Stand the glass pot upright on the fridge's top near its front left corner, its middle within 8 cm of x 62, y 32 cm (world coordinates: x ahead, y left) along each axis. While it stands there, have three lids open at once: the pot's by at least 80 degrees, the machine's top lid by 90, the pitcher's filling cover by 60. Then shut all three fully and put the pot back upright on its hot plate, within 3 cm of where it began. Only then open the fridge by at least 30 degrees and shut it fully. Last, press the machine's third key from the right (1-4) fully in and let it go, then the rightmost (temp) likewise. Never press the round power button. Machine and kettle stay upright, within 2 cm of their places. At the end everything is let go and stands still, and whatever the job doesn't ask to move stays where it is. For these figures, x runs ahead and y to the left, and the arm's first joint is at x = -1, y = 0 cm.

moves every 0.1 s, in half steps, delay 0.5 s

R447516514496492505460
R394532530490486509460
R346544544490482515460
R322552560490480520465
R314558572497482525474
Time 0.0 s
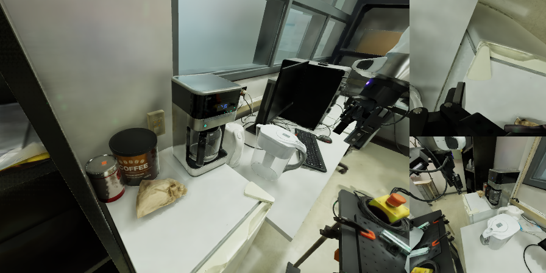C534 R602561343473596489460479411087e699471264

R313560578504484529483
R322558577511488532492
R332556575519490535500
R349552568523494535500
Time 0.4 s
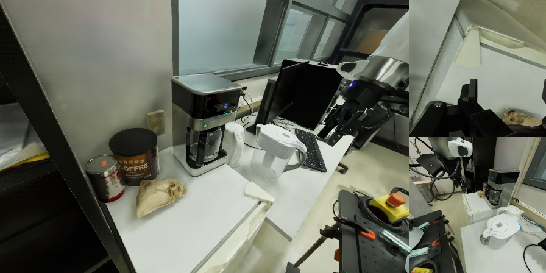C534 R588564344467593485467473409061e692468273

R363550565526496532500
R377548558529498530500
R385546554532502529500
R392544546532504527500
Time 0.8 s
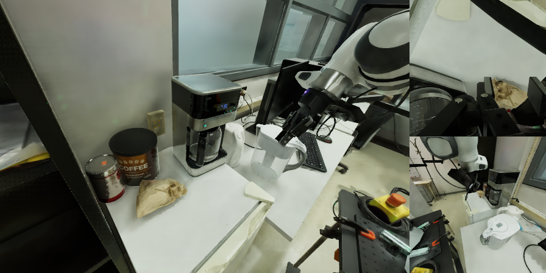C534 R561572351453586482479469407039e669463289

R395544539533506526500
R400540532533508526500
R401538528534510524500
R430526525527508515500
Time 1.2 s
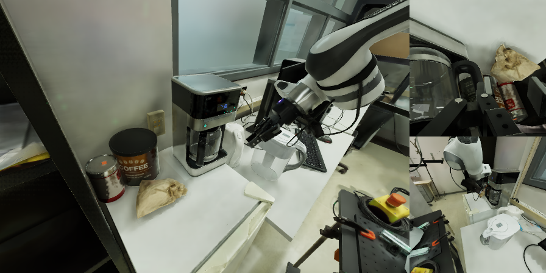C534 R542579357438578490485475404039e648465293

R457516522519504507500
R478504519512502502500
R489496517508502501500
R492492514506502500500
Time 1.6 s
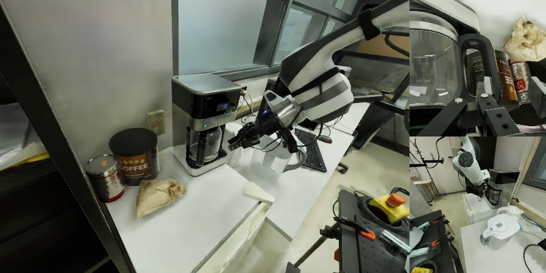C534 R527585360426567502484486402039e633470293

R495494513506502500500
R496496509
R498500506
hold
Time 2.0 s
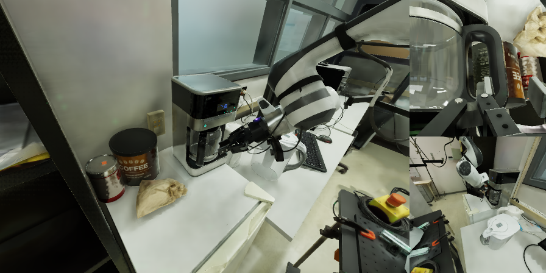C534 R521589361423564508483492402039e626473293

hold
hold
hold
hold
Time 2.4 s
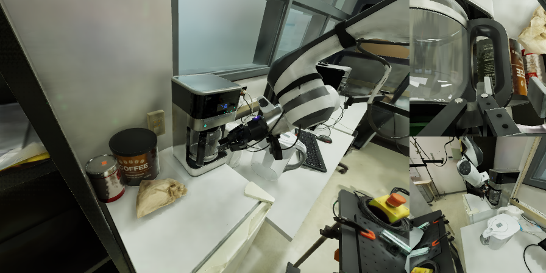C534 R520588363423563510482494402039e626473293

hold
hold
hold
R480516501503498499500
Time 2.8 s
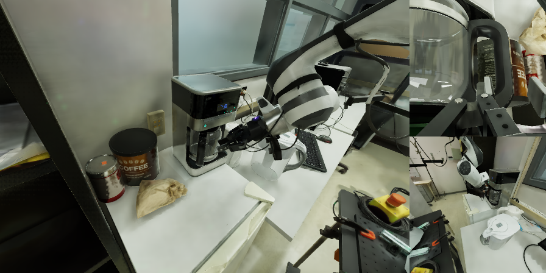C534 R520588363423564511482495402039e625473293

R460532504506494496500
R444546506507492494500
R439556509507492492500
R440558511507494492500
R444554511507494494500
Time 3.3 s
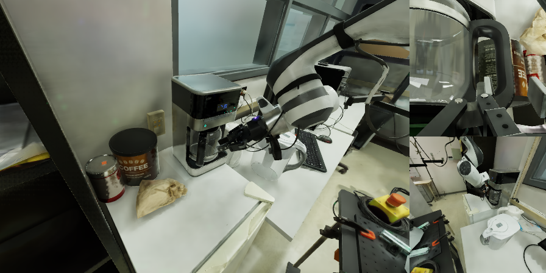C534 R520588363423563511482495402039e625474293

R453544510503496497500
R458536508
R467524507
R474516505
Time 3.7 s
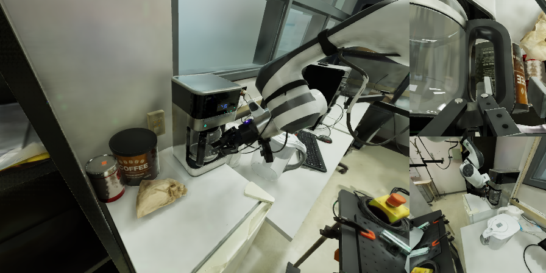C534 R513593363424565510486498401039e619478294

R481508504
R489502502
R493498502
R496498500
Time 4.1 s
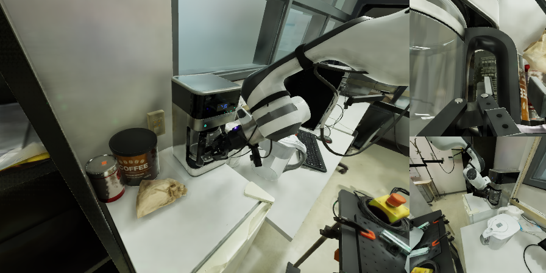C534 R507600364426566510488501401039e611484294

R496498500
R496498500
R496498499
hold
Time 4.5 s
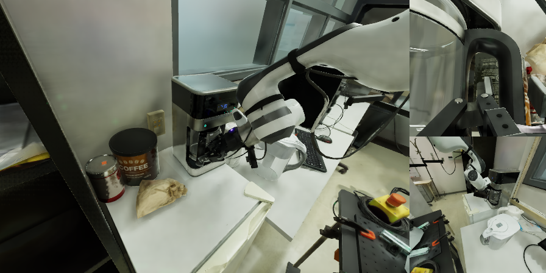C534 R505602364426566510488501401039e609486295

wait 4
R500500500497500501460
R502500501498500499460
R502500501498498499463
R502500501500498500473
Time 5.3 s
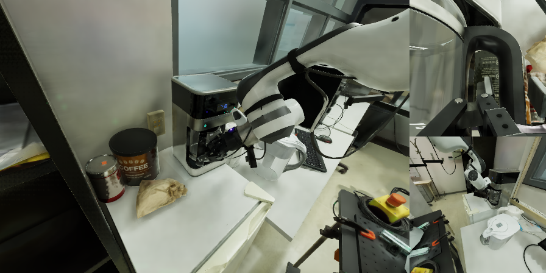C534 R504601364425566510488501401039e609486295

R502500501500498500480
R500500500500498500480
R500500500500498500480
hold
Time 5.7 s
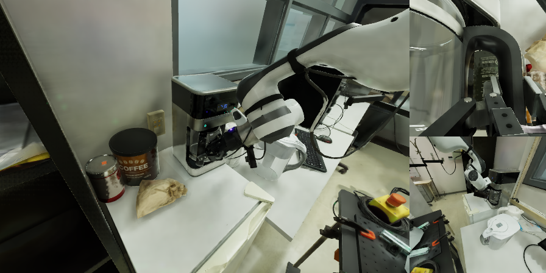C534 R504601364425566509487500401024e609486295

hold
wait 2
R501494498503500499490
R501486498505500498490
R509486488
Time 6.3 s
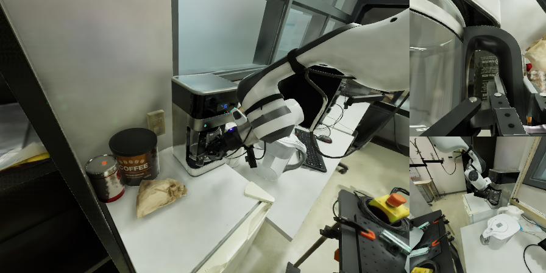C534 R504601365425565509488499401020e609486295

R514486480
R534486457504496500490
R550486436504492500490
R581484411504480500490
R606484393502470501490
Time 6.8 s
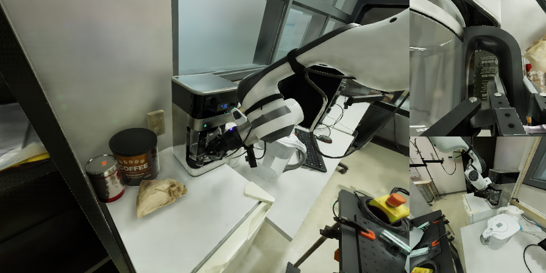C534 R504601365425566509488500401020e609486295

R628484380499462502490
R643482375499456502490
R650478371501452503490
R652476372500450504490
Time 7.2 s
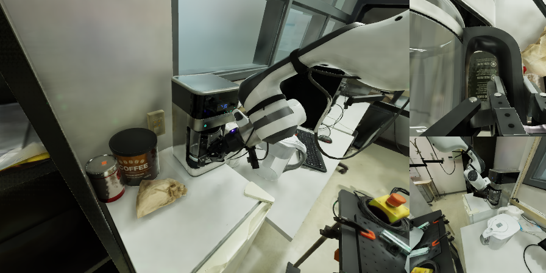C534 R506602362425566507491501400020e611484294

R626474367500446506490
R600474363499444508490
R541482355501440509490
R492490349501436509490
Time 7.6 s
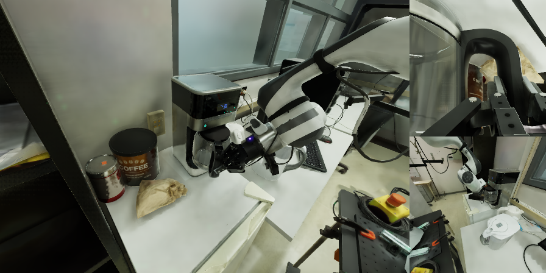C534 R521603348426567493510501400020e620477293

R450494352505432510490
R424498357505428510490
R407506370506428511490
R397512383506430511490
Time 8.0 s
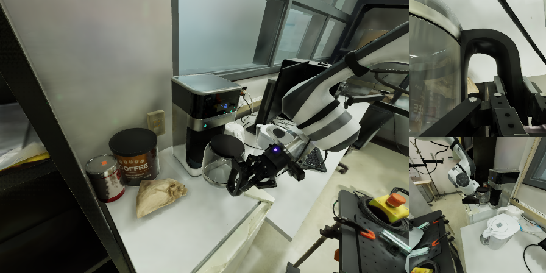C534 R538604330432568472536499407020e631471293

R395516400505434510490
R396516408505438510490
R419514443503458510490
R442512473501478509490
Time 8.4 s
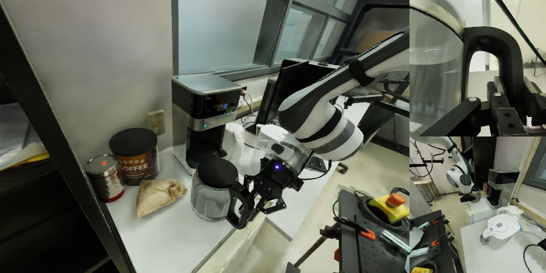C534 R534605306445566449566497425020e628472291

R462508494500490506490
R473502504500496506490
R481500505500498506490
R485500505500500506490
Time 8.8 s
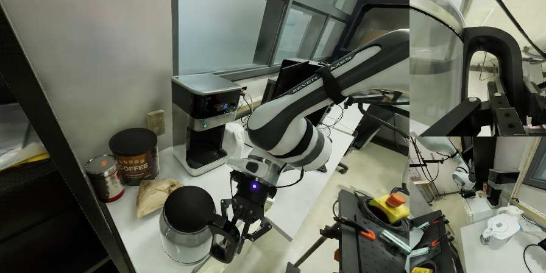C534 R523609289465566434587498452020e616479289

R486498503500500506490
R486498503500500506490
R486496503
R486496503
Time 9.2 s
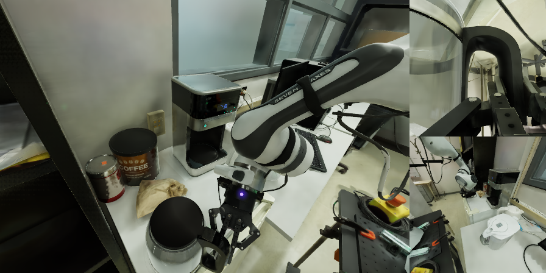C534 R519613286469566432590498457020e610483289

R486496503
R487496501
R489496502
R489496500
R490496498
R492496499
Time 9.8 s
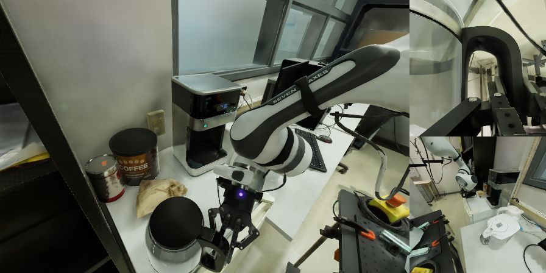C534 R519613287469566432591499458020e610484289

R493496497
R494496498
R496496499
R497496501500500500516
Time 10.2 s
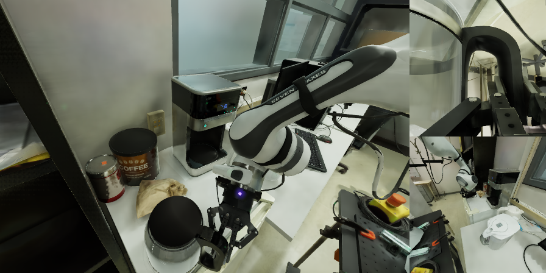C534 R518613287469566431591499458020e610484289

R497496501500500500516
R499496502500500500516
R504500500501500498508
R511504498
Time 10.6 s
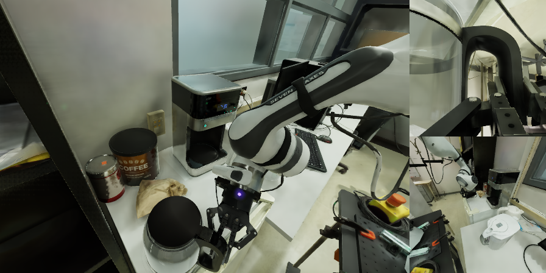C534 R517613287468565431591500458020e609485290

R511504498
R511504498
R511504498
R511504498
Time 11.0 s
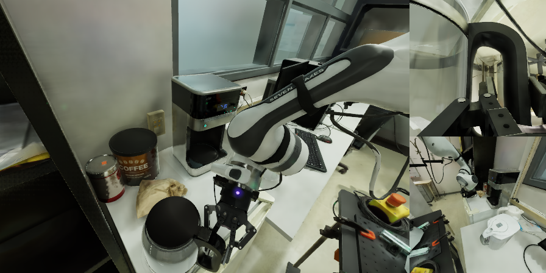C534 R516612287467565431591502458036e609485290

R509502499
R504500500
R511488511500504500500
R517476522498508499500
R524460539497512501500
R527446553496516505500
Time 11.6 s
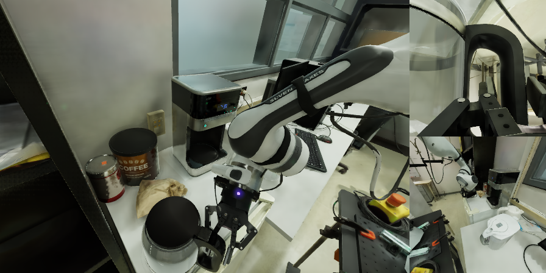C534 R517613287467565431591501458036e609485290

R520410564497530503515
R513380565496544500515
R494374555490558498523
R478376541486564497515
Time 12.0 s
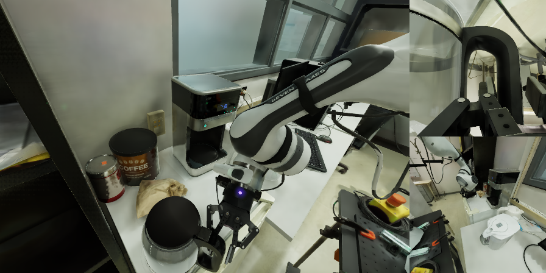C534 R518612288466565432590501457036e611483290

R453414521480570497524
R431448506476574495518
R419480492473574492522
R414498490472574489514
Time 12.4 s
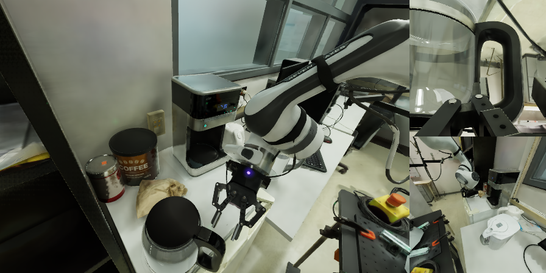C534 R519602298456564437583501444049e618478292

R438518495474564490512
R458534503476556491500
R472540511483536494500
R478538513491520495500
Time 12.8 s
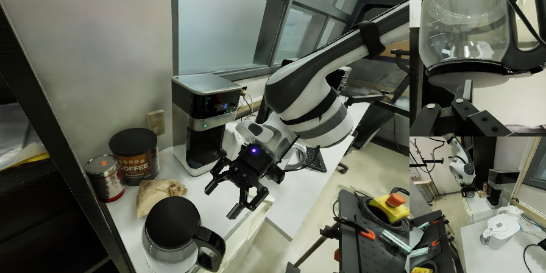C534 R512588304436559451557495418074e628471289

R479526511497510497500
R477514510498508499500
R476506508500506500500
R476504508
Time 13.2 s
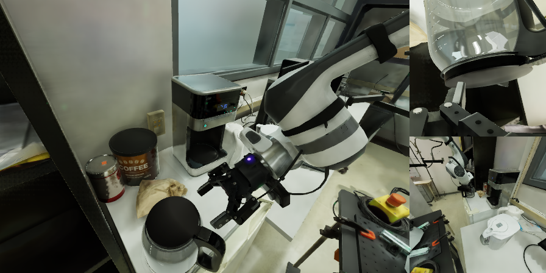C534 R505589301425557466529482406087e627472286

R476504506
R476504506
R480504503
R486506503
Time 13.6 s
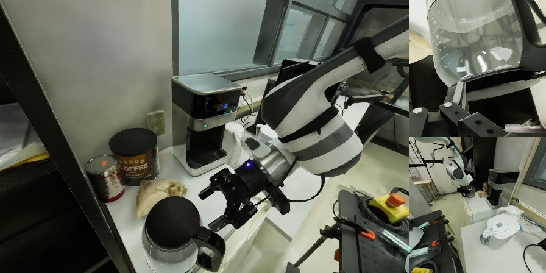C534 R506593302425557468524479405087e625473286

R493504502
R497502503
hold
R503496503
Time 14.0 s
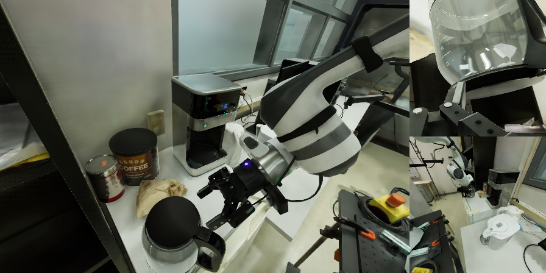C534 R504592303424557469523479405087e624473286

R504496501
R503496499
R503498499
R503498497
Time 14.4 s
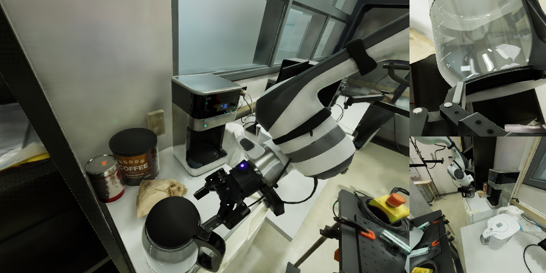C534 R502593303424558469522479405087e622474285

R503498499
R503498499
R503498499
R503498499
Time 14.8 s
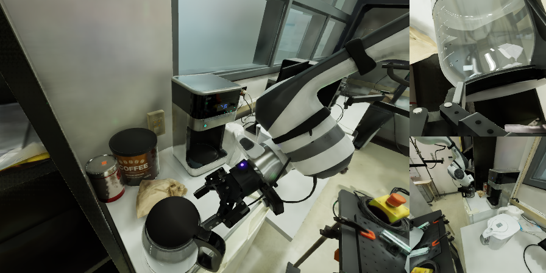C534 R502593303424558470522479405087e622474285

R503498499
R503498499
R503498499
R503498499
R503498499
R499504497
R493512497
R493520497499498497500
R492526499
R490534498
R489538500500498496500
R487532501
R487524501
R487520501
R487518501
R487518501
R487518501
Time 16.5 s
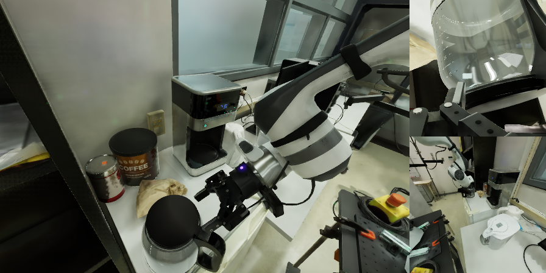C534 R503596303425558469522478405087e621475285

R487518501
R491514501
R496514500
R502514501
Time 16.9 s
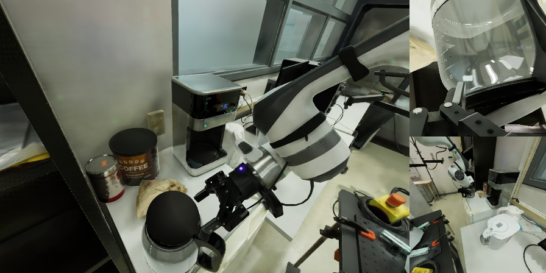C534 R503596303425559469522478405087e620475285

R504512501
R506512502
R506512502
R504510501506496500500
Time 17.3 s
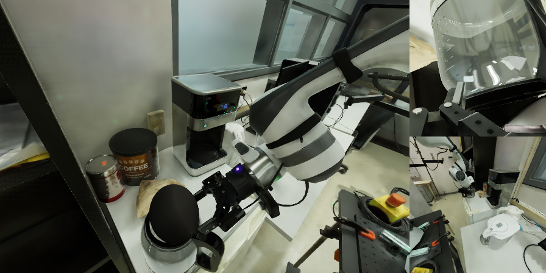C534 R501597303425558469522478405088e619476285

R502510501512492502500
R501506498521486506500
R499502497529478509500
R500500496532476510500
R500500496534474511500
R502500494535474509500
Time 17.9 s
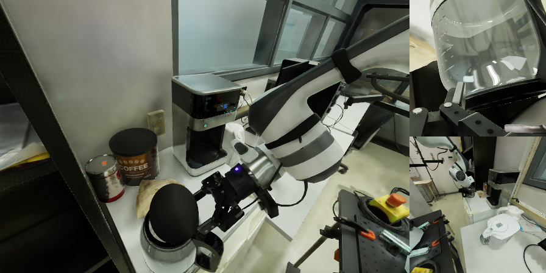C534 R500597303425558469522478405088e619477285

R505502493535474509500
R508504495533476509500
R510504495530478505500
R518492492514476503500
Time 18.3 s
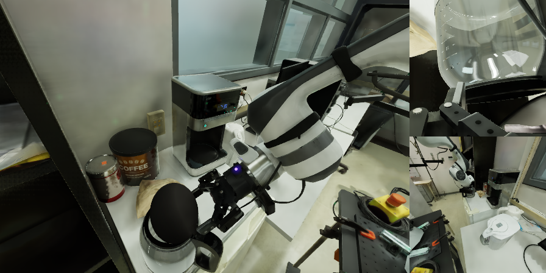C534 R499596302424558469530489405088e619477285

R524478488498474499500
R534466485490468498500
R542454486484468498500
R555446485487464501500
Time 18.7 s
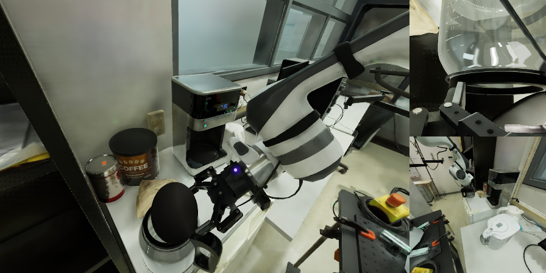C534 R497594302424557469540503408088e619477285

R565442480490462503500
R573444477493466502500
R581450473495470502500
R582458471497476501500
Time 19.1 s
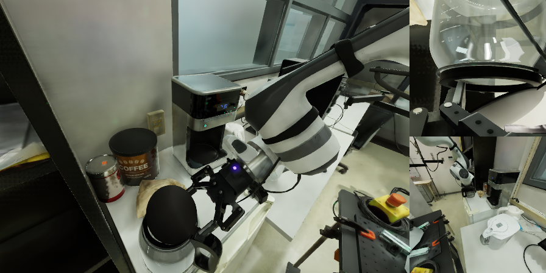C534 R498593300429557459552503414087e619476286

R582464470497482501500
R566468474497488501500
R550470481497492503500
R539472487499494504500
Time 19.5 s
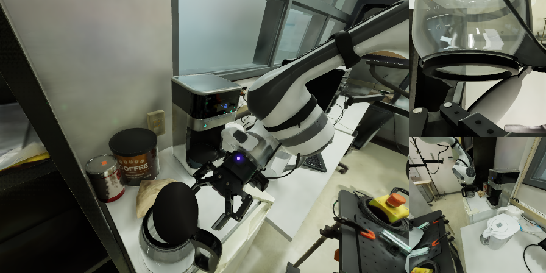C534 R504589299437555445566500425087e621475289

R533474491499494504500
R531476493500494504500
R529476492500494504500
R524476494
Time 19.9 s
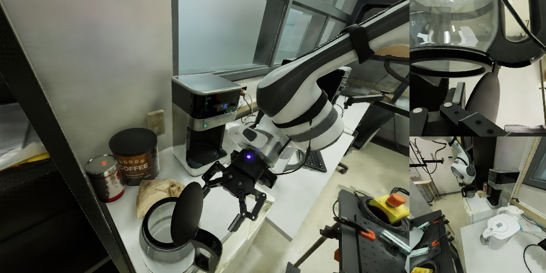C534 R510587296442555440571499430087e625473289

R517482496
R510488497
R504498500
hold
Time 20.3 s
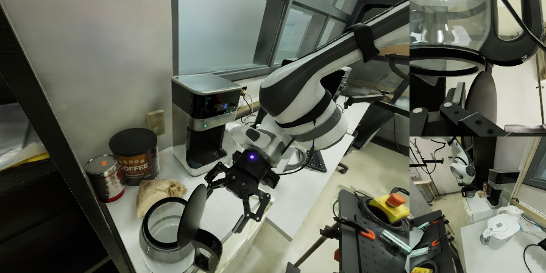C534 R512586295443555439572498430087e626472289

R496506500
R496506500
R495506502
R495506502
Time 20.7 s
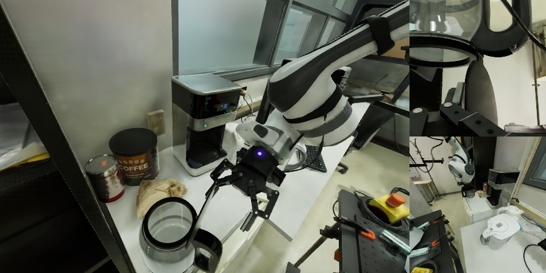C534 R515583294442554438573500432087e630470289

R493506502
R495506502
R493504502
R493504502
R493502502
R493500502
R495500502
R496498500
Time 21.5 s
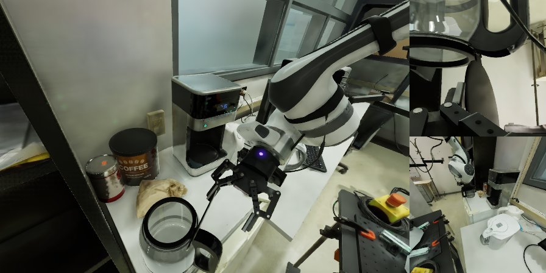C534 R516584294443554438573500432087e630470289

hold
hold
hold
hold
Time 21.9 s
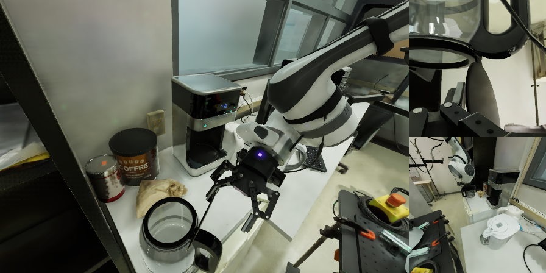C534 R515584294443554438573500432087e630471289

R511480528
R523460556499502497500
R531446574505516482500
R536436580509530467500
R537434572513542456500
R536436563514550452500
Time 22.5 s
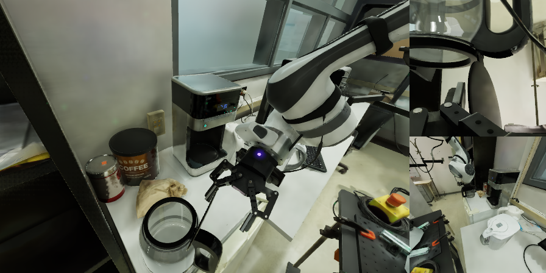C534 R515584295443554438573500432087e630470289

R538448557514558454500
R542460557512560458500
R542468557513562462500
R542472559512562468500
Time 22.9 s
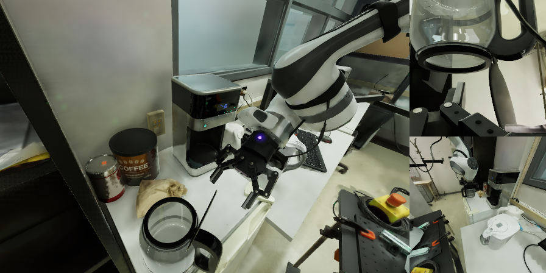C534 R518580307444562445568496427087e634469290

R538472557512564475500
R534470556512564479500
R530470555512564485500
R528468556513564490500
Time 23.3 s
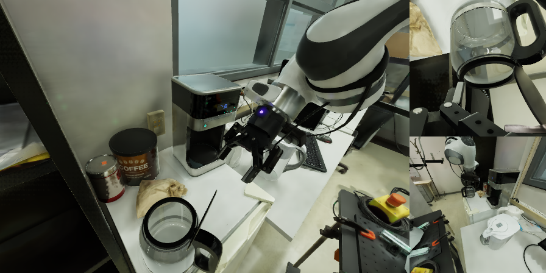C534 R521572318450579465545490411087e643465289

R525468557513562494500
R521466557513562499500
R517466556513562505500
R513464554513560509500
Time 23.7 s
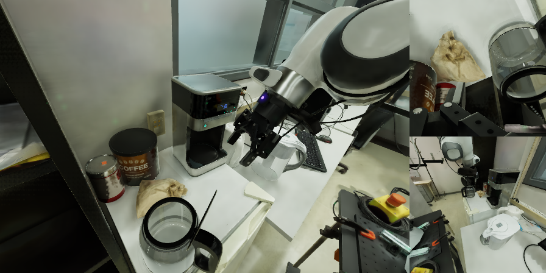C534 R525569330455589487515493401087e649464288

R511464549514558514500
R507464548512556518500
R504464545513552522500
R501464543512550524500
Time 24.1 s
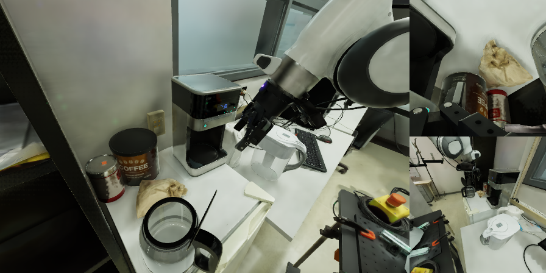C534 R527564341460591509484502401087e651464288

R499462540513546527500
R495462541513544528500
R493462540514542531500
R490466541513542533500
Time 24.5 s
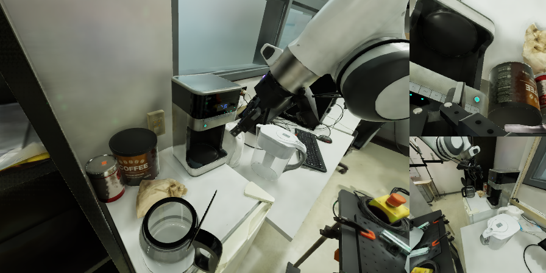C534 R527560351461587529457510410087e652463288

R488470542514540535500
R489476545514538535500
R491482552517540534500
R492486559519540535500
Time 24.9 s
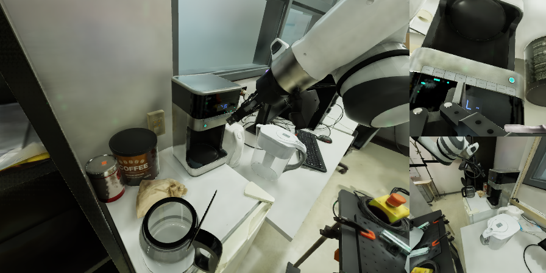C534 R528555359460580546436512424087e652463288

R490490541513528527500
R488494519506516517500
R488498504500508511500
R491498496500504506500
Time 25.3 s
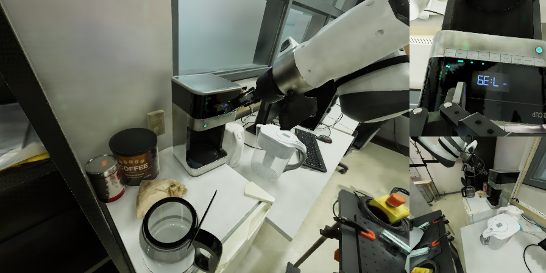C534 R528551366459568561421507439087e652464289

R493498495
R494500493
R496500494
R497500497
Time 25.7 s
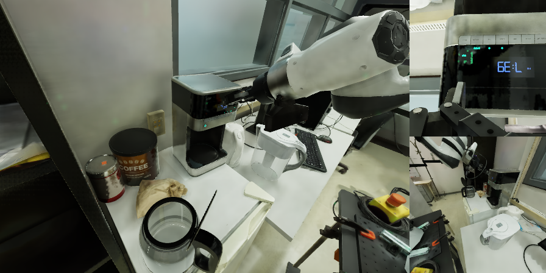C534 R528550373461559571413502450087e649464290

hold
hold
hold
R483504517
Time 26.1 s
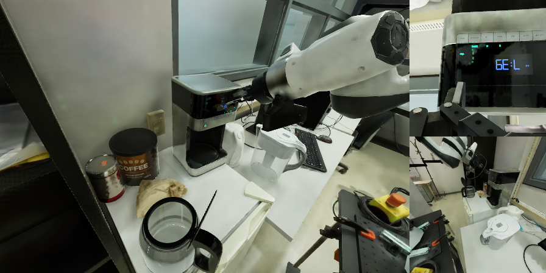C534 R527549373460558571413500451087e649464290

R467508536
R465508540
R472508539
R480506531
R486502525
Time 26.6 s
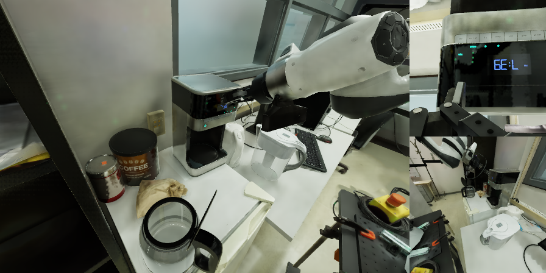C534 R527549373460558571413500451087e648464290

R492500516
R496500509
R500500506
R500500504
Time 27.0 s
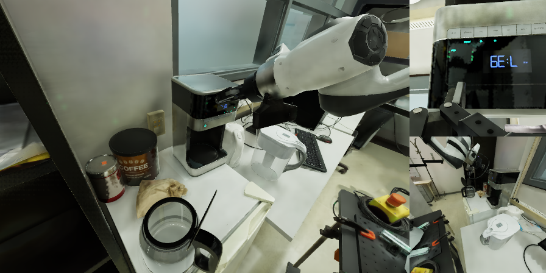C534 R522550377461558572412500452087e644466293

R502500505
R502502505
R503502503
R503502503
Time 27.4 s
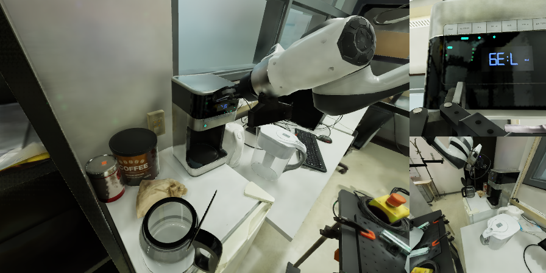C534 R521550379461557572412500453087e642466294

R503502503
hold
R501496503
R501490503
R501484503
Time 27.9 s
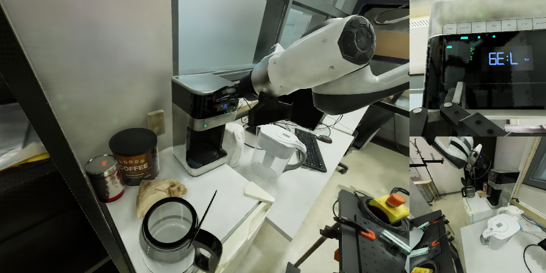C534 R521550379460558571412499452087e642466294

R501480503
R500466504
R500454506
R493436512
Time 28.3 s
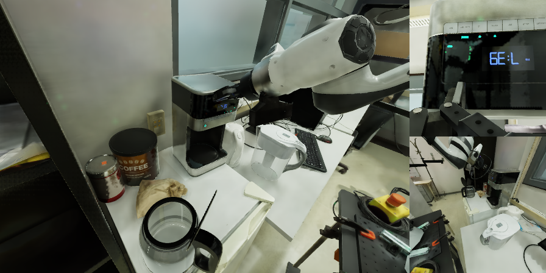C534 R521550379460558571413500451087e642466294

R491422518
R482400530
R477386538500502500500
R465374551
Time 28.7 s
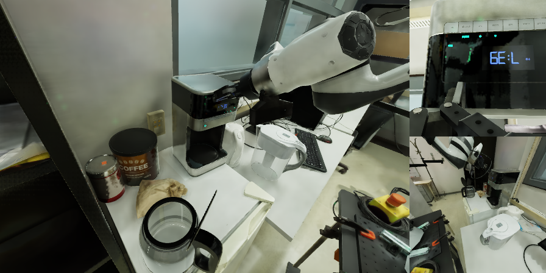C534 R521550379460559570413501450087e642466294

R457368561502502501500
R439380579507500503500
R424398597509500504500
R409430613513500505500
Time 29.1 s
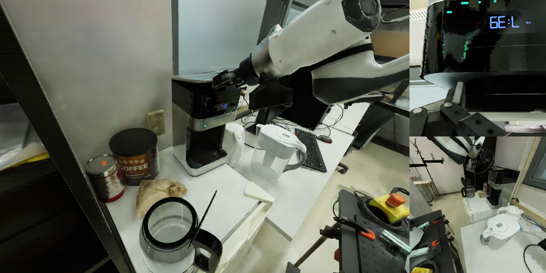C534 R519540383460559570413500450087e643466294

R399454622512500507500
R399480613512498507500
R401492601512498509500
R410500588510498508500
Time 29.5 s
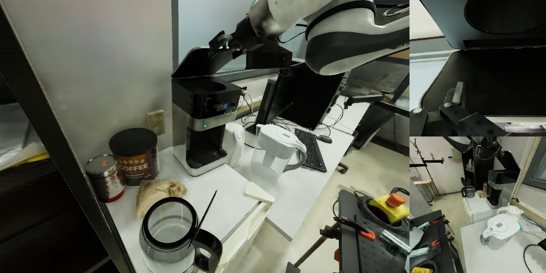C534 R513519393458557571413499450087e642467296

R419502576508498507500
R438498549504498506500
R456496526502498505500
R469494507
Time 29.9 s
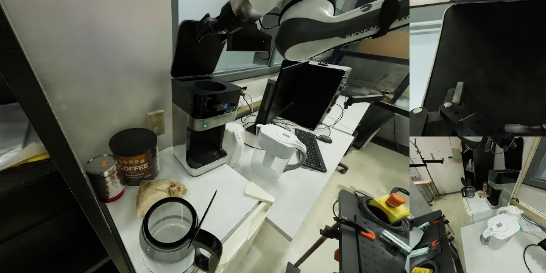C534 R503512410457551575413501450087e631474304

R480494497
R485494494
R488496493
R488500491
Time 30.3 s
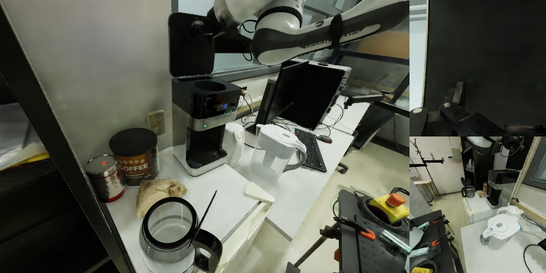C534 R495513421456547577414501450087e622482311

R490502492
R492504493
R496504494
hold
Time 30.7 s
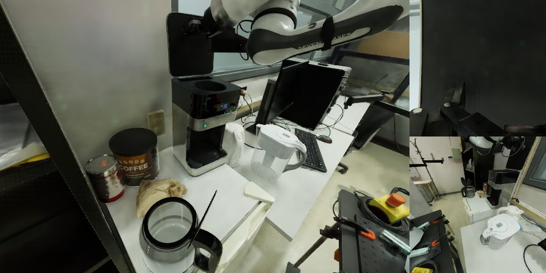C534 R493512422455546577414500449087e620484312

hold
hold
hold
hold
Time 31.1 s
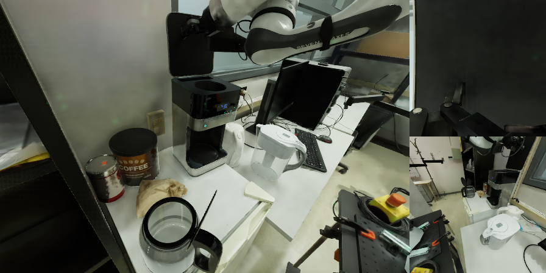C534 R492512421454546576414499449087e619484313

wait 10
R530508462
R555514425
R593534425489514506500
R624548439475528514500
R652568473462546522500
R665582499454558525500
R668592509450566530500
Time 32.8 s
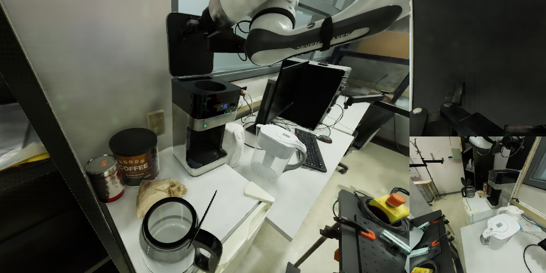C534 R492513420454546576414500449087e620483311

R664594509447570531500
R662594509449574532500
R658590507453576533500
R658588503455578532500
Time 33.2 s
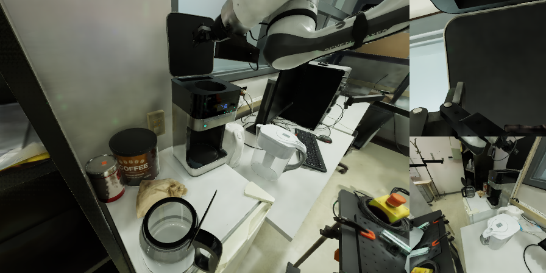C534 R505519414463552577408489463087e627476305

R656588500457580533500
R656586496460582532500
R655584493462582531500
R654582489465584529500
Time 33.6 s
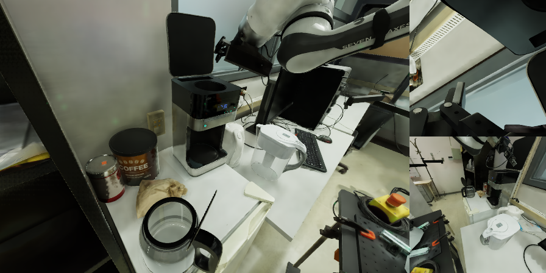C534 R528534417481568571404471502087e634472303

R654580484468586528500
R652578479468588526500
R649576476468588526500
R646574473471590525500
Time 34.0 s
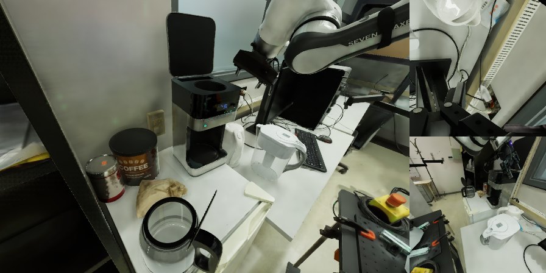C534 R550548419497581558419464546087e637470303

R644574470472590523500
R643572467472592522500
R641570467472592522500
R641568467475592520500
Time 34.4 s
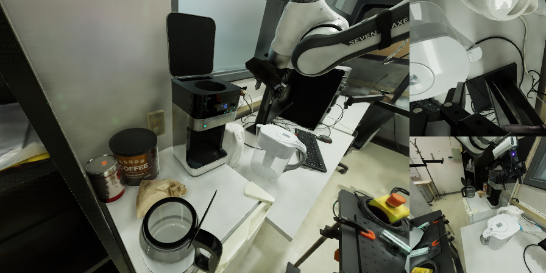C534 R573562418508591540451469581087e641470304

R640566466476594519500
R633568468477588515500
R622570472480580514500
R597582482486556508500
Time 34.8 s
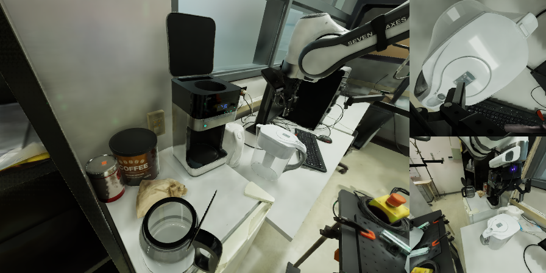C534 R594574415512597520494481598087e644469306

R575594490494536504500
R543570499500522500500
R521544506504514500500
R509518510504510500500
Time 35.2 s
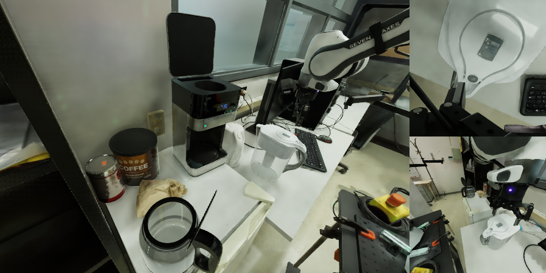C534 R615586410508600500537497593087e647469309

R506502513506508502500
R504496512506508502500
R506496513506508502500
R507498509506508502500
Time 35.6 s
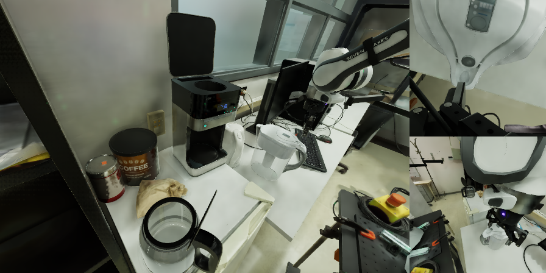C534 R625597407506600493551503586087e647471312

R506498507504506501500
R504500501
hold
R501500496
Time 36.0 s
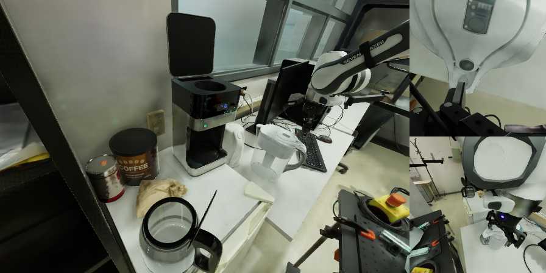C534 R625599407506600493552503585087e647471313

R500498496
R499498497
R499496497
hold
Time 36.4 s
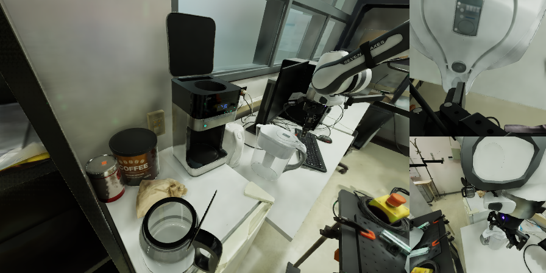C534 R626599409505600495555502584087e647471313

hold
hold
hold
hold
hold
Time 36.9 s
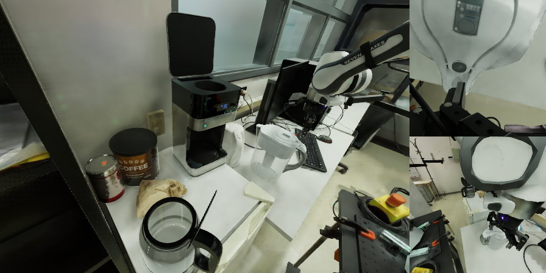C534 R626599408505600495555502583087e647471313

R499512497
R498524495
R498530495
R496532499
R495530502
R493528506
R495524507
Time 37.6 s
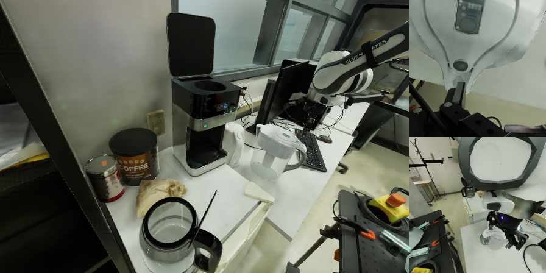C534 R626599408504600495555502583087e647471313

R495518509
R495514509
R495512509
R495512509
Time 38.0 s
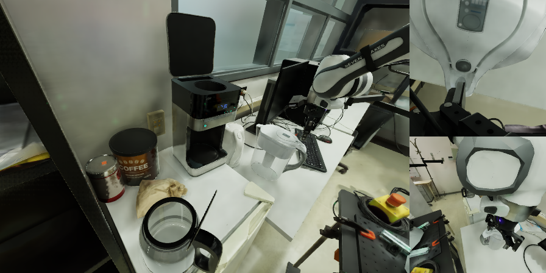C534 R627602406504600495556502583087e647471313

R495512509
R495510507
R497506507
R499502508
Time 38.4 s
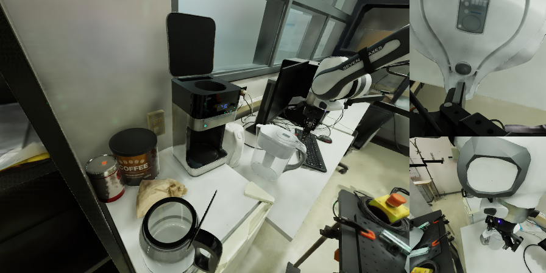C534 R626603406504600495556502583087e646472314

R499498508
R500498506
hold
hold
hold
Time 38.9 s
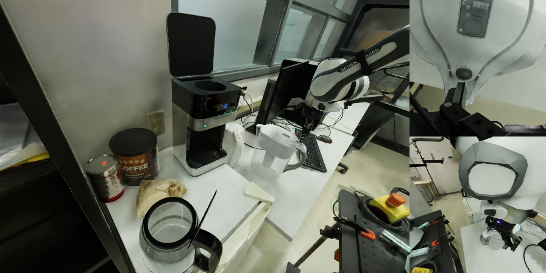C534 R626604406505600495556502583087e645472314

hold
hold
hold
R501502498
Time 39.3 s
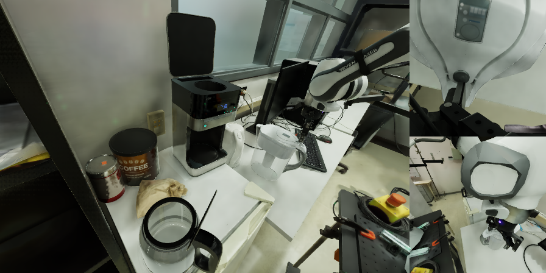C534 R626604408505600496555501584087e645473315

R501506498
R501506498
R501506498
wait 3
R497506501
R497510503
R494516504
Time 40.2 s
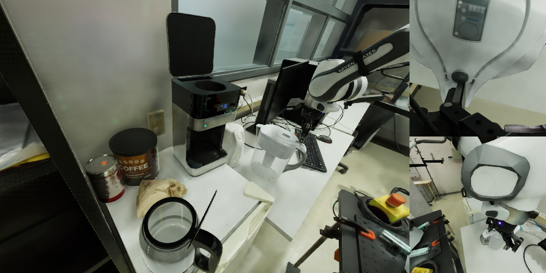C534 R626605407505600495555502584087e645473315

R491520507
R489524511
R487526512
R487524512
R487520512
R489514511
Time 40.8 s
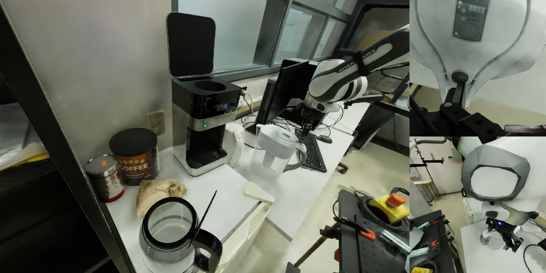C534 R626605407504600495555502584087e645473315

R489508513
R489508511
R489508511
R489508511
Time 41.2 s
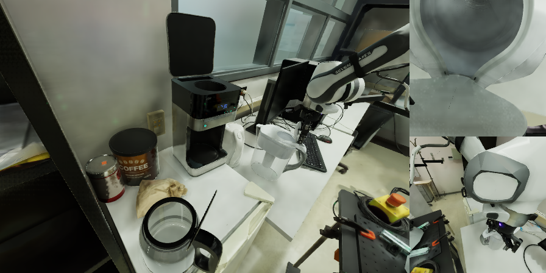C534 R626607408505600494555503584087e644474316

R489508511
R494500504
R501490498
R507480492
R513472488
R507442492
R501416496
R485426511
R470444527
R459470540500500494500
R449488549501500492500
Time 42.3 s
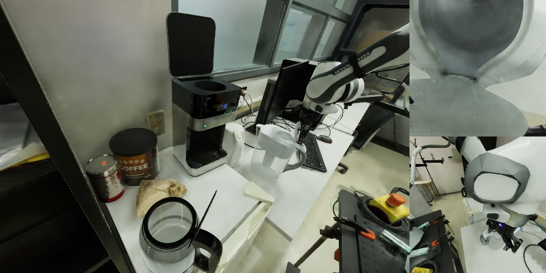C534 R626607408504600494555503584087e644474316

R449470544502498494500
R453444538505494498500
R450422519514474508500
R447408505523454518500
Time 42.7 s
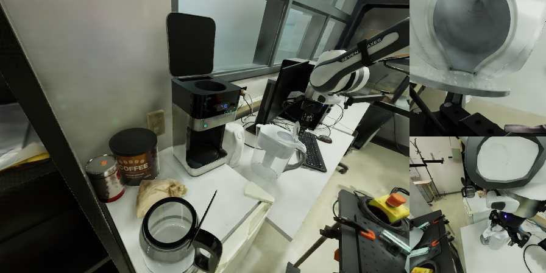C534 R623597411502600495554503584087e646472314

R444404489531436525500
R441402480537426527500
R439408470539422528500
R438412465539420526500
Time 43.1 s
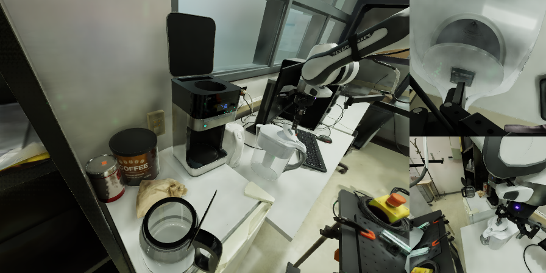C534 R615592417502600497550501587087e643474316

R436416467541420522500
R437418469544420519500
R435422473547420518500
R435424475548422514500
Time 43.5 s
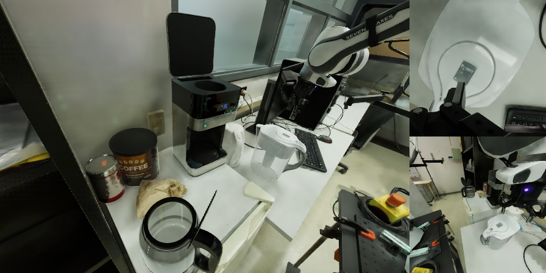C534 R606579421490599511520492598087e648470310

R436428477549424512500
R435430479550426511500
R436432484550430509500
R437434486551434507500
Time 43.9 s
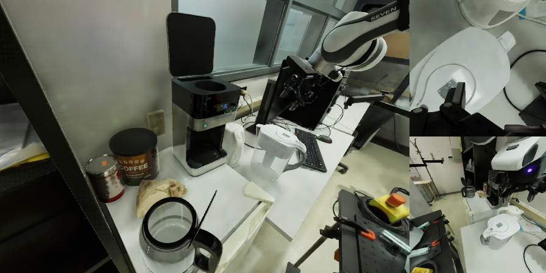C534 R595566420472593523481471594087e654466302

R438436489552436505500
R438436495552438503500
R435434501554440504500
R436434505556442505500
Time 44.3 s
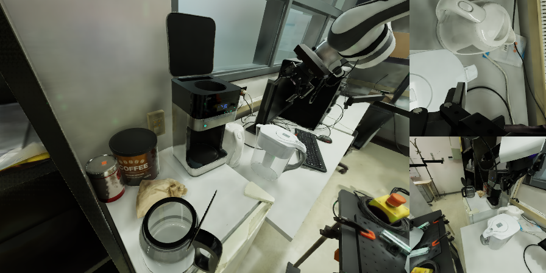C534 R584554419454584529450448570087e657464297

R434436509559446503500
R433440513559446501500
R431444516562448500500
R428448519564448501500
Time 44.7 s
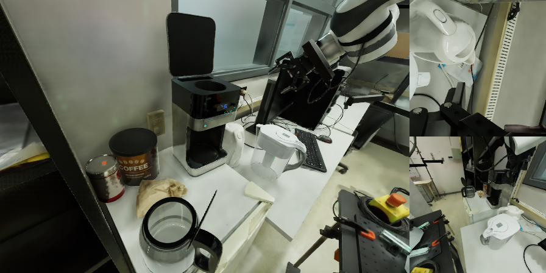C534 R574545418440574531434433534087e657464296

R423448522566448502500
R420448523568448503500
R417448526572450502500
R416448528576452504500
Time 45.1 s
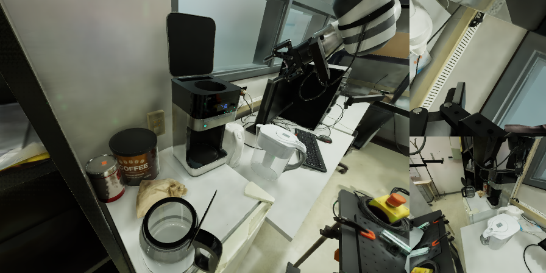C534 R564534419428562532433426492087e656464296

R413448531578454504500
R412450533580454505500
R411452536581456508500
R410456538583460508500
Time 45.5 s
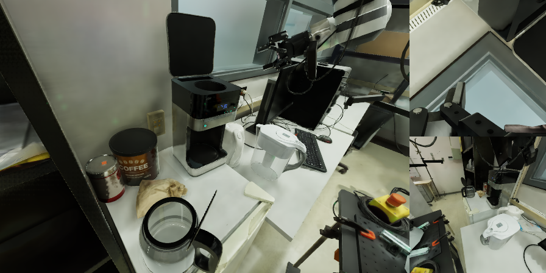C534 R552524421418548530443434450087e652465299

R405468541574466509500
R399478538565472508500
R385500537544482504500
R375518535523490500500
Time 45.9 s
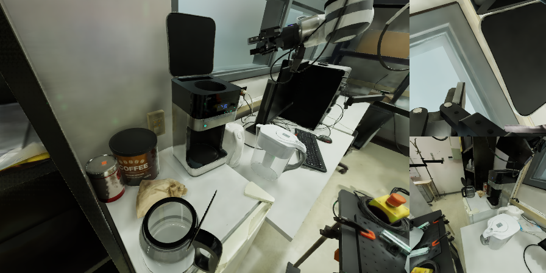C534 R539514423409533524463460416087e646468304

R406522528511496498500
R440520522
R473514520
R490508515
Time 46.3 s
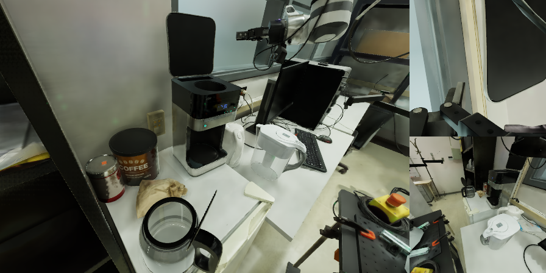C534 R526507427403519517481492402087e639473311

R498506512
R499506508
R499508504
R498508499
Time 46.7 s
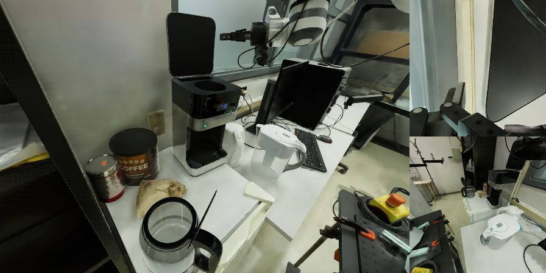C534 R513509429402517514486499401087e631479317

R499508497
R497504497
R500502496
hold
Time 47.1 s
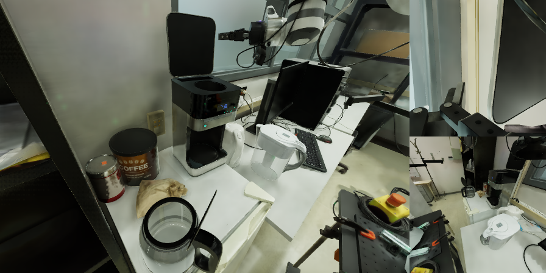C534 R512509431403517515485500401087e630481318

hold
hold
hold
R485504501
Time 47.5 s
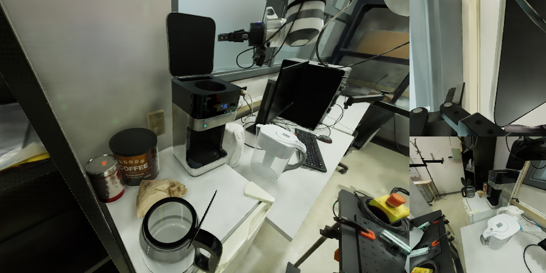C534 R512510431403517516484500401087e630481318

R466508504
R448510506
R437514508
R438514504
R443512497
R464504482496500500500
R485498466
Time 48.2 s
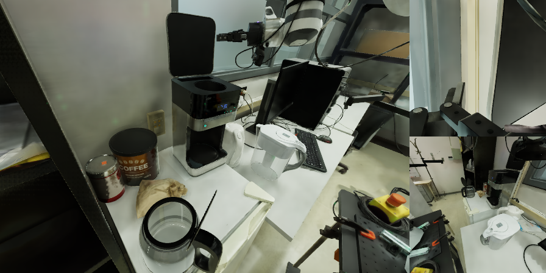C534 R510510431403517516484501401087e628482318

R515492450495500496500
R540492434495500490500
R565498414493500484500
R583504397492500482500
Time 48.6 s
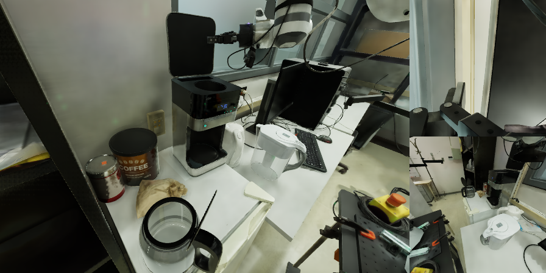C534 R502512429403519515485501401087e624485319

R599526405491498473500
R611548423490498466500
R621570442487498461500
R625582454486500458500
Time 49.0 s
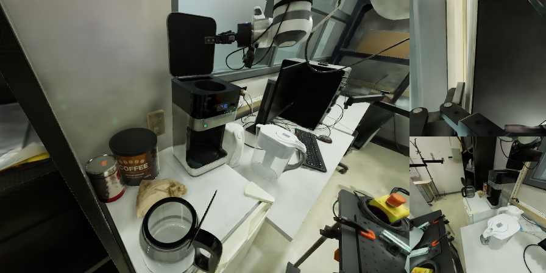C534 R501512425404521516484501401087e625483317

R612594449487500461500
R598598439488500465500
R579596438490500475500
R565594442494500483500
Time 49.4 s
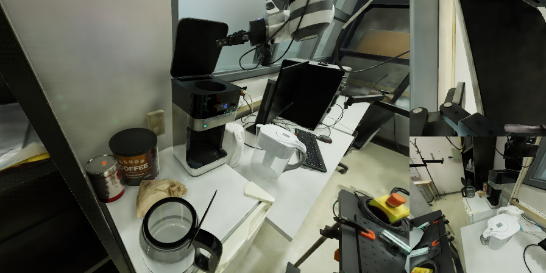C534 R512515417407535516484502401087e633474309

R555580451495500492500
R551568457
R548548465
R546534469
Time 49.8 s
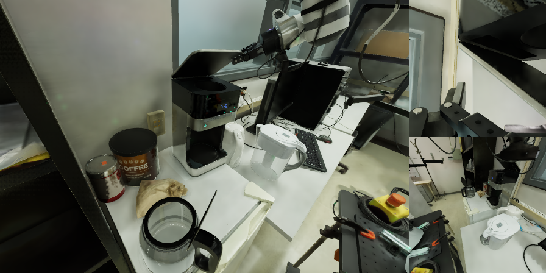C534 R527529413416553514484501401087e639470305

R558520471
R569514471
R591504464500498504494
R610498454500496504494
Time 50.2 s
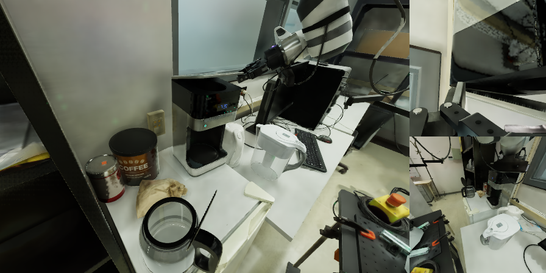C534 R533542408420559513484499401087e642469303

R584504399499482504460
R552514349497468503460
R512526307497456501462
R489532290498450499471
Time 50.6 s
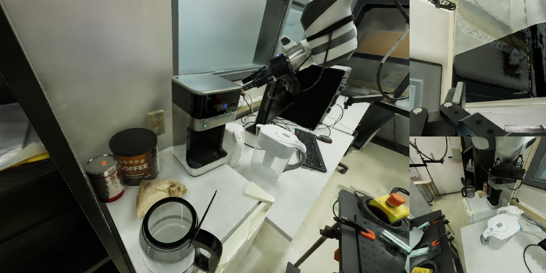C534 R541548407421560513483500401086e644468302

R468538288499446497480
R460538294499444497489
R451540303501444498500
R445540314503444499500
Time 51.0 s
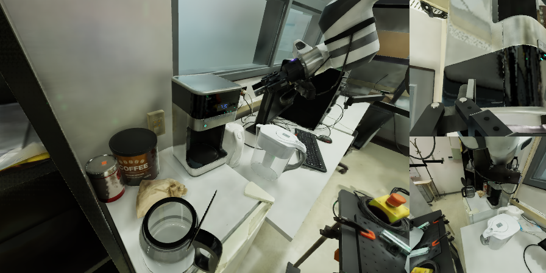C534 R550550397420560508490499401064e652465297

R441542321503444499500
R437546325503444499500
R433550330503444497500
R428554335504444495500
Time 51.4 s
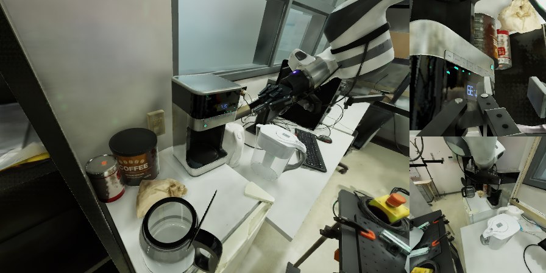C534 R543556369422561487515498401039e656463292

R427554339506446496500
R426552343506448496500
R449538393503464497500
R471522442501478498500
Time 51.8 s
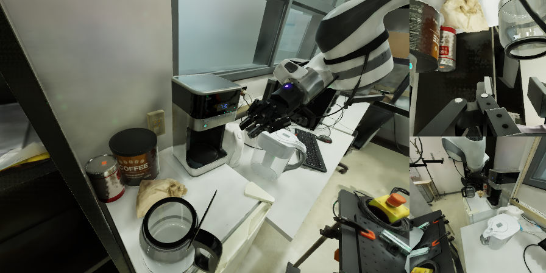C534 R532561342429562467541498409039e653464291

R491508486500488500500
R501500503499492502500
R504496501499494502500
R506496500499494502500
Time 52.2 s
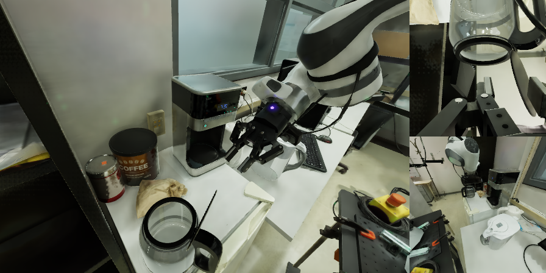C534 R521569316441566453562499421039e645465291

R506498500
R505498498
hold
hold
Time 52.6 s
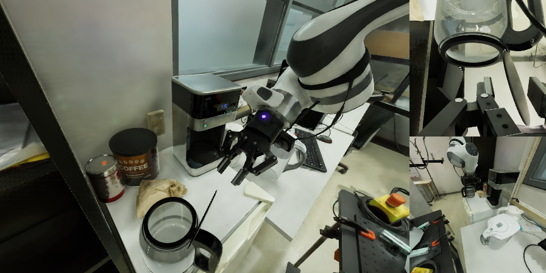C534 R518572312444567451566499425039e641466291

hold
hold
hold
R485522479
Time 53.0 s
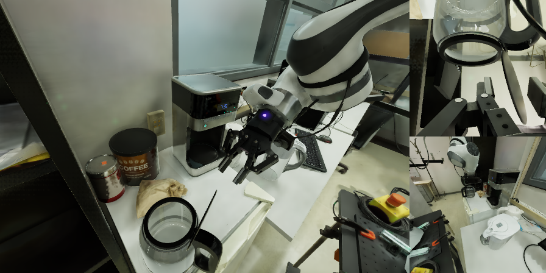C534 R519571312445566449567499426039e641466291

R468544462
R454562452
R443570452499502502500
R435558473
R431544495501506503500
R424528518501508503500
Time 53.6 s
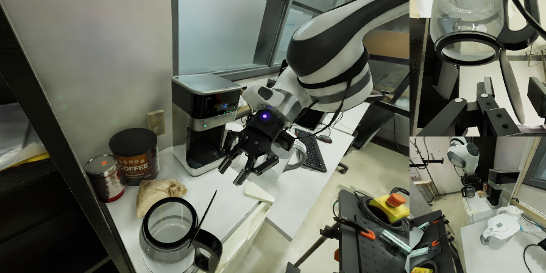C534 R519572311446566448568499427039e640467291

R421518534500510504500
R425520533501514503500
R429526528501520503500
R446544518499522502500
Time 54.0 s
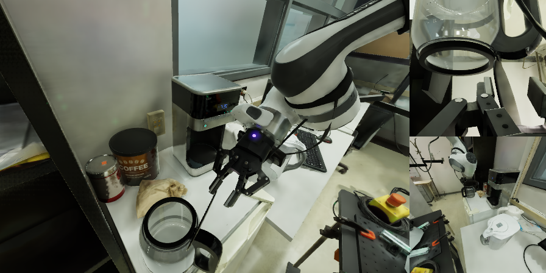C534 R513580303448566446570498429039e633470292

R457560505500522500500
R479550511500514500500
R496532522502506501500
R523518518503494503500
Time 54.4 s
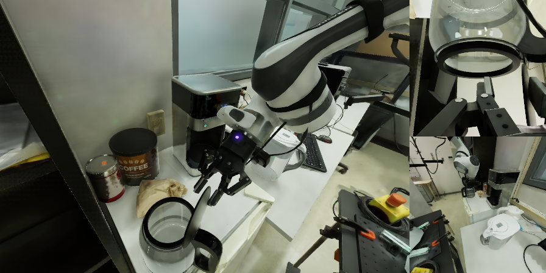C534 R505583306446566448569499428039e626473294

R547512507502484505500
R576522482502470505500
R598534463505462504500
R611542451507458505500
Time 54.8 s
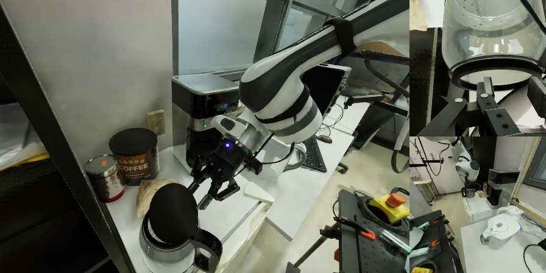C534 R501590308444566450565498424039e621477296

R617540442507456505500
R589522457505468504500
R559506475504482501500
R534492490502494501500
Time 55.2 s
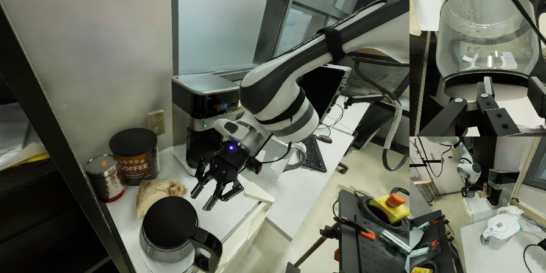C534 R506593308447565446572501431039e621477297

R523488496
R520488497
R520490497
R518492498
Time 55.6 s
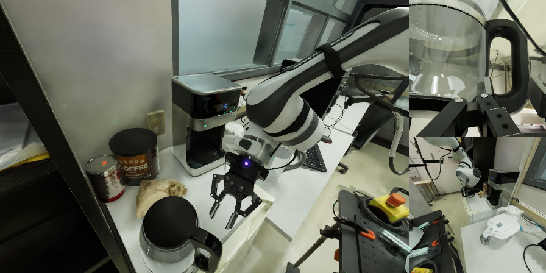C534 R518600301458566437585504447039e621477298

R513494499
R507496498
hold
hold
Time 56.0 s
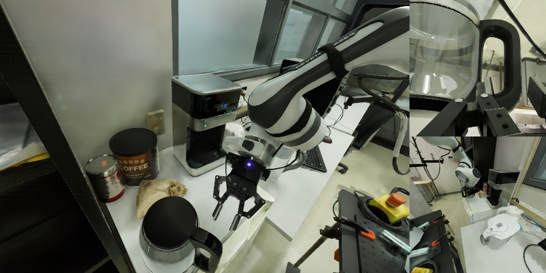C534 R520600300459566437586504449039e622476298

R496504499
R496504500
R496504500
R495504502
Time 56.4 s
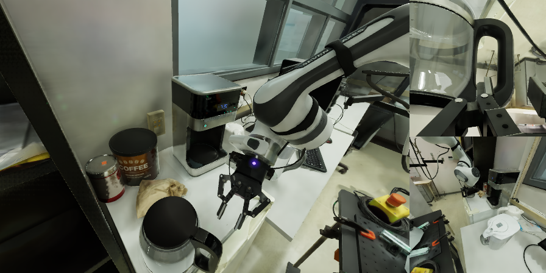C534 R522599300459566437586504448039e624475297

R497504503
R497504503
R495504502
R496504500
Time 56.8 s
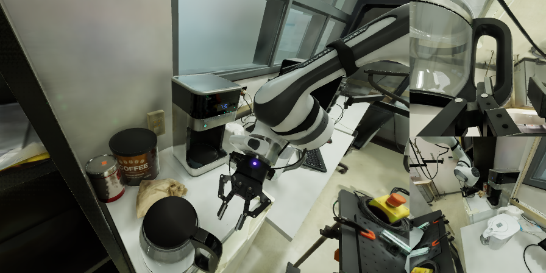C534 R522598300459566437586504449039e624475297

R496504500
R496504500
R496502500
R495502502
R495500502
R495500502
R496500500
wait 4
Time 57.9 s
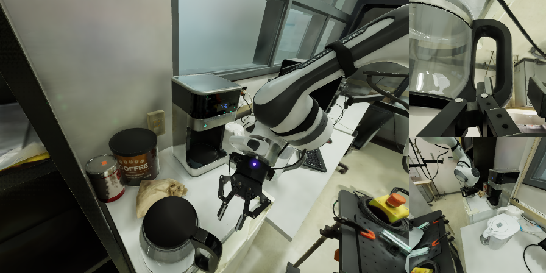C534 R522599300459566437586504449039e624475297

R488516482500496500500
R476534467499492497500
R469548454497490497500
R468556449497488497500
R469554452497490497500
R471548459497492497500
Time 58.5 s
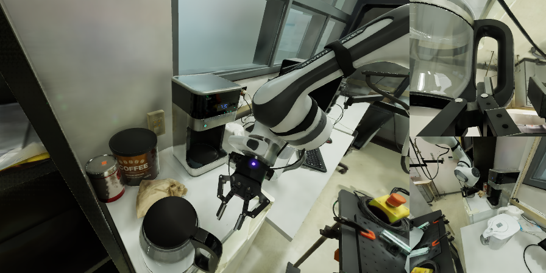C534 R522599300459566437586504449039e623476297

R476538467
R478532472
R484522481
R486516486
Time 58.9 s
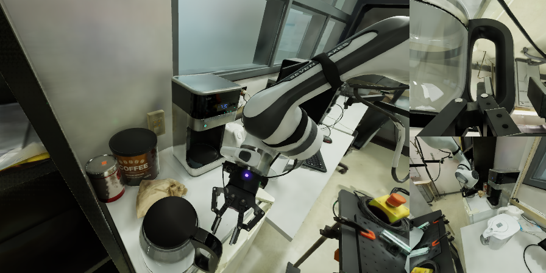C534 R519605293464566434588502453039e618479297

R488508491
R491502496
R492500499
R492498499
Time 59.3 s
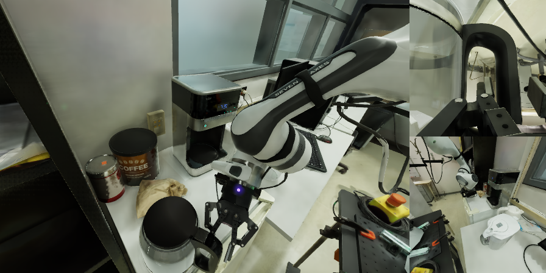C534 R516611288468566432590499457039e613483297

R492498499
R492498499
R494498498
hold
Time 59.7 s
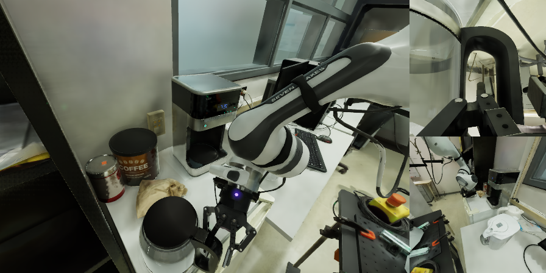C534 R516613286468566432590499457039e612484297

hold
hold
hold
hold
hold
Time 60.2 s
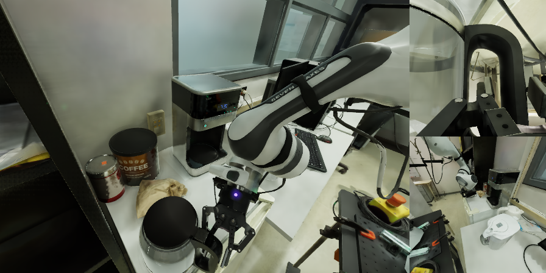C534 R514613286467566432590500456039e612484297

hold
hold
hold
hold
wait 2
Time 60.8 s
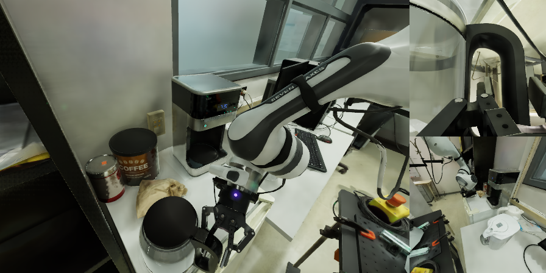C534 R514613286466566433590500456039e612484297

R503500499501500498460
R502500501501500498460
R502500501501500498464
R502500501501500498473
R502500501501500498480
R502500501501500498480
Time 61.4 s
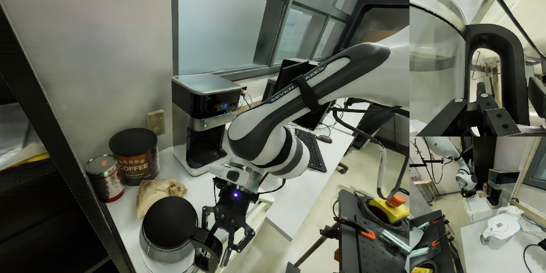C534 R514613286466566432590500456038e612484297

R502500501501500498480
hold
hold
hold
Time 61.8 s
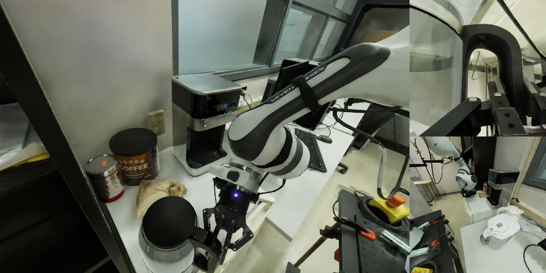C534 R514613286466566432590500456020e612484297

hold
R502490501
R502480501500500500490
R502470501
R502460501501500503490
R522456526501514503490
R544452551501528503490
R564446578500544504490
R578440599498554506490
R584434610499560508490
R583432613500560511490
R580430615502560511490
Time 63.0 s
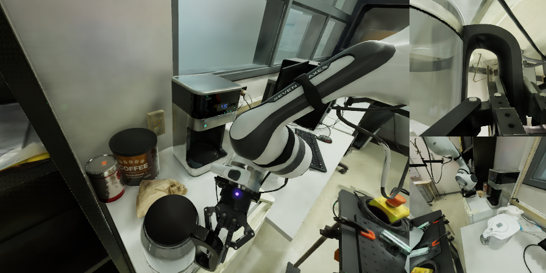C534 R516612288465567434588500453020e614483297

R574432614501558513490
R568432618503558514490
R563434621504558512490
R540440586504540512490
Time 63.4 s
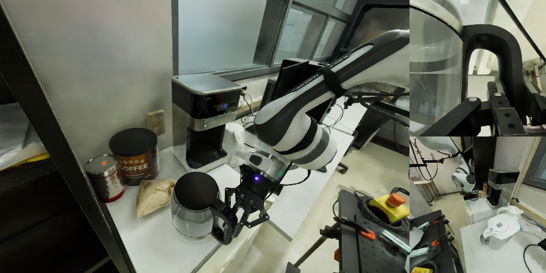C534 R527610303451569446572498431020e623476297

R516448547504520512490
R496454516504508512490
R485460505504502512490
R481462504504502512490
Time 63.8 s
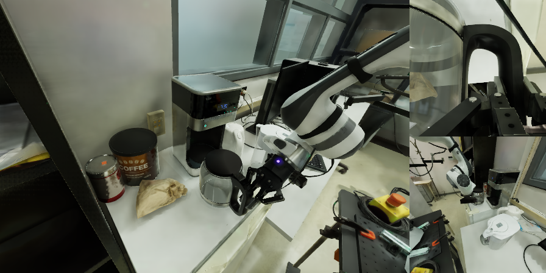C534 R540606322437569465546498411020e634470297

R481462505504502512490
R483466504505500510490
R489474502503498508490
R494486500
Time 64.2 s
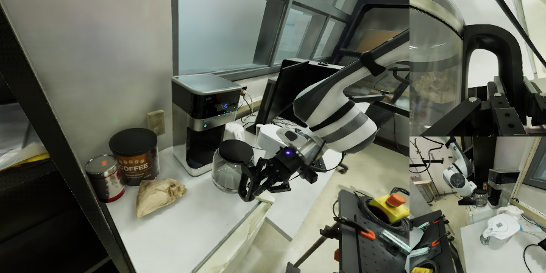C534 R545604329433569473535498406020e639468296

hold
R501504498
R503506499
R500504500
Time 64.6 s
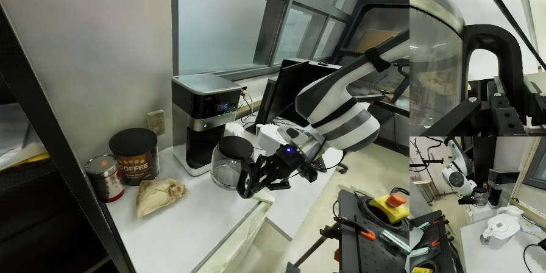C534 R543600330430567475534500406020e640467295

hold
hold
R499504502
R499504502
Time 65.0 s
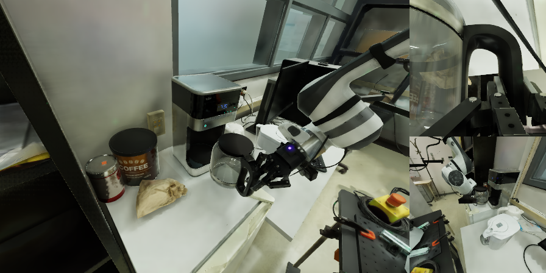C534 R543599330429566475534502406020e642467294

R497504501
R497504501
R476508519500508500490
R453512538500518500490
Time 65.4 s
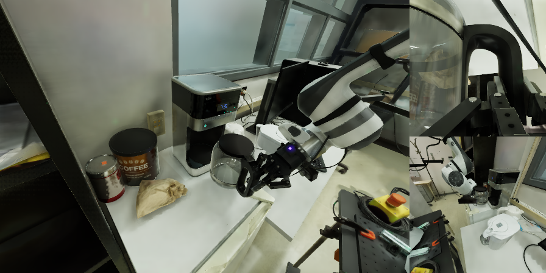C534 R543599330429566475534502406020e641467295

R428514558502526501490
R414516574503532497490
R403516580504534495490
R399516583502534494490
R397516584500536496490
R396516586498538495490
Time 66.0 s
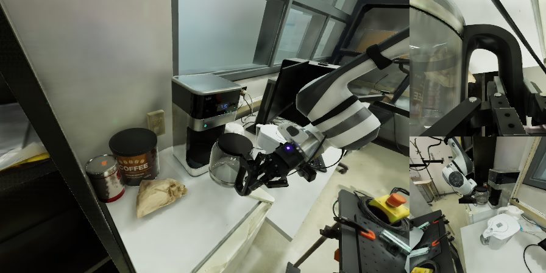C534 R540599332427564478530501405020e640468295

R395514590498540495490
R395512590498540495490
R403512585498532495490
R413512580500526496490
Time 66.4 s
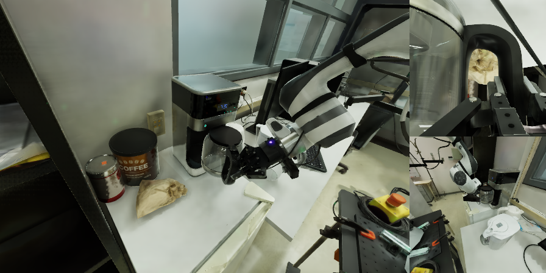C534 R528599342424564490515503401020e632471298

R434514567500518496490
R453514555500514496490
R471516536497510497490
R484514526495508496490
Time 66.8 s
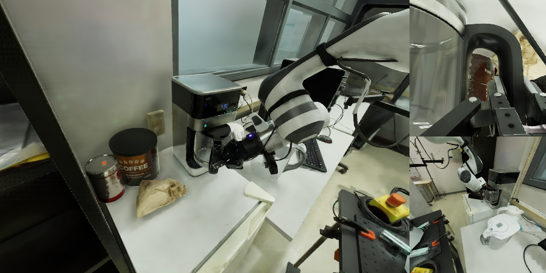C534 R515599354423564503498502400020e622477300

R492512521495506496490
R496510516496504494490
R497508514498504495490
R498508512498504495490
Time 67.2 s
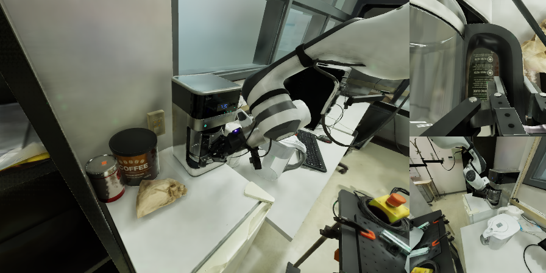C534 R506600362424564508491502400020e616483302

R498508510498504495490
R499508508
R500508506
R499508502
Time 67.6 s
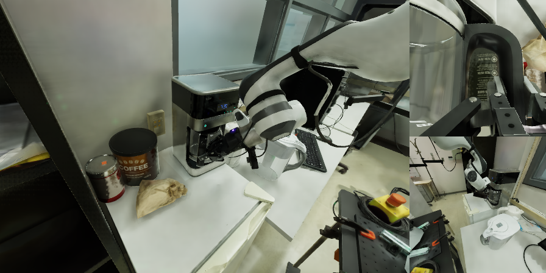C534 R505601363424564509490501401020e614484303

R500508500
R503508499
R503508499
R503508499
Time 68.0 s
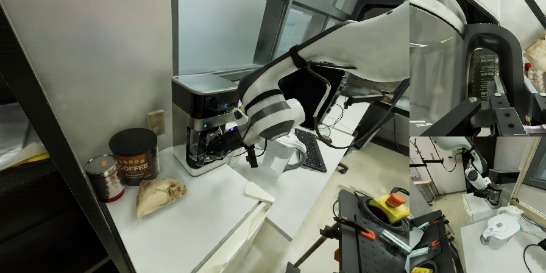C534 R505601364425565509489501401020e614485304

R503508499
R503508499
R503508499
R503508499
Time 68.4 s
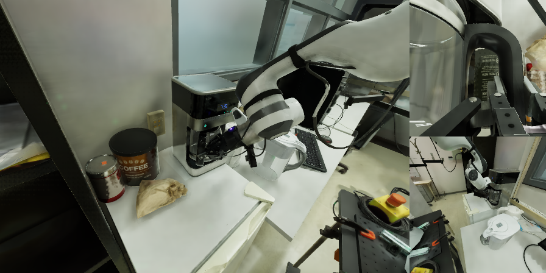C534 R504601365425566509488501401020e614485304

R503506499
R503506499
R503506499
R503506499500500500516
R503506499500500500516
R503506499500500500516
R501500498500500500509
R497490497
R494484498
R495486496
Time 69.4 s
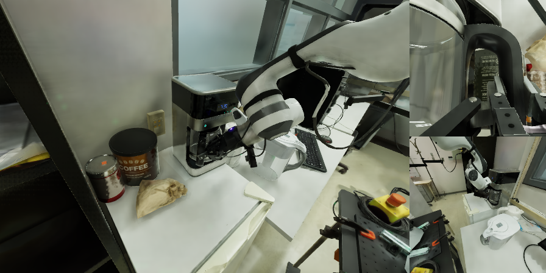C534 R505601365425566509488501401024e614485304

R498488495
R500492494
R502494494
R502494494
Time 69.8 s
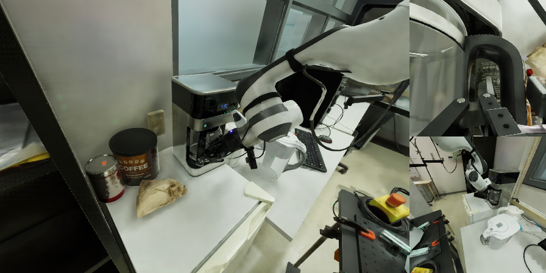C534 R505603365426566509488500401036e613486305

R515486495
R526478495
R546466492499502502500
R564454490497504501500
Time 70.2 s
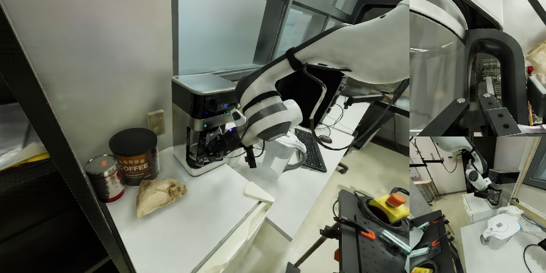C534 R504602365425566509488500401036e613486304

R583440491497506501500
R596428490497508503500
R595444453495494492540
R590466417492478482540
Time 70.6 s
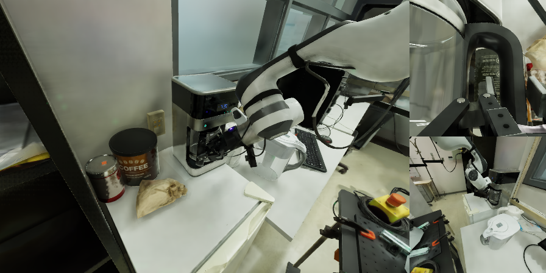C534 R505600365425565510488501401036e614484304

R581488390493468469540
R572502375492464465539
R566512373498462461531
R562516378501464460522
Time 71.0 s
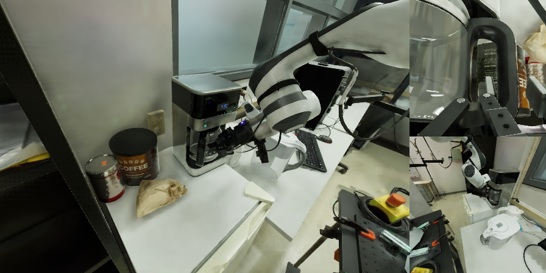C534 R513592364425565511486500401038e622478301

R558522383505466459513
R553526390510466459505
R548536392514466458500
R544544397518466458500
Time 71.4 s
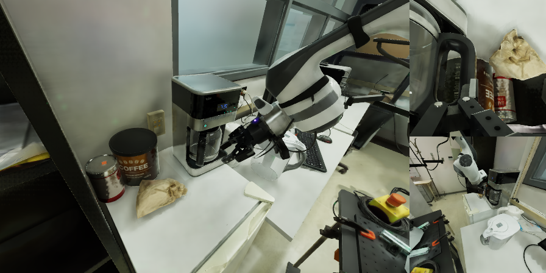C534 R523590350434575498502499400069e632471296

R538558397522466459500
R533572397527464459500
R523598395530462460500
R512622395534460462500
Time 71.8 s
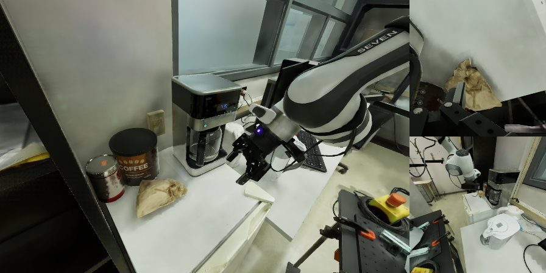C534 R529593333453588491521502402087e636468291

R498648405531460469500
R486664415531462475500
R479654453523474485500
R478642485516484491500
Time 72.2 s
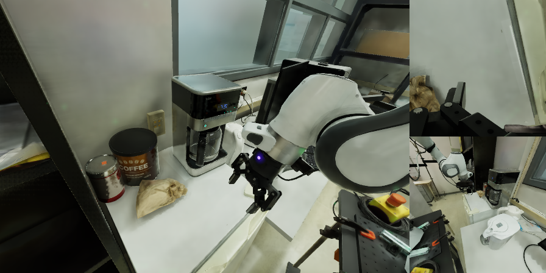C534 R532600316473596496542508410087e635468287

R480608514510494495500
R482576525508498497500
R484544526507500498500
R486524520
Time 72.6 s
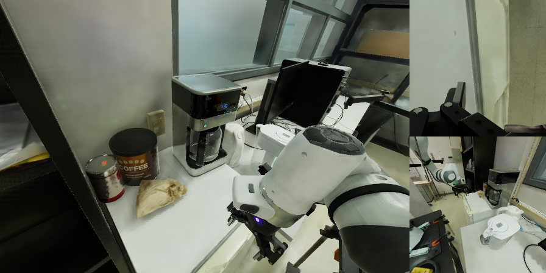C534 R534618297487599506562513423087e623474282

R489512517
R492510514
R494510515
R497512514
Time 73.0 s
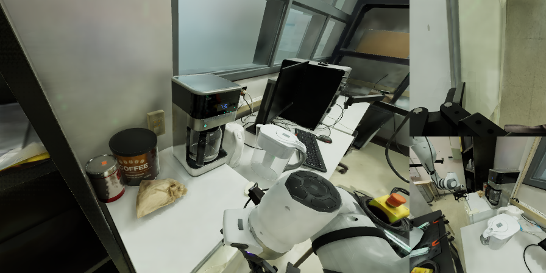C534 R533634295490599510566514426087e611482279

R498512512
R497510507
R499506504
hold
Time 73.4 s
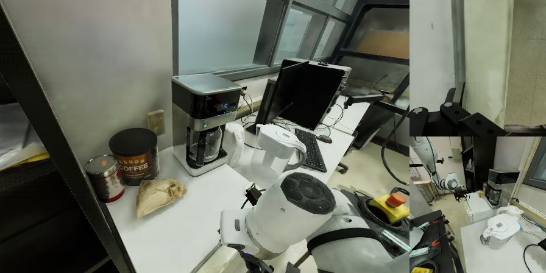C534 R532634295489599510566515427087e610483279

hold
hold
hold
hold
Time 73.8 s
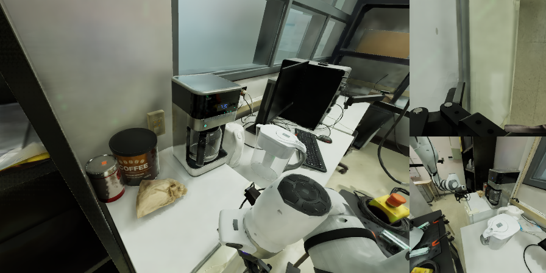C534 R531636297490599512566516427087e609484278

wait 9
R500502500
R500508500
R500512500
R500518500499500497500
R500522500
R500526500
R498524499
R494520500
R492514499
R490512498
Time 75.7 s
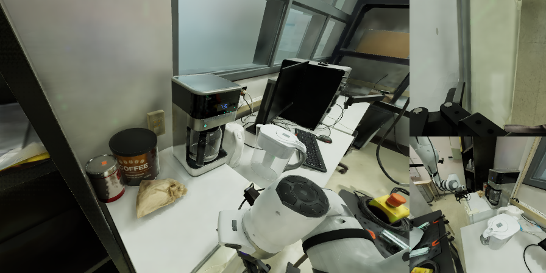C534 R531637297490599512566516427087e608485278

R490512498
R492512499
R492512499
R500500500
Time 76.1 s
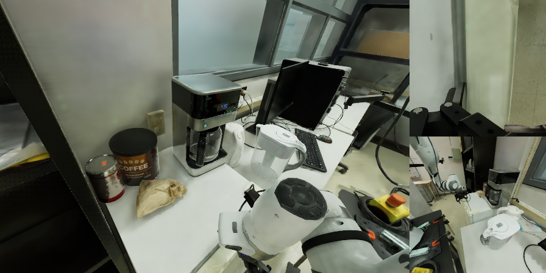C534 R532638297491599512566515427087e607486278

R500500500
hold
hold
R503502499500500500500
R506504496
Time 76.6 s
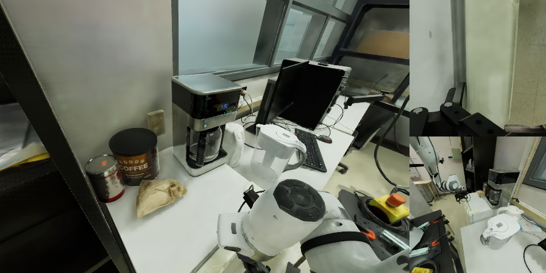C534 R532639297491599512566515427087e607486278

R507508492500498500500
R508510490499496502500
R509514487
R510514485499494504500
R524510477497488501500
R538506469496480499500
R556500460494472493500
R572496453493464491500
R591488447490458487500
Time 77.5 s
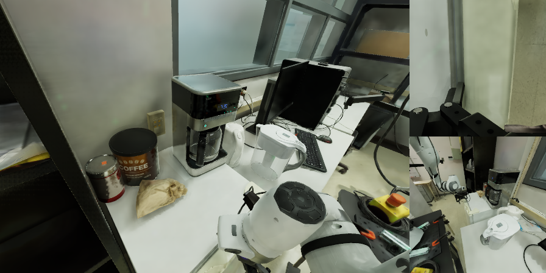C534 R532640296491599512567515427087e606487278

R605482444488452487500
R616478448491448486500
R623476453492448486500
R624476462494450487500
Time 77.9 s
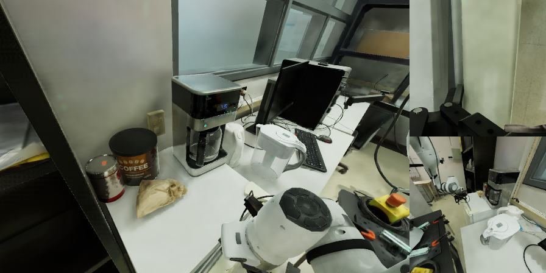C534 R535642293490599510572514432087e606487279

R621476470498452489500
R607478479498458493500
R590478488500464496500
R571480495501472498500
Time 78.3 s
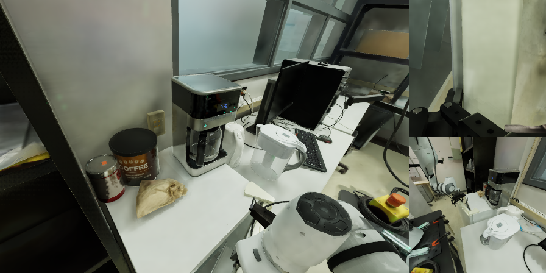C534 R546642285495600503585506448087e610484283

R554480499500478500500
R536482501501486503500
R525482503501490503500
R518484503501492503500
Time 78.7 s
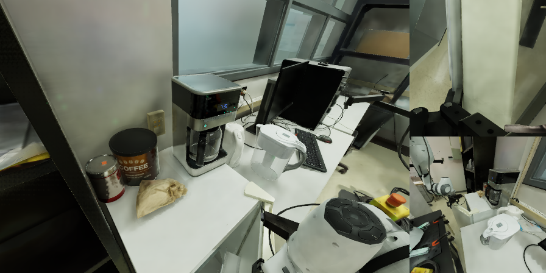C534 R559642280500600500594500467087e614480285

R515484506501492503500
R515484506502494501500
R515486506502494501500
R513486505
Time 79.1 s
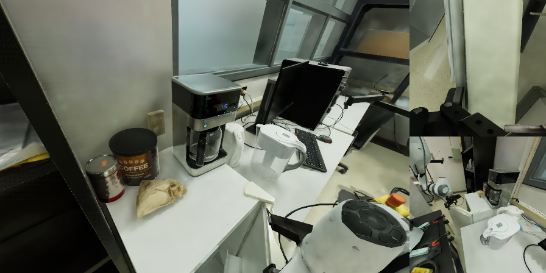C534 R565641279501600500597499475087e617478285

R510490506
R507494505
hold
hold
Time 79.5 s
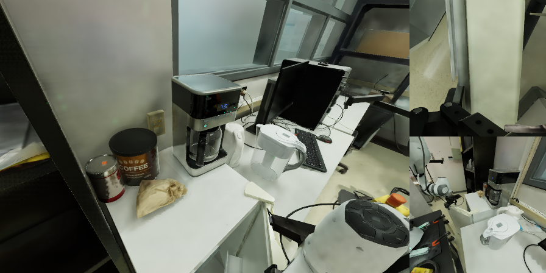C534 R566641279500600500597500476087e617477285

hold
R499504497
R499504497
R499504497
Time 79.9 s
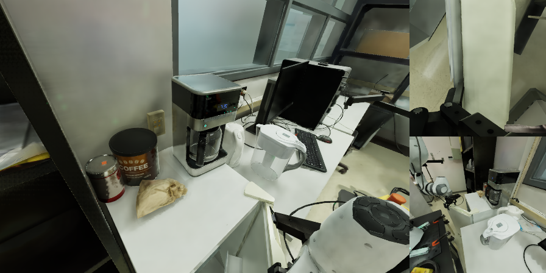C534 R567639279500600500598500478087e619476285

R499504497
R498504499
hold
hold
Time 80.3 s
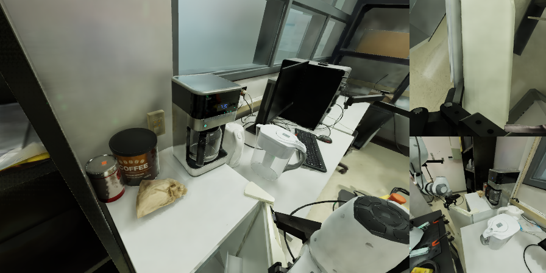C534 R568639280500600501598500478087e620476285

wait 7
R496500499
R496498499
R496498499
hold
hold
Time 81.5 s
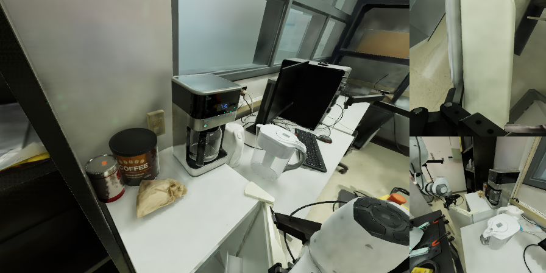C534 R568639279500600501598500478087e619476285

hold
R480506503501500509500
R457514507502498516500
R447518510502498522500
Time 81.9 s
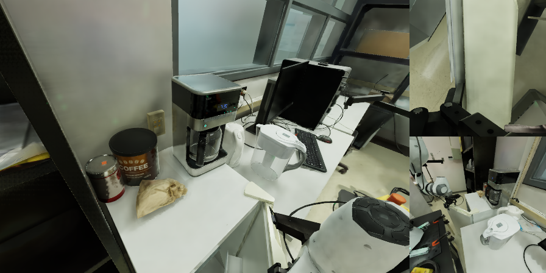C534 R567639279500600501598500478087e619476285

R445520509504498523500
R454516508504498519500
R462512505503498514500
R466506506503502510500
R467502509503508510500
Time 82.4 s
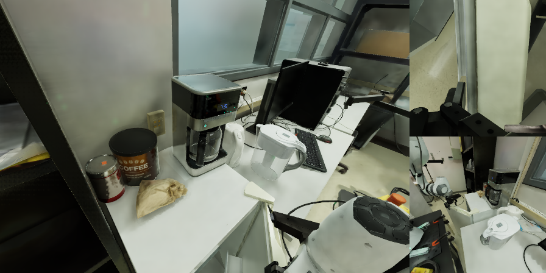C534 R564640280495600501597505478087e618477284

R458498514503514510500
R448496518504520512500
R433494528505528515500
R422492534507534520500
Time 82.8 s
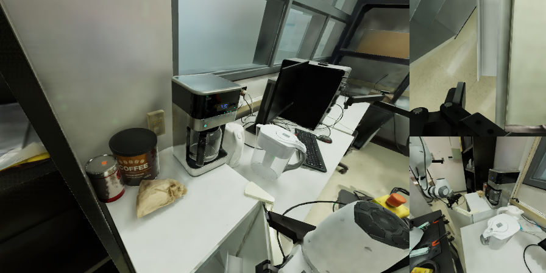C534 R557642281486599503597514478087e613480280

R413490543509538521500
R407488552509542521500
R409486559510542519500
R409486564511544517500
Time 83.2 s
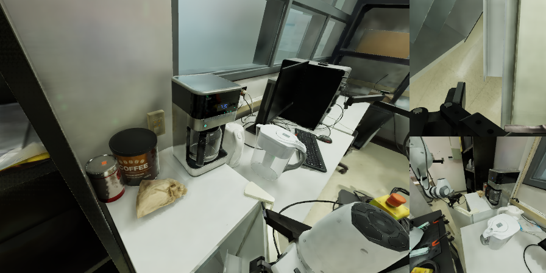C534 R552641283483598505594518471087e611482277

R419486565509540514500
R429488563507538509500
R442492557505534504500
R452496552504530501500
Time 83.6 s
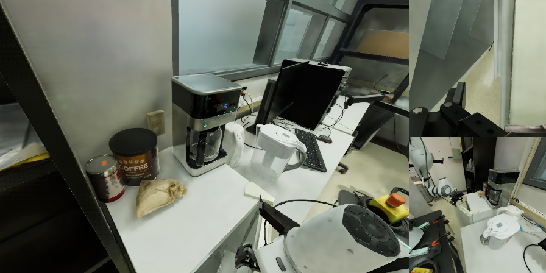C534 R542640289476596513585527455087e609485270

R462498543502524501500
R470500538503520499500
R482502525501514498500
R490504515501510498500
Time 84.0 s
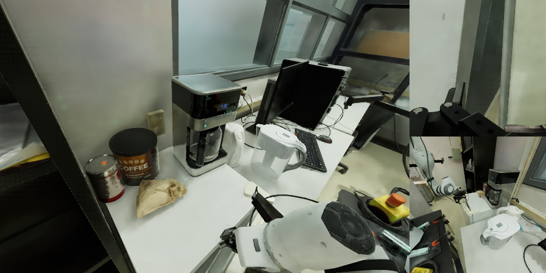C534 R530637297473594522572535440087e607488265

R496504509501506498500
R496504509
R496504509
R497504507
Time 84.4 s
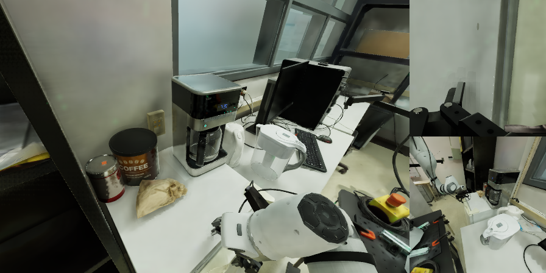C534 R524636304475593526564536432087e605490264

R495504507
R495504507
R495504507
R495504507
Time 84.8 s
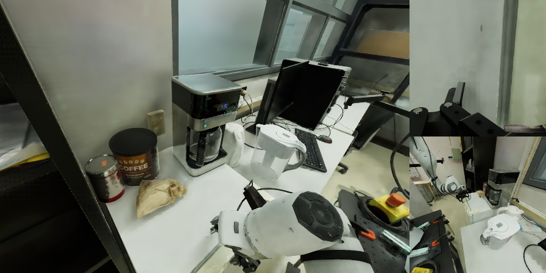C534 R524636304476593526563536431087e605491264

R495502507
R495502507
R506480496498500499500
R517460485497500497500
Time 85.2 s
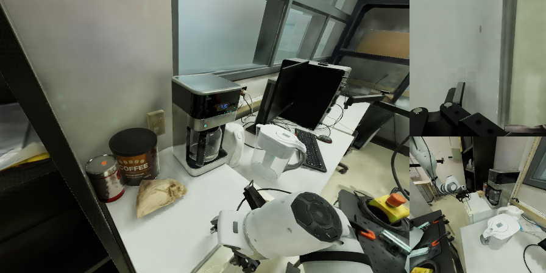C534 R524636304476594526562535430087e605491263

R526420493489506500500
R536384501481512505500
R558350527468530516500
R581328551456544526500
R601326565450558530500
R610328564449564532500
R600346551459562529500
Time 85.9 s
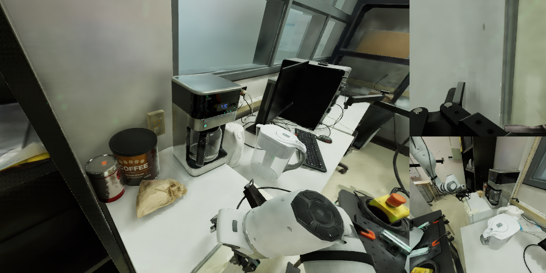C534 R524633304477594526561535429087e607488264

R589368536464560527500
R577394530472556523500
R569414533477556521500
R559426542484556520500
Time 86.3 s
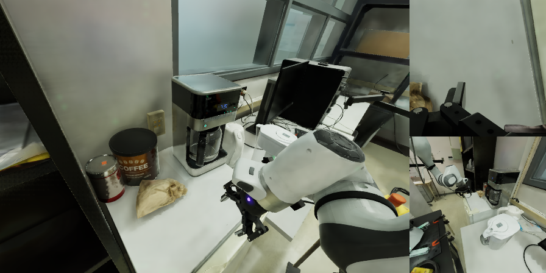C534 R529612317470594518535529411087e622475276

R552432548488556519500
R543438549493554519500
R539444549497552518500
R533452549502550518500
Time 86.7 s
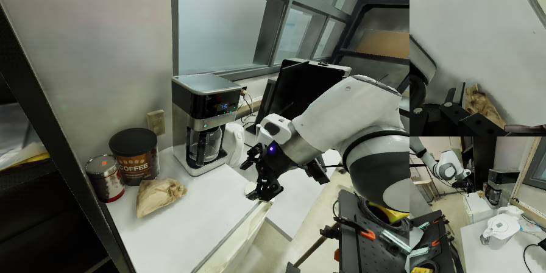C534 R537593329462591516500517401087e643465286

R527456553504548517500
R520460559508546518500
R515462561511544517500
R512466564512542518500
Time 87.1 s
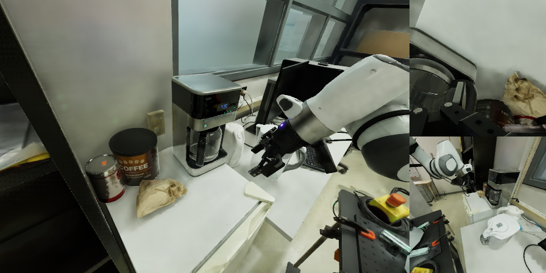C534 R542584340459588524468510406087e653463290

R506470567514542518500
R502474574518540520500
R498478578519540522500
R492480587522540526500
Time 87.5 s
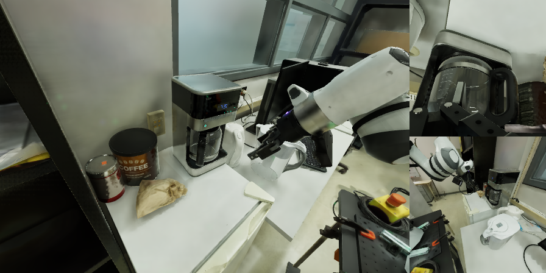C534 R545578350459584536444507418087e656463289

R487482594523540528500
R471488598521530523500
R456492599516520519500
R459498568511508511500
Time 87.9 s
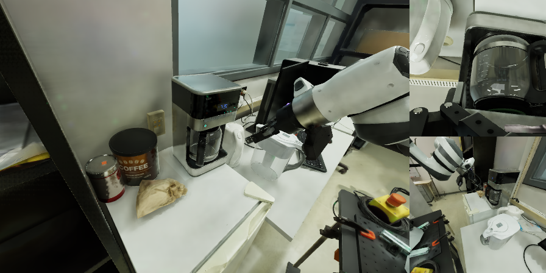C534 R547573362461577551425506434087e655463290

R471504536505502504500
R484506509
R493502495
R500498489
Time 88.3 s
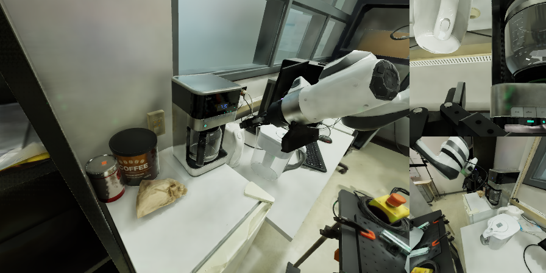C534 R545570378465565567412501452087e649465293

R503498486
R504498489
R506498490
R507498492
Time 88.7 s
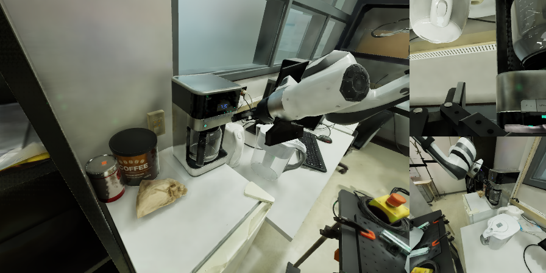C534 R541571386466563570410500456087e643467297

R509498493
R509498493
R508498495
R506498496
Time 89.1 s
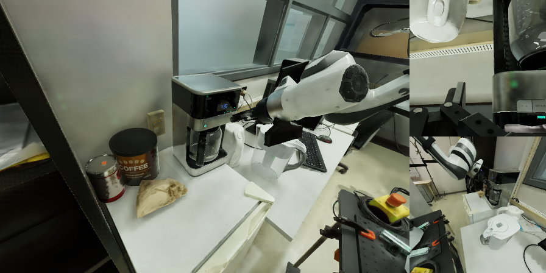C534 R540571385465562570411500455087e643467297

R503498497
hold
hold
hold
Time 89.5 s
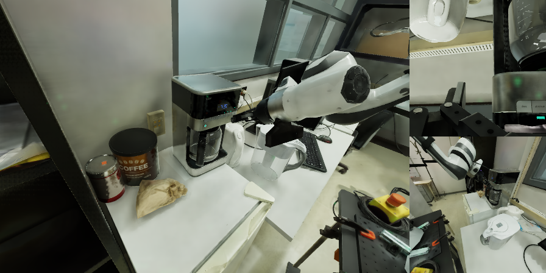C534 R541571385465562570411500455087e643467297

hold
R487502517
R476502534502498501500
R472502540
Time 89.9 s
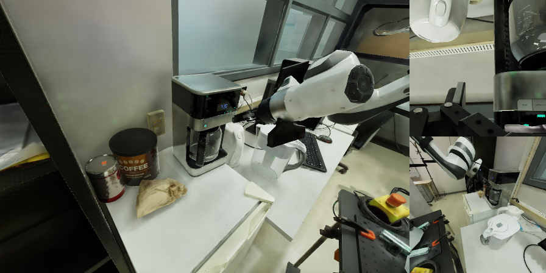C534 R541570384464562570411500455087e644466296

R464504542
R468510533
R470512523
R476512517
R480510512
R481508510
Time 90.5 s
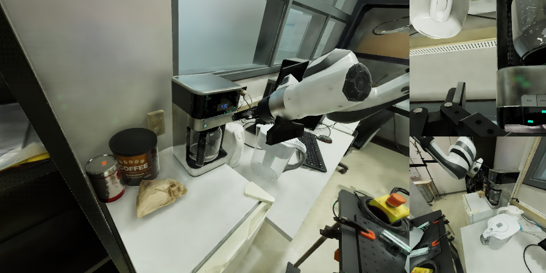C534 R541569387465561571411500455087e644467297

R481508510
R485506511
R490506509
R495504507
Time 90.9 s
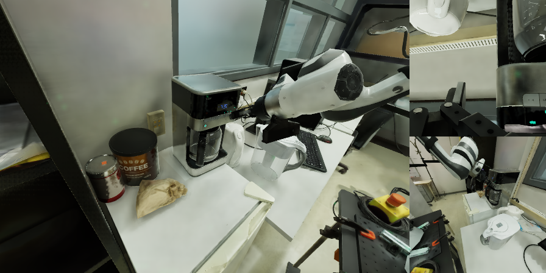C534 R539570389465561571411500455087e642468298

R498500506
R498498506
R498496506
R507496494500500500500
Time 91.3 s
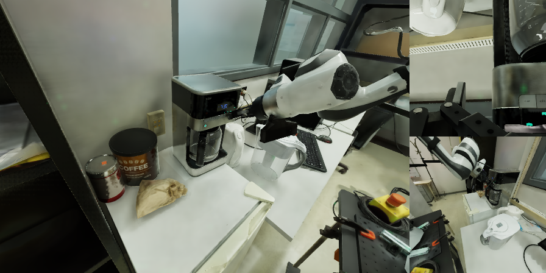C534 R538570389464561570411500454087e640468299

R515498482
R530498490
R546498496
R559496503
R569494505
R556492498
R541490488
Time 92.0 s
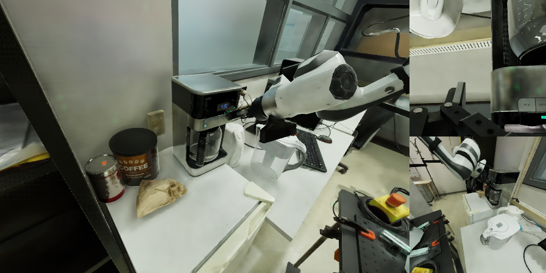C534 R537571390463562569412500453087e640468300

R528490478
R521492474
R518494475
R518494475
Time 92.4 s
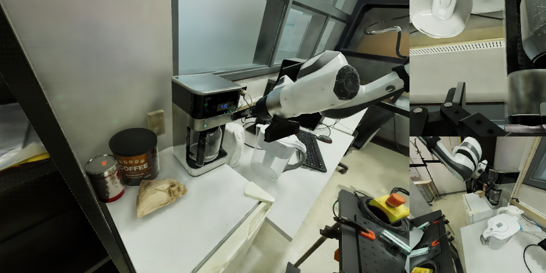C534 R542572393463562569412501453087e641468300

R515492478
R511492483
R504494489
R500498496
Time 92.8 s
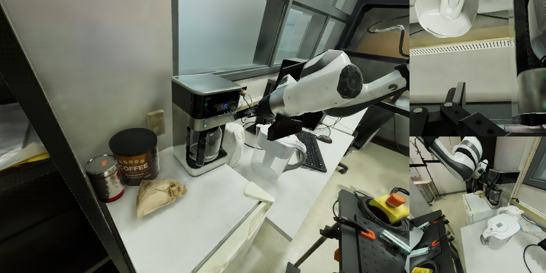C534 R545571394463562570412501453087e642468300

hold
R497504503
R496504505
R498504506
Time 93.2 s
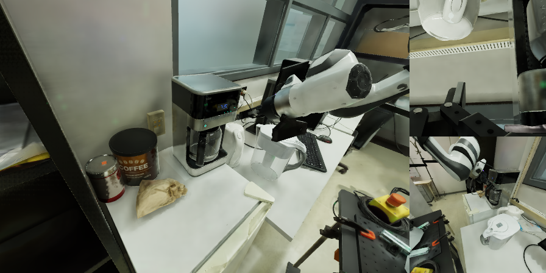C534 R547571391463562569411499454087e645467298

R498504506
R498504506
R497504503
R497504503
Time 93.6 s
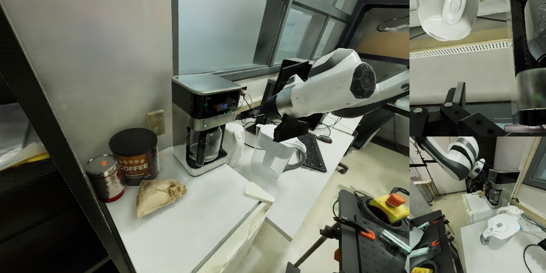C534 R547570390463562569412499453087e646466298

R497502503
R497502503
R497500503
R495498502
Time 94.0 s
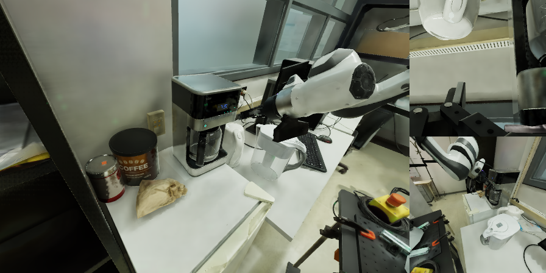C534 R547570390463562569411499454087e646466298

R495498502
R495498502
R497498503
hold
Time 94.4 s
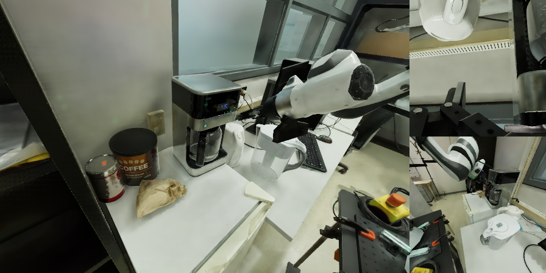C534 R547571390464562569411499454087e645466298

hold
R494500510
R489500522501502498500
R485500527
R484502530
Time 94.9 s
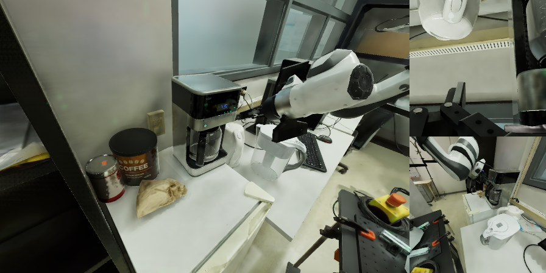C534 R547571391463562570411499454087e645467298

R489504522
R496504516
R503502510
R503500510
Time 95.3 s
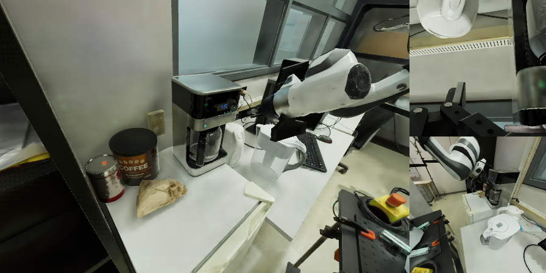C534 R546570392463561570411499454087e644467298

R503500510
R503500510
R503500510
R503500510
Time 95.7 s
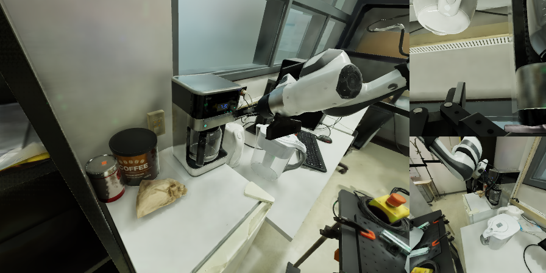C534 R544570394463561570411500454087e642468300

R511500498
R520500486496500499500
R531500469
R544500453
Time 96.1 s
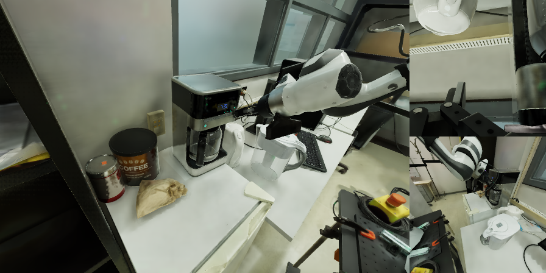C534 R544570394464561570411500454087e642468300

R553498439
R560492429
R561490425
R564488424504500501500
R553488441
R542488458
R530488473
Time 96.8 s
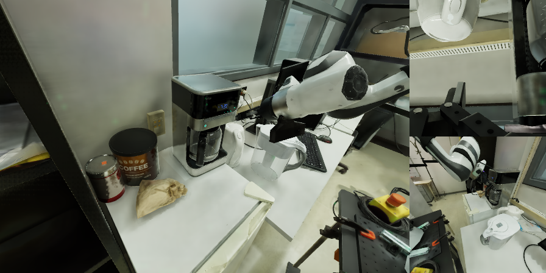C534 R546572391464563569411500454087e644467298

R522490481
R516492487
R508494490
R504498495
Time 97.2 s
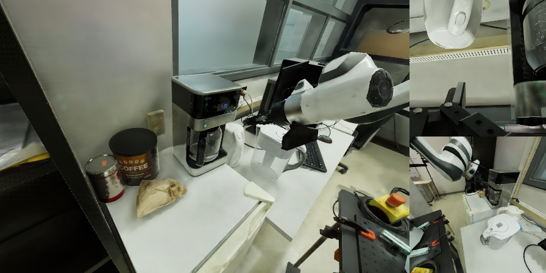C534 R552572383464563569411500454087e650465294

hold
R497502501
R497502503
R495502502
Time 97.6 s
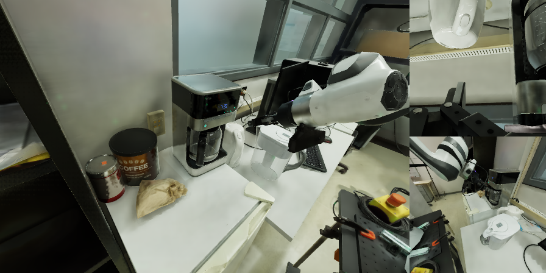C534 R555571380464562570411500454087e654464292

R497502503
R497502503
R497502503
R497502503
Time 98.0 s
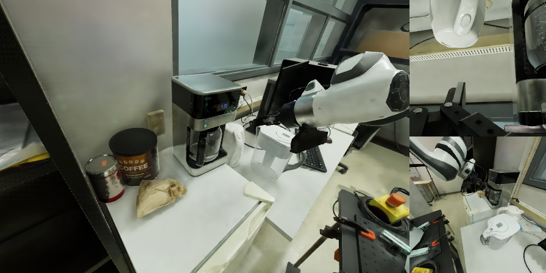C534 R556570380464561570411500454087e655463291

R497502503
R497502503
R497502503
R497502503
R497502503
R497502503
R497500503
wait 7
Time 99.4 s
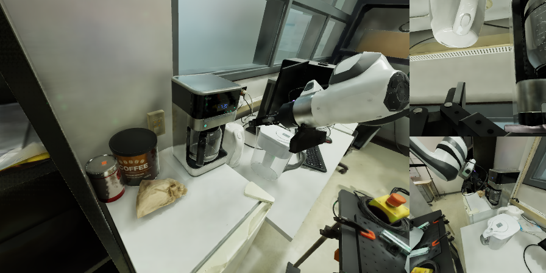C534 R555570380464561570411500454087e654464291

hold
hold
hold
hold
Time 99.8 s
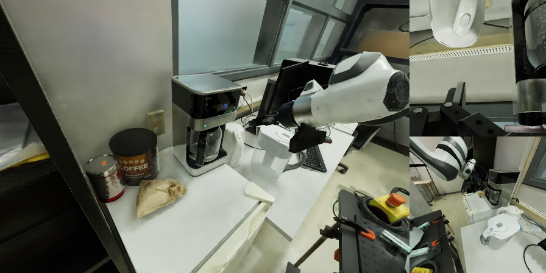C534 R555570380464561570411500454087e654464291

hold
hold
hold
hold
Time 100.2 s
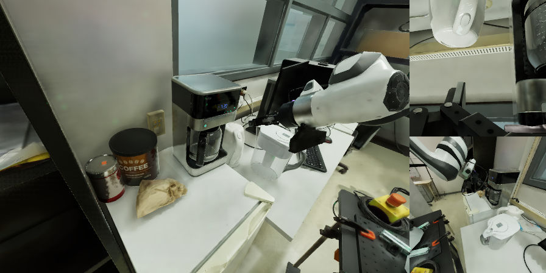C534 R555570380464561570411500454087e654464291

done
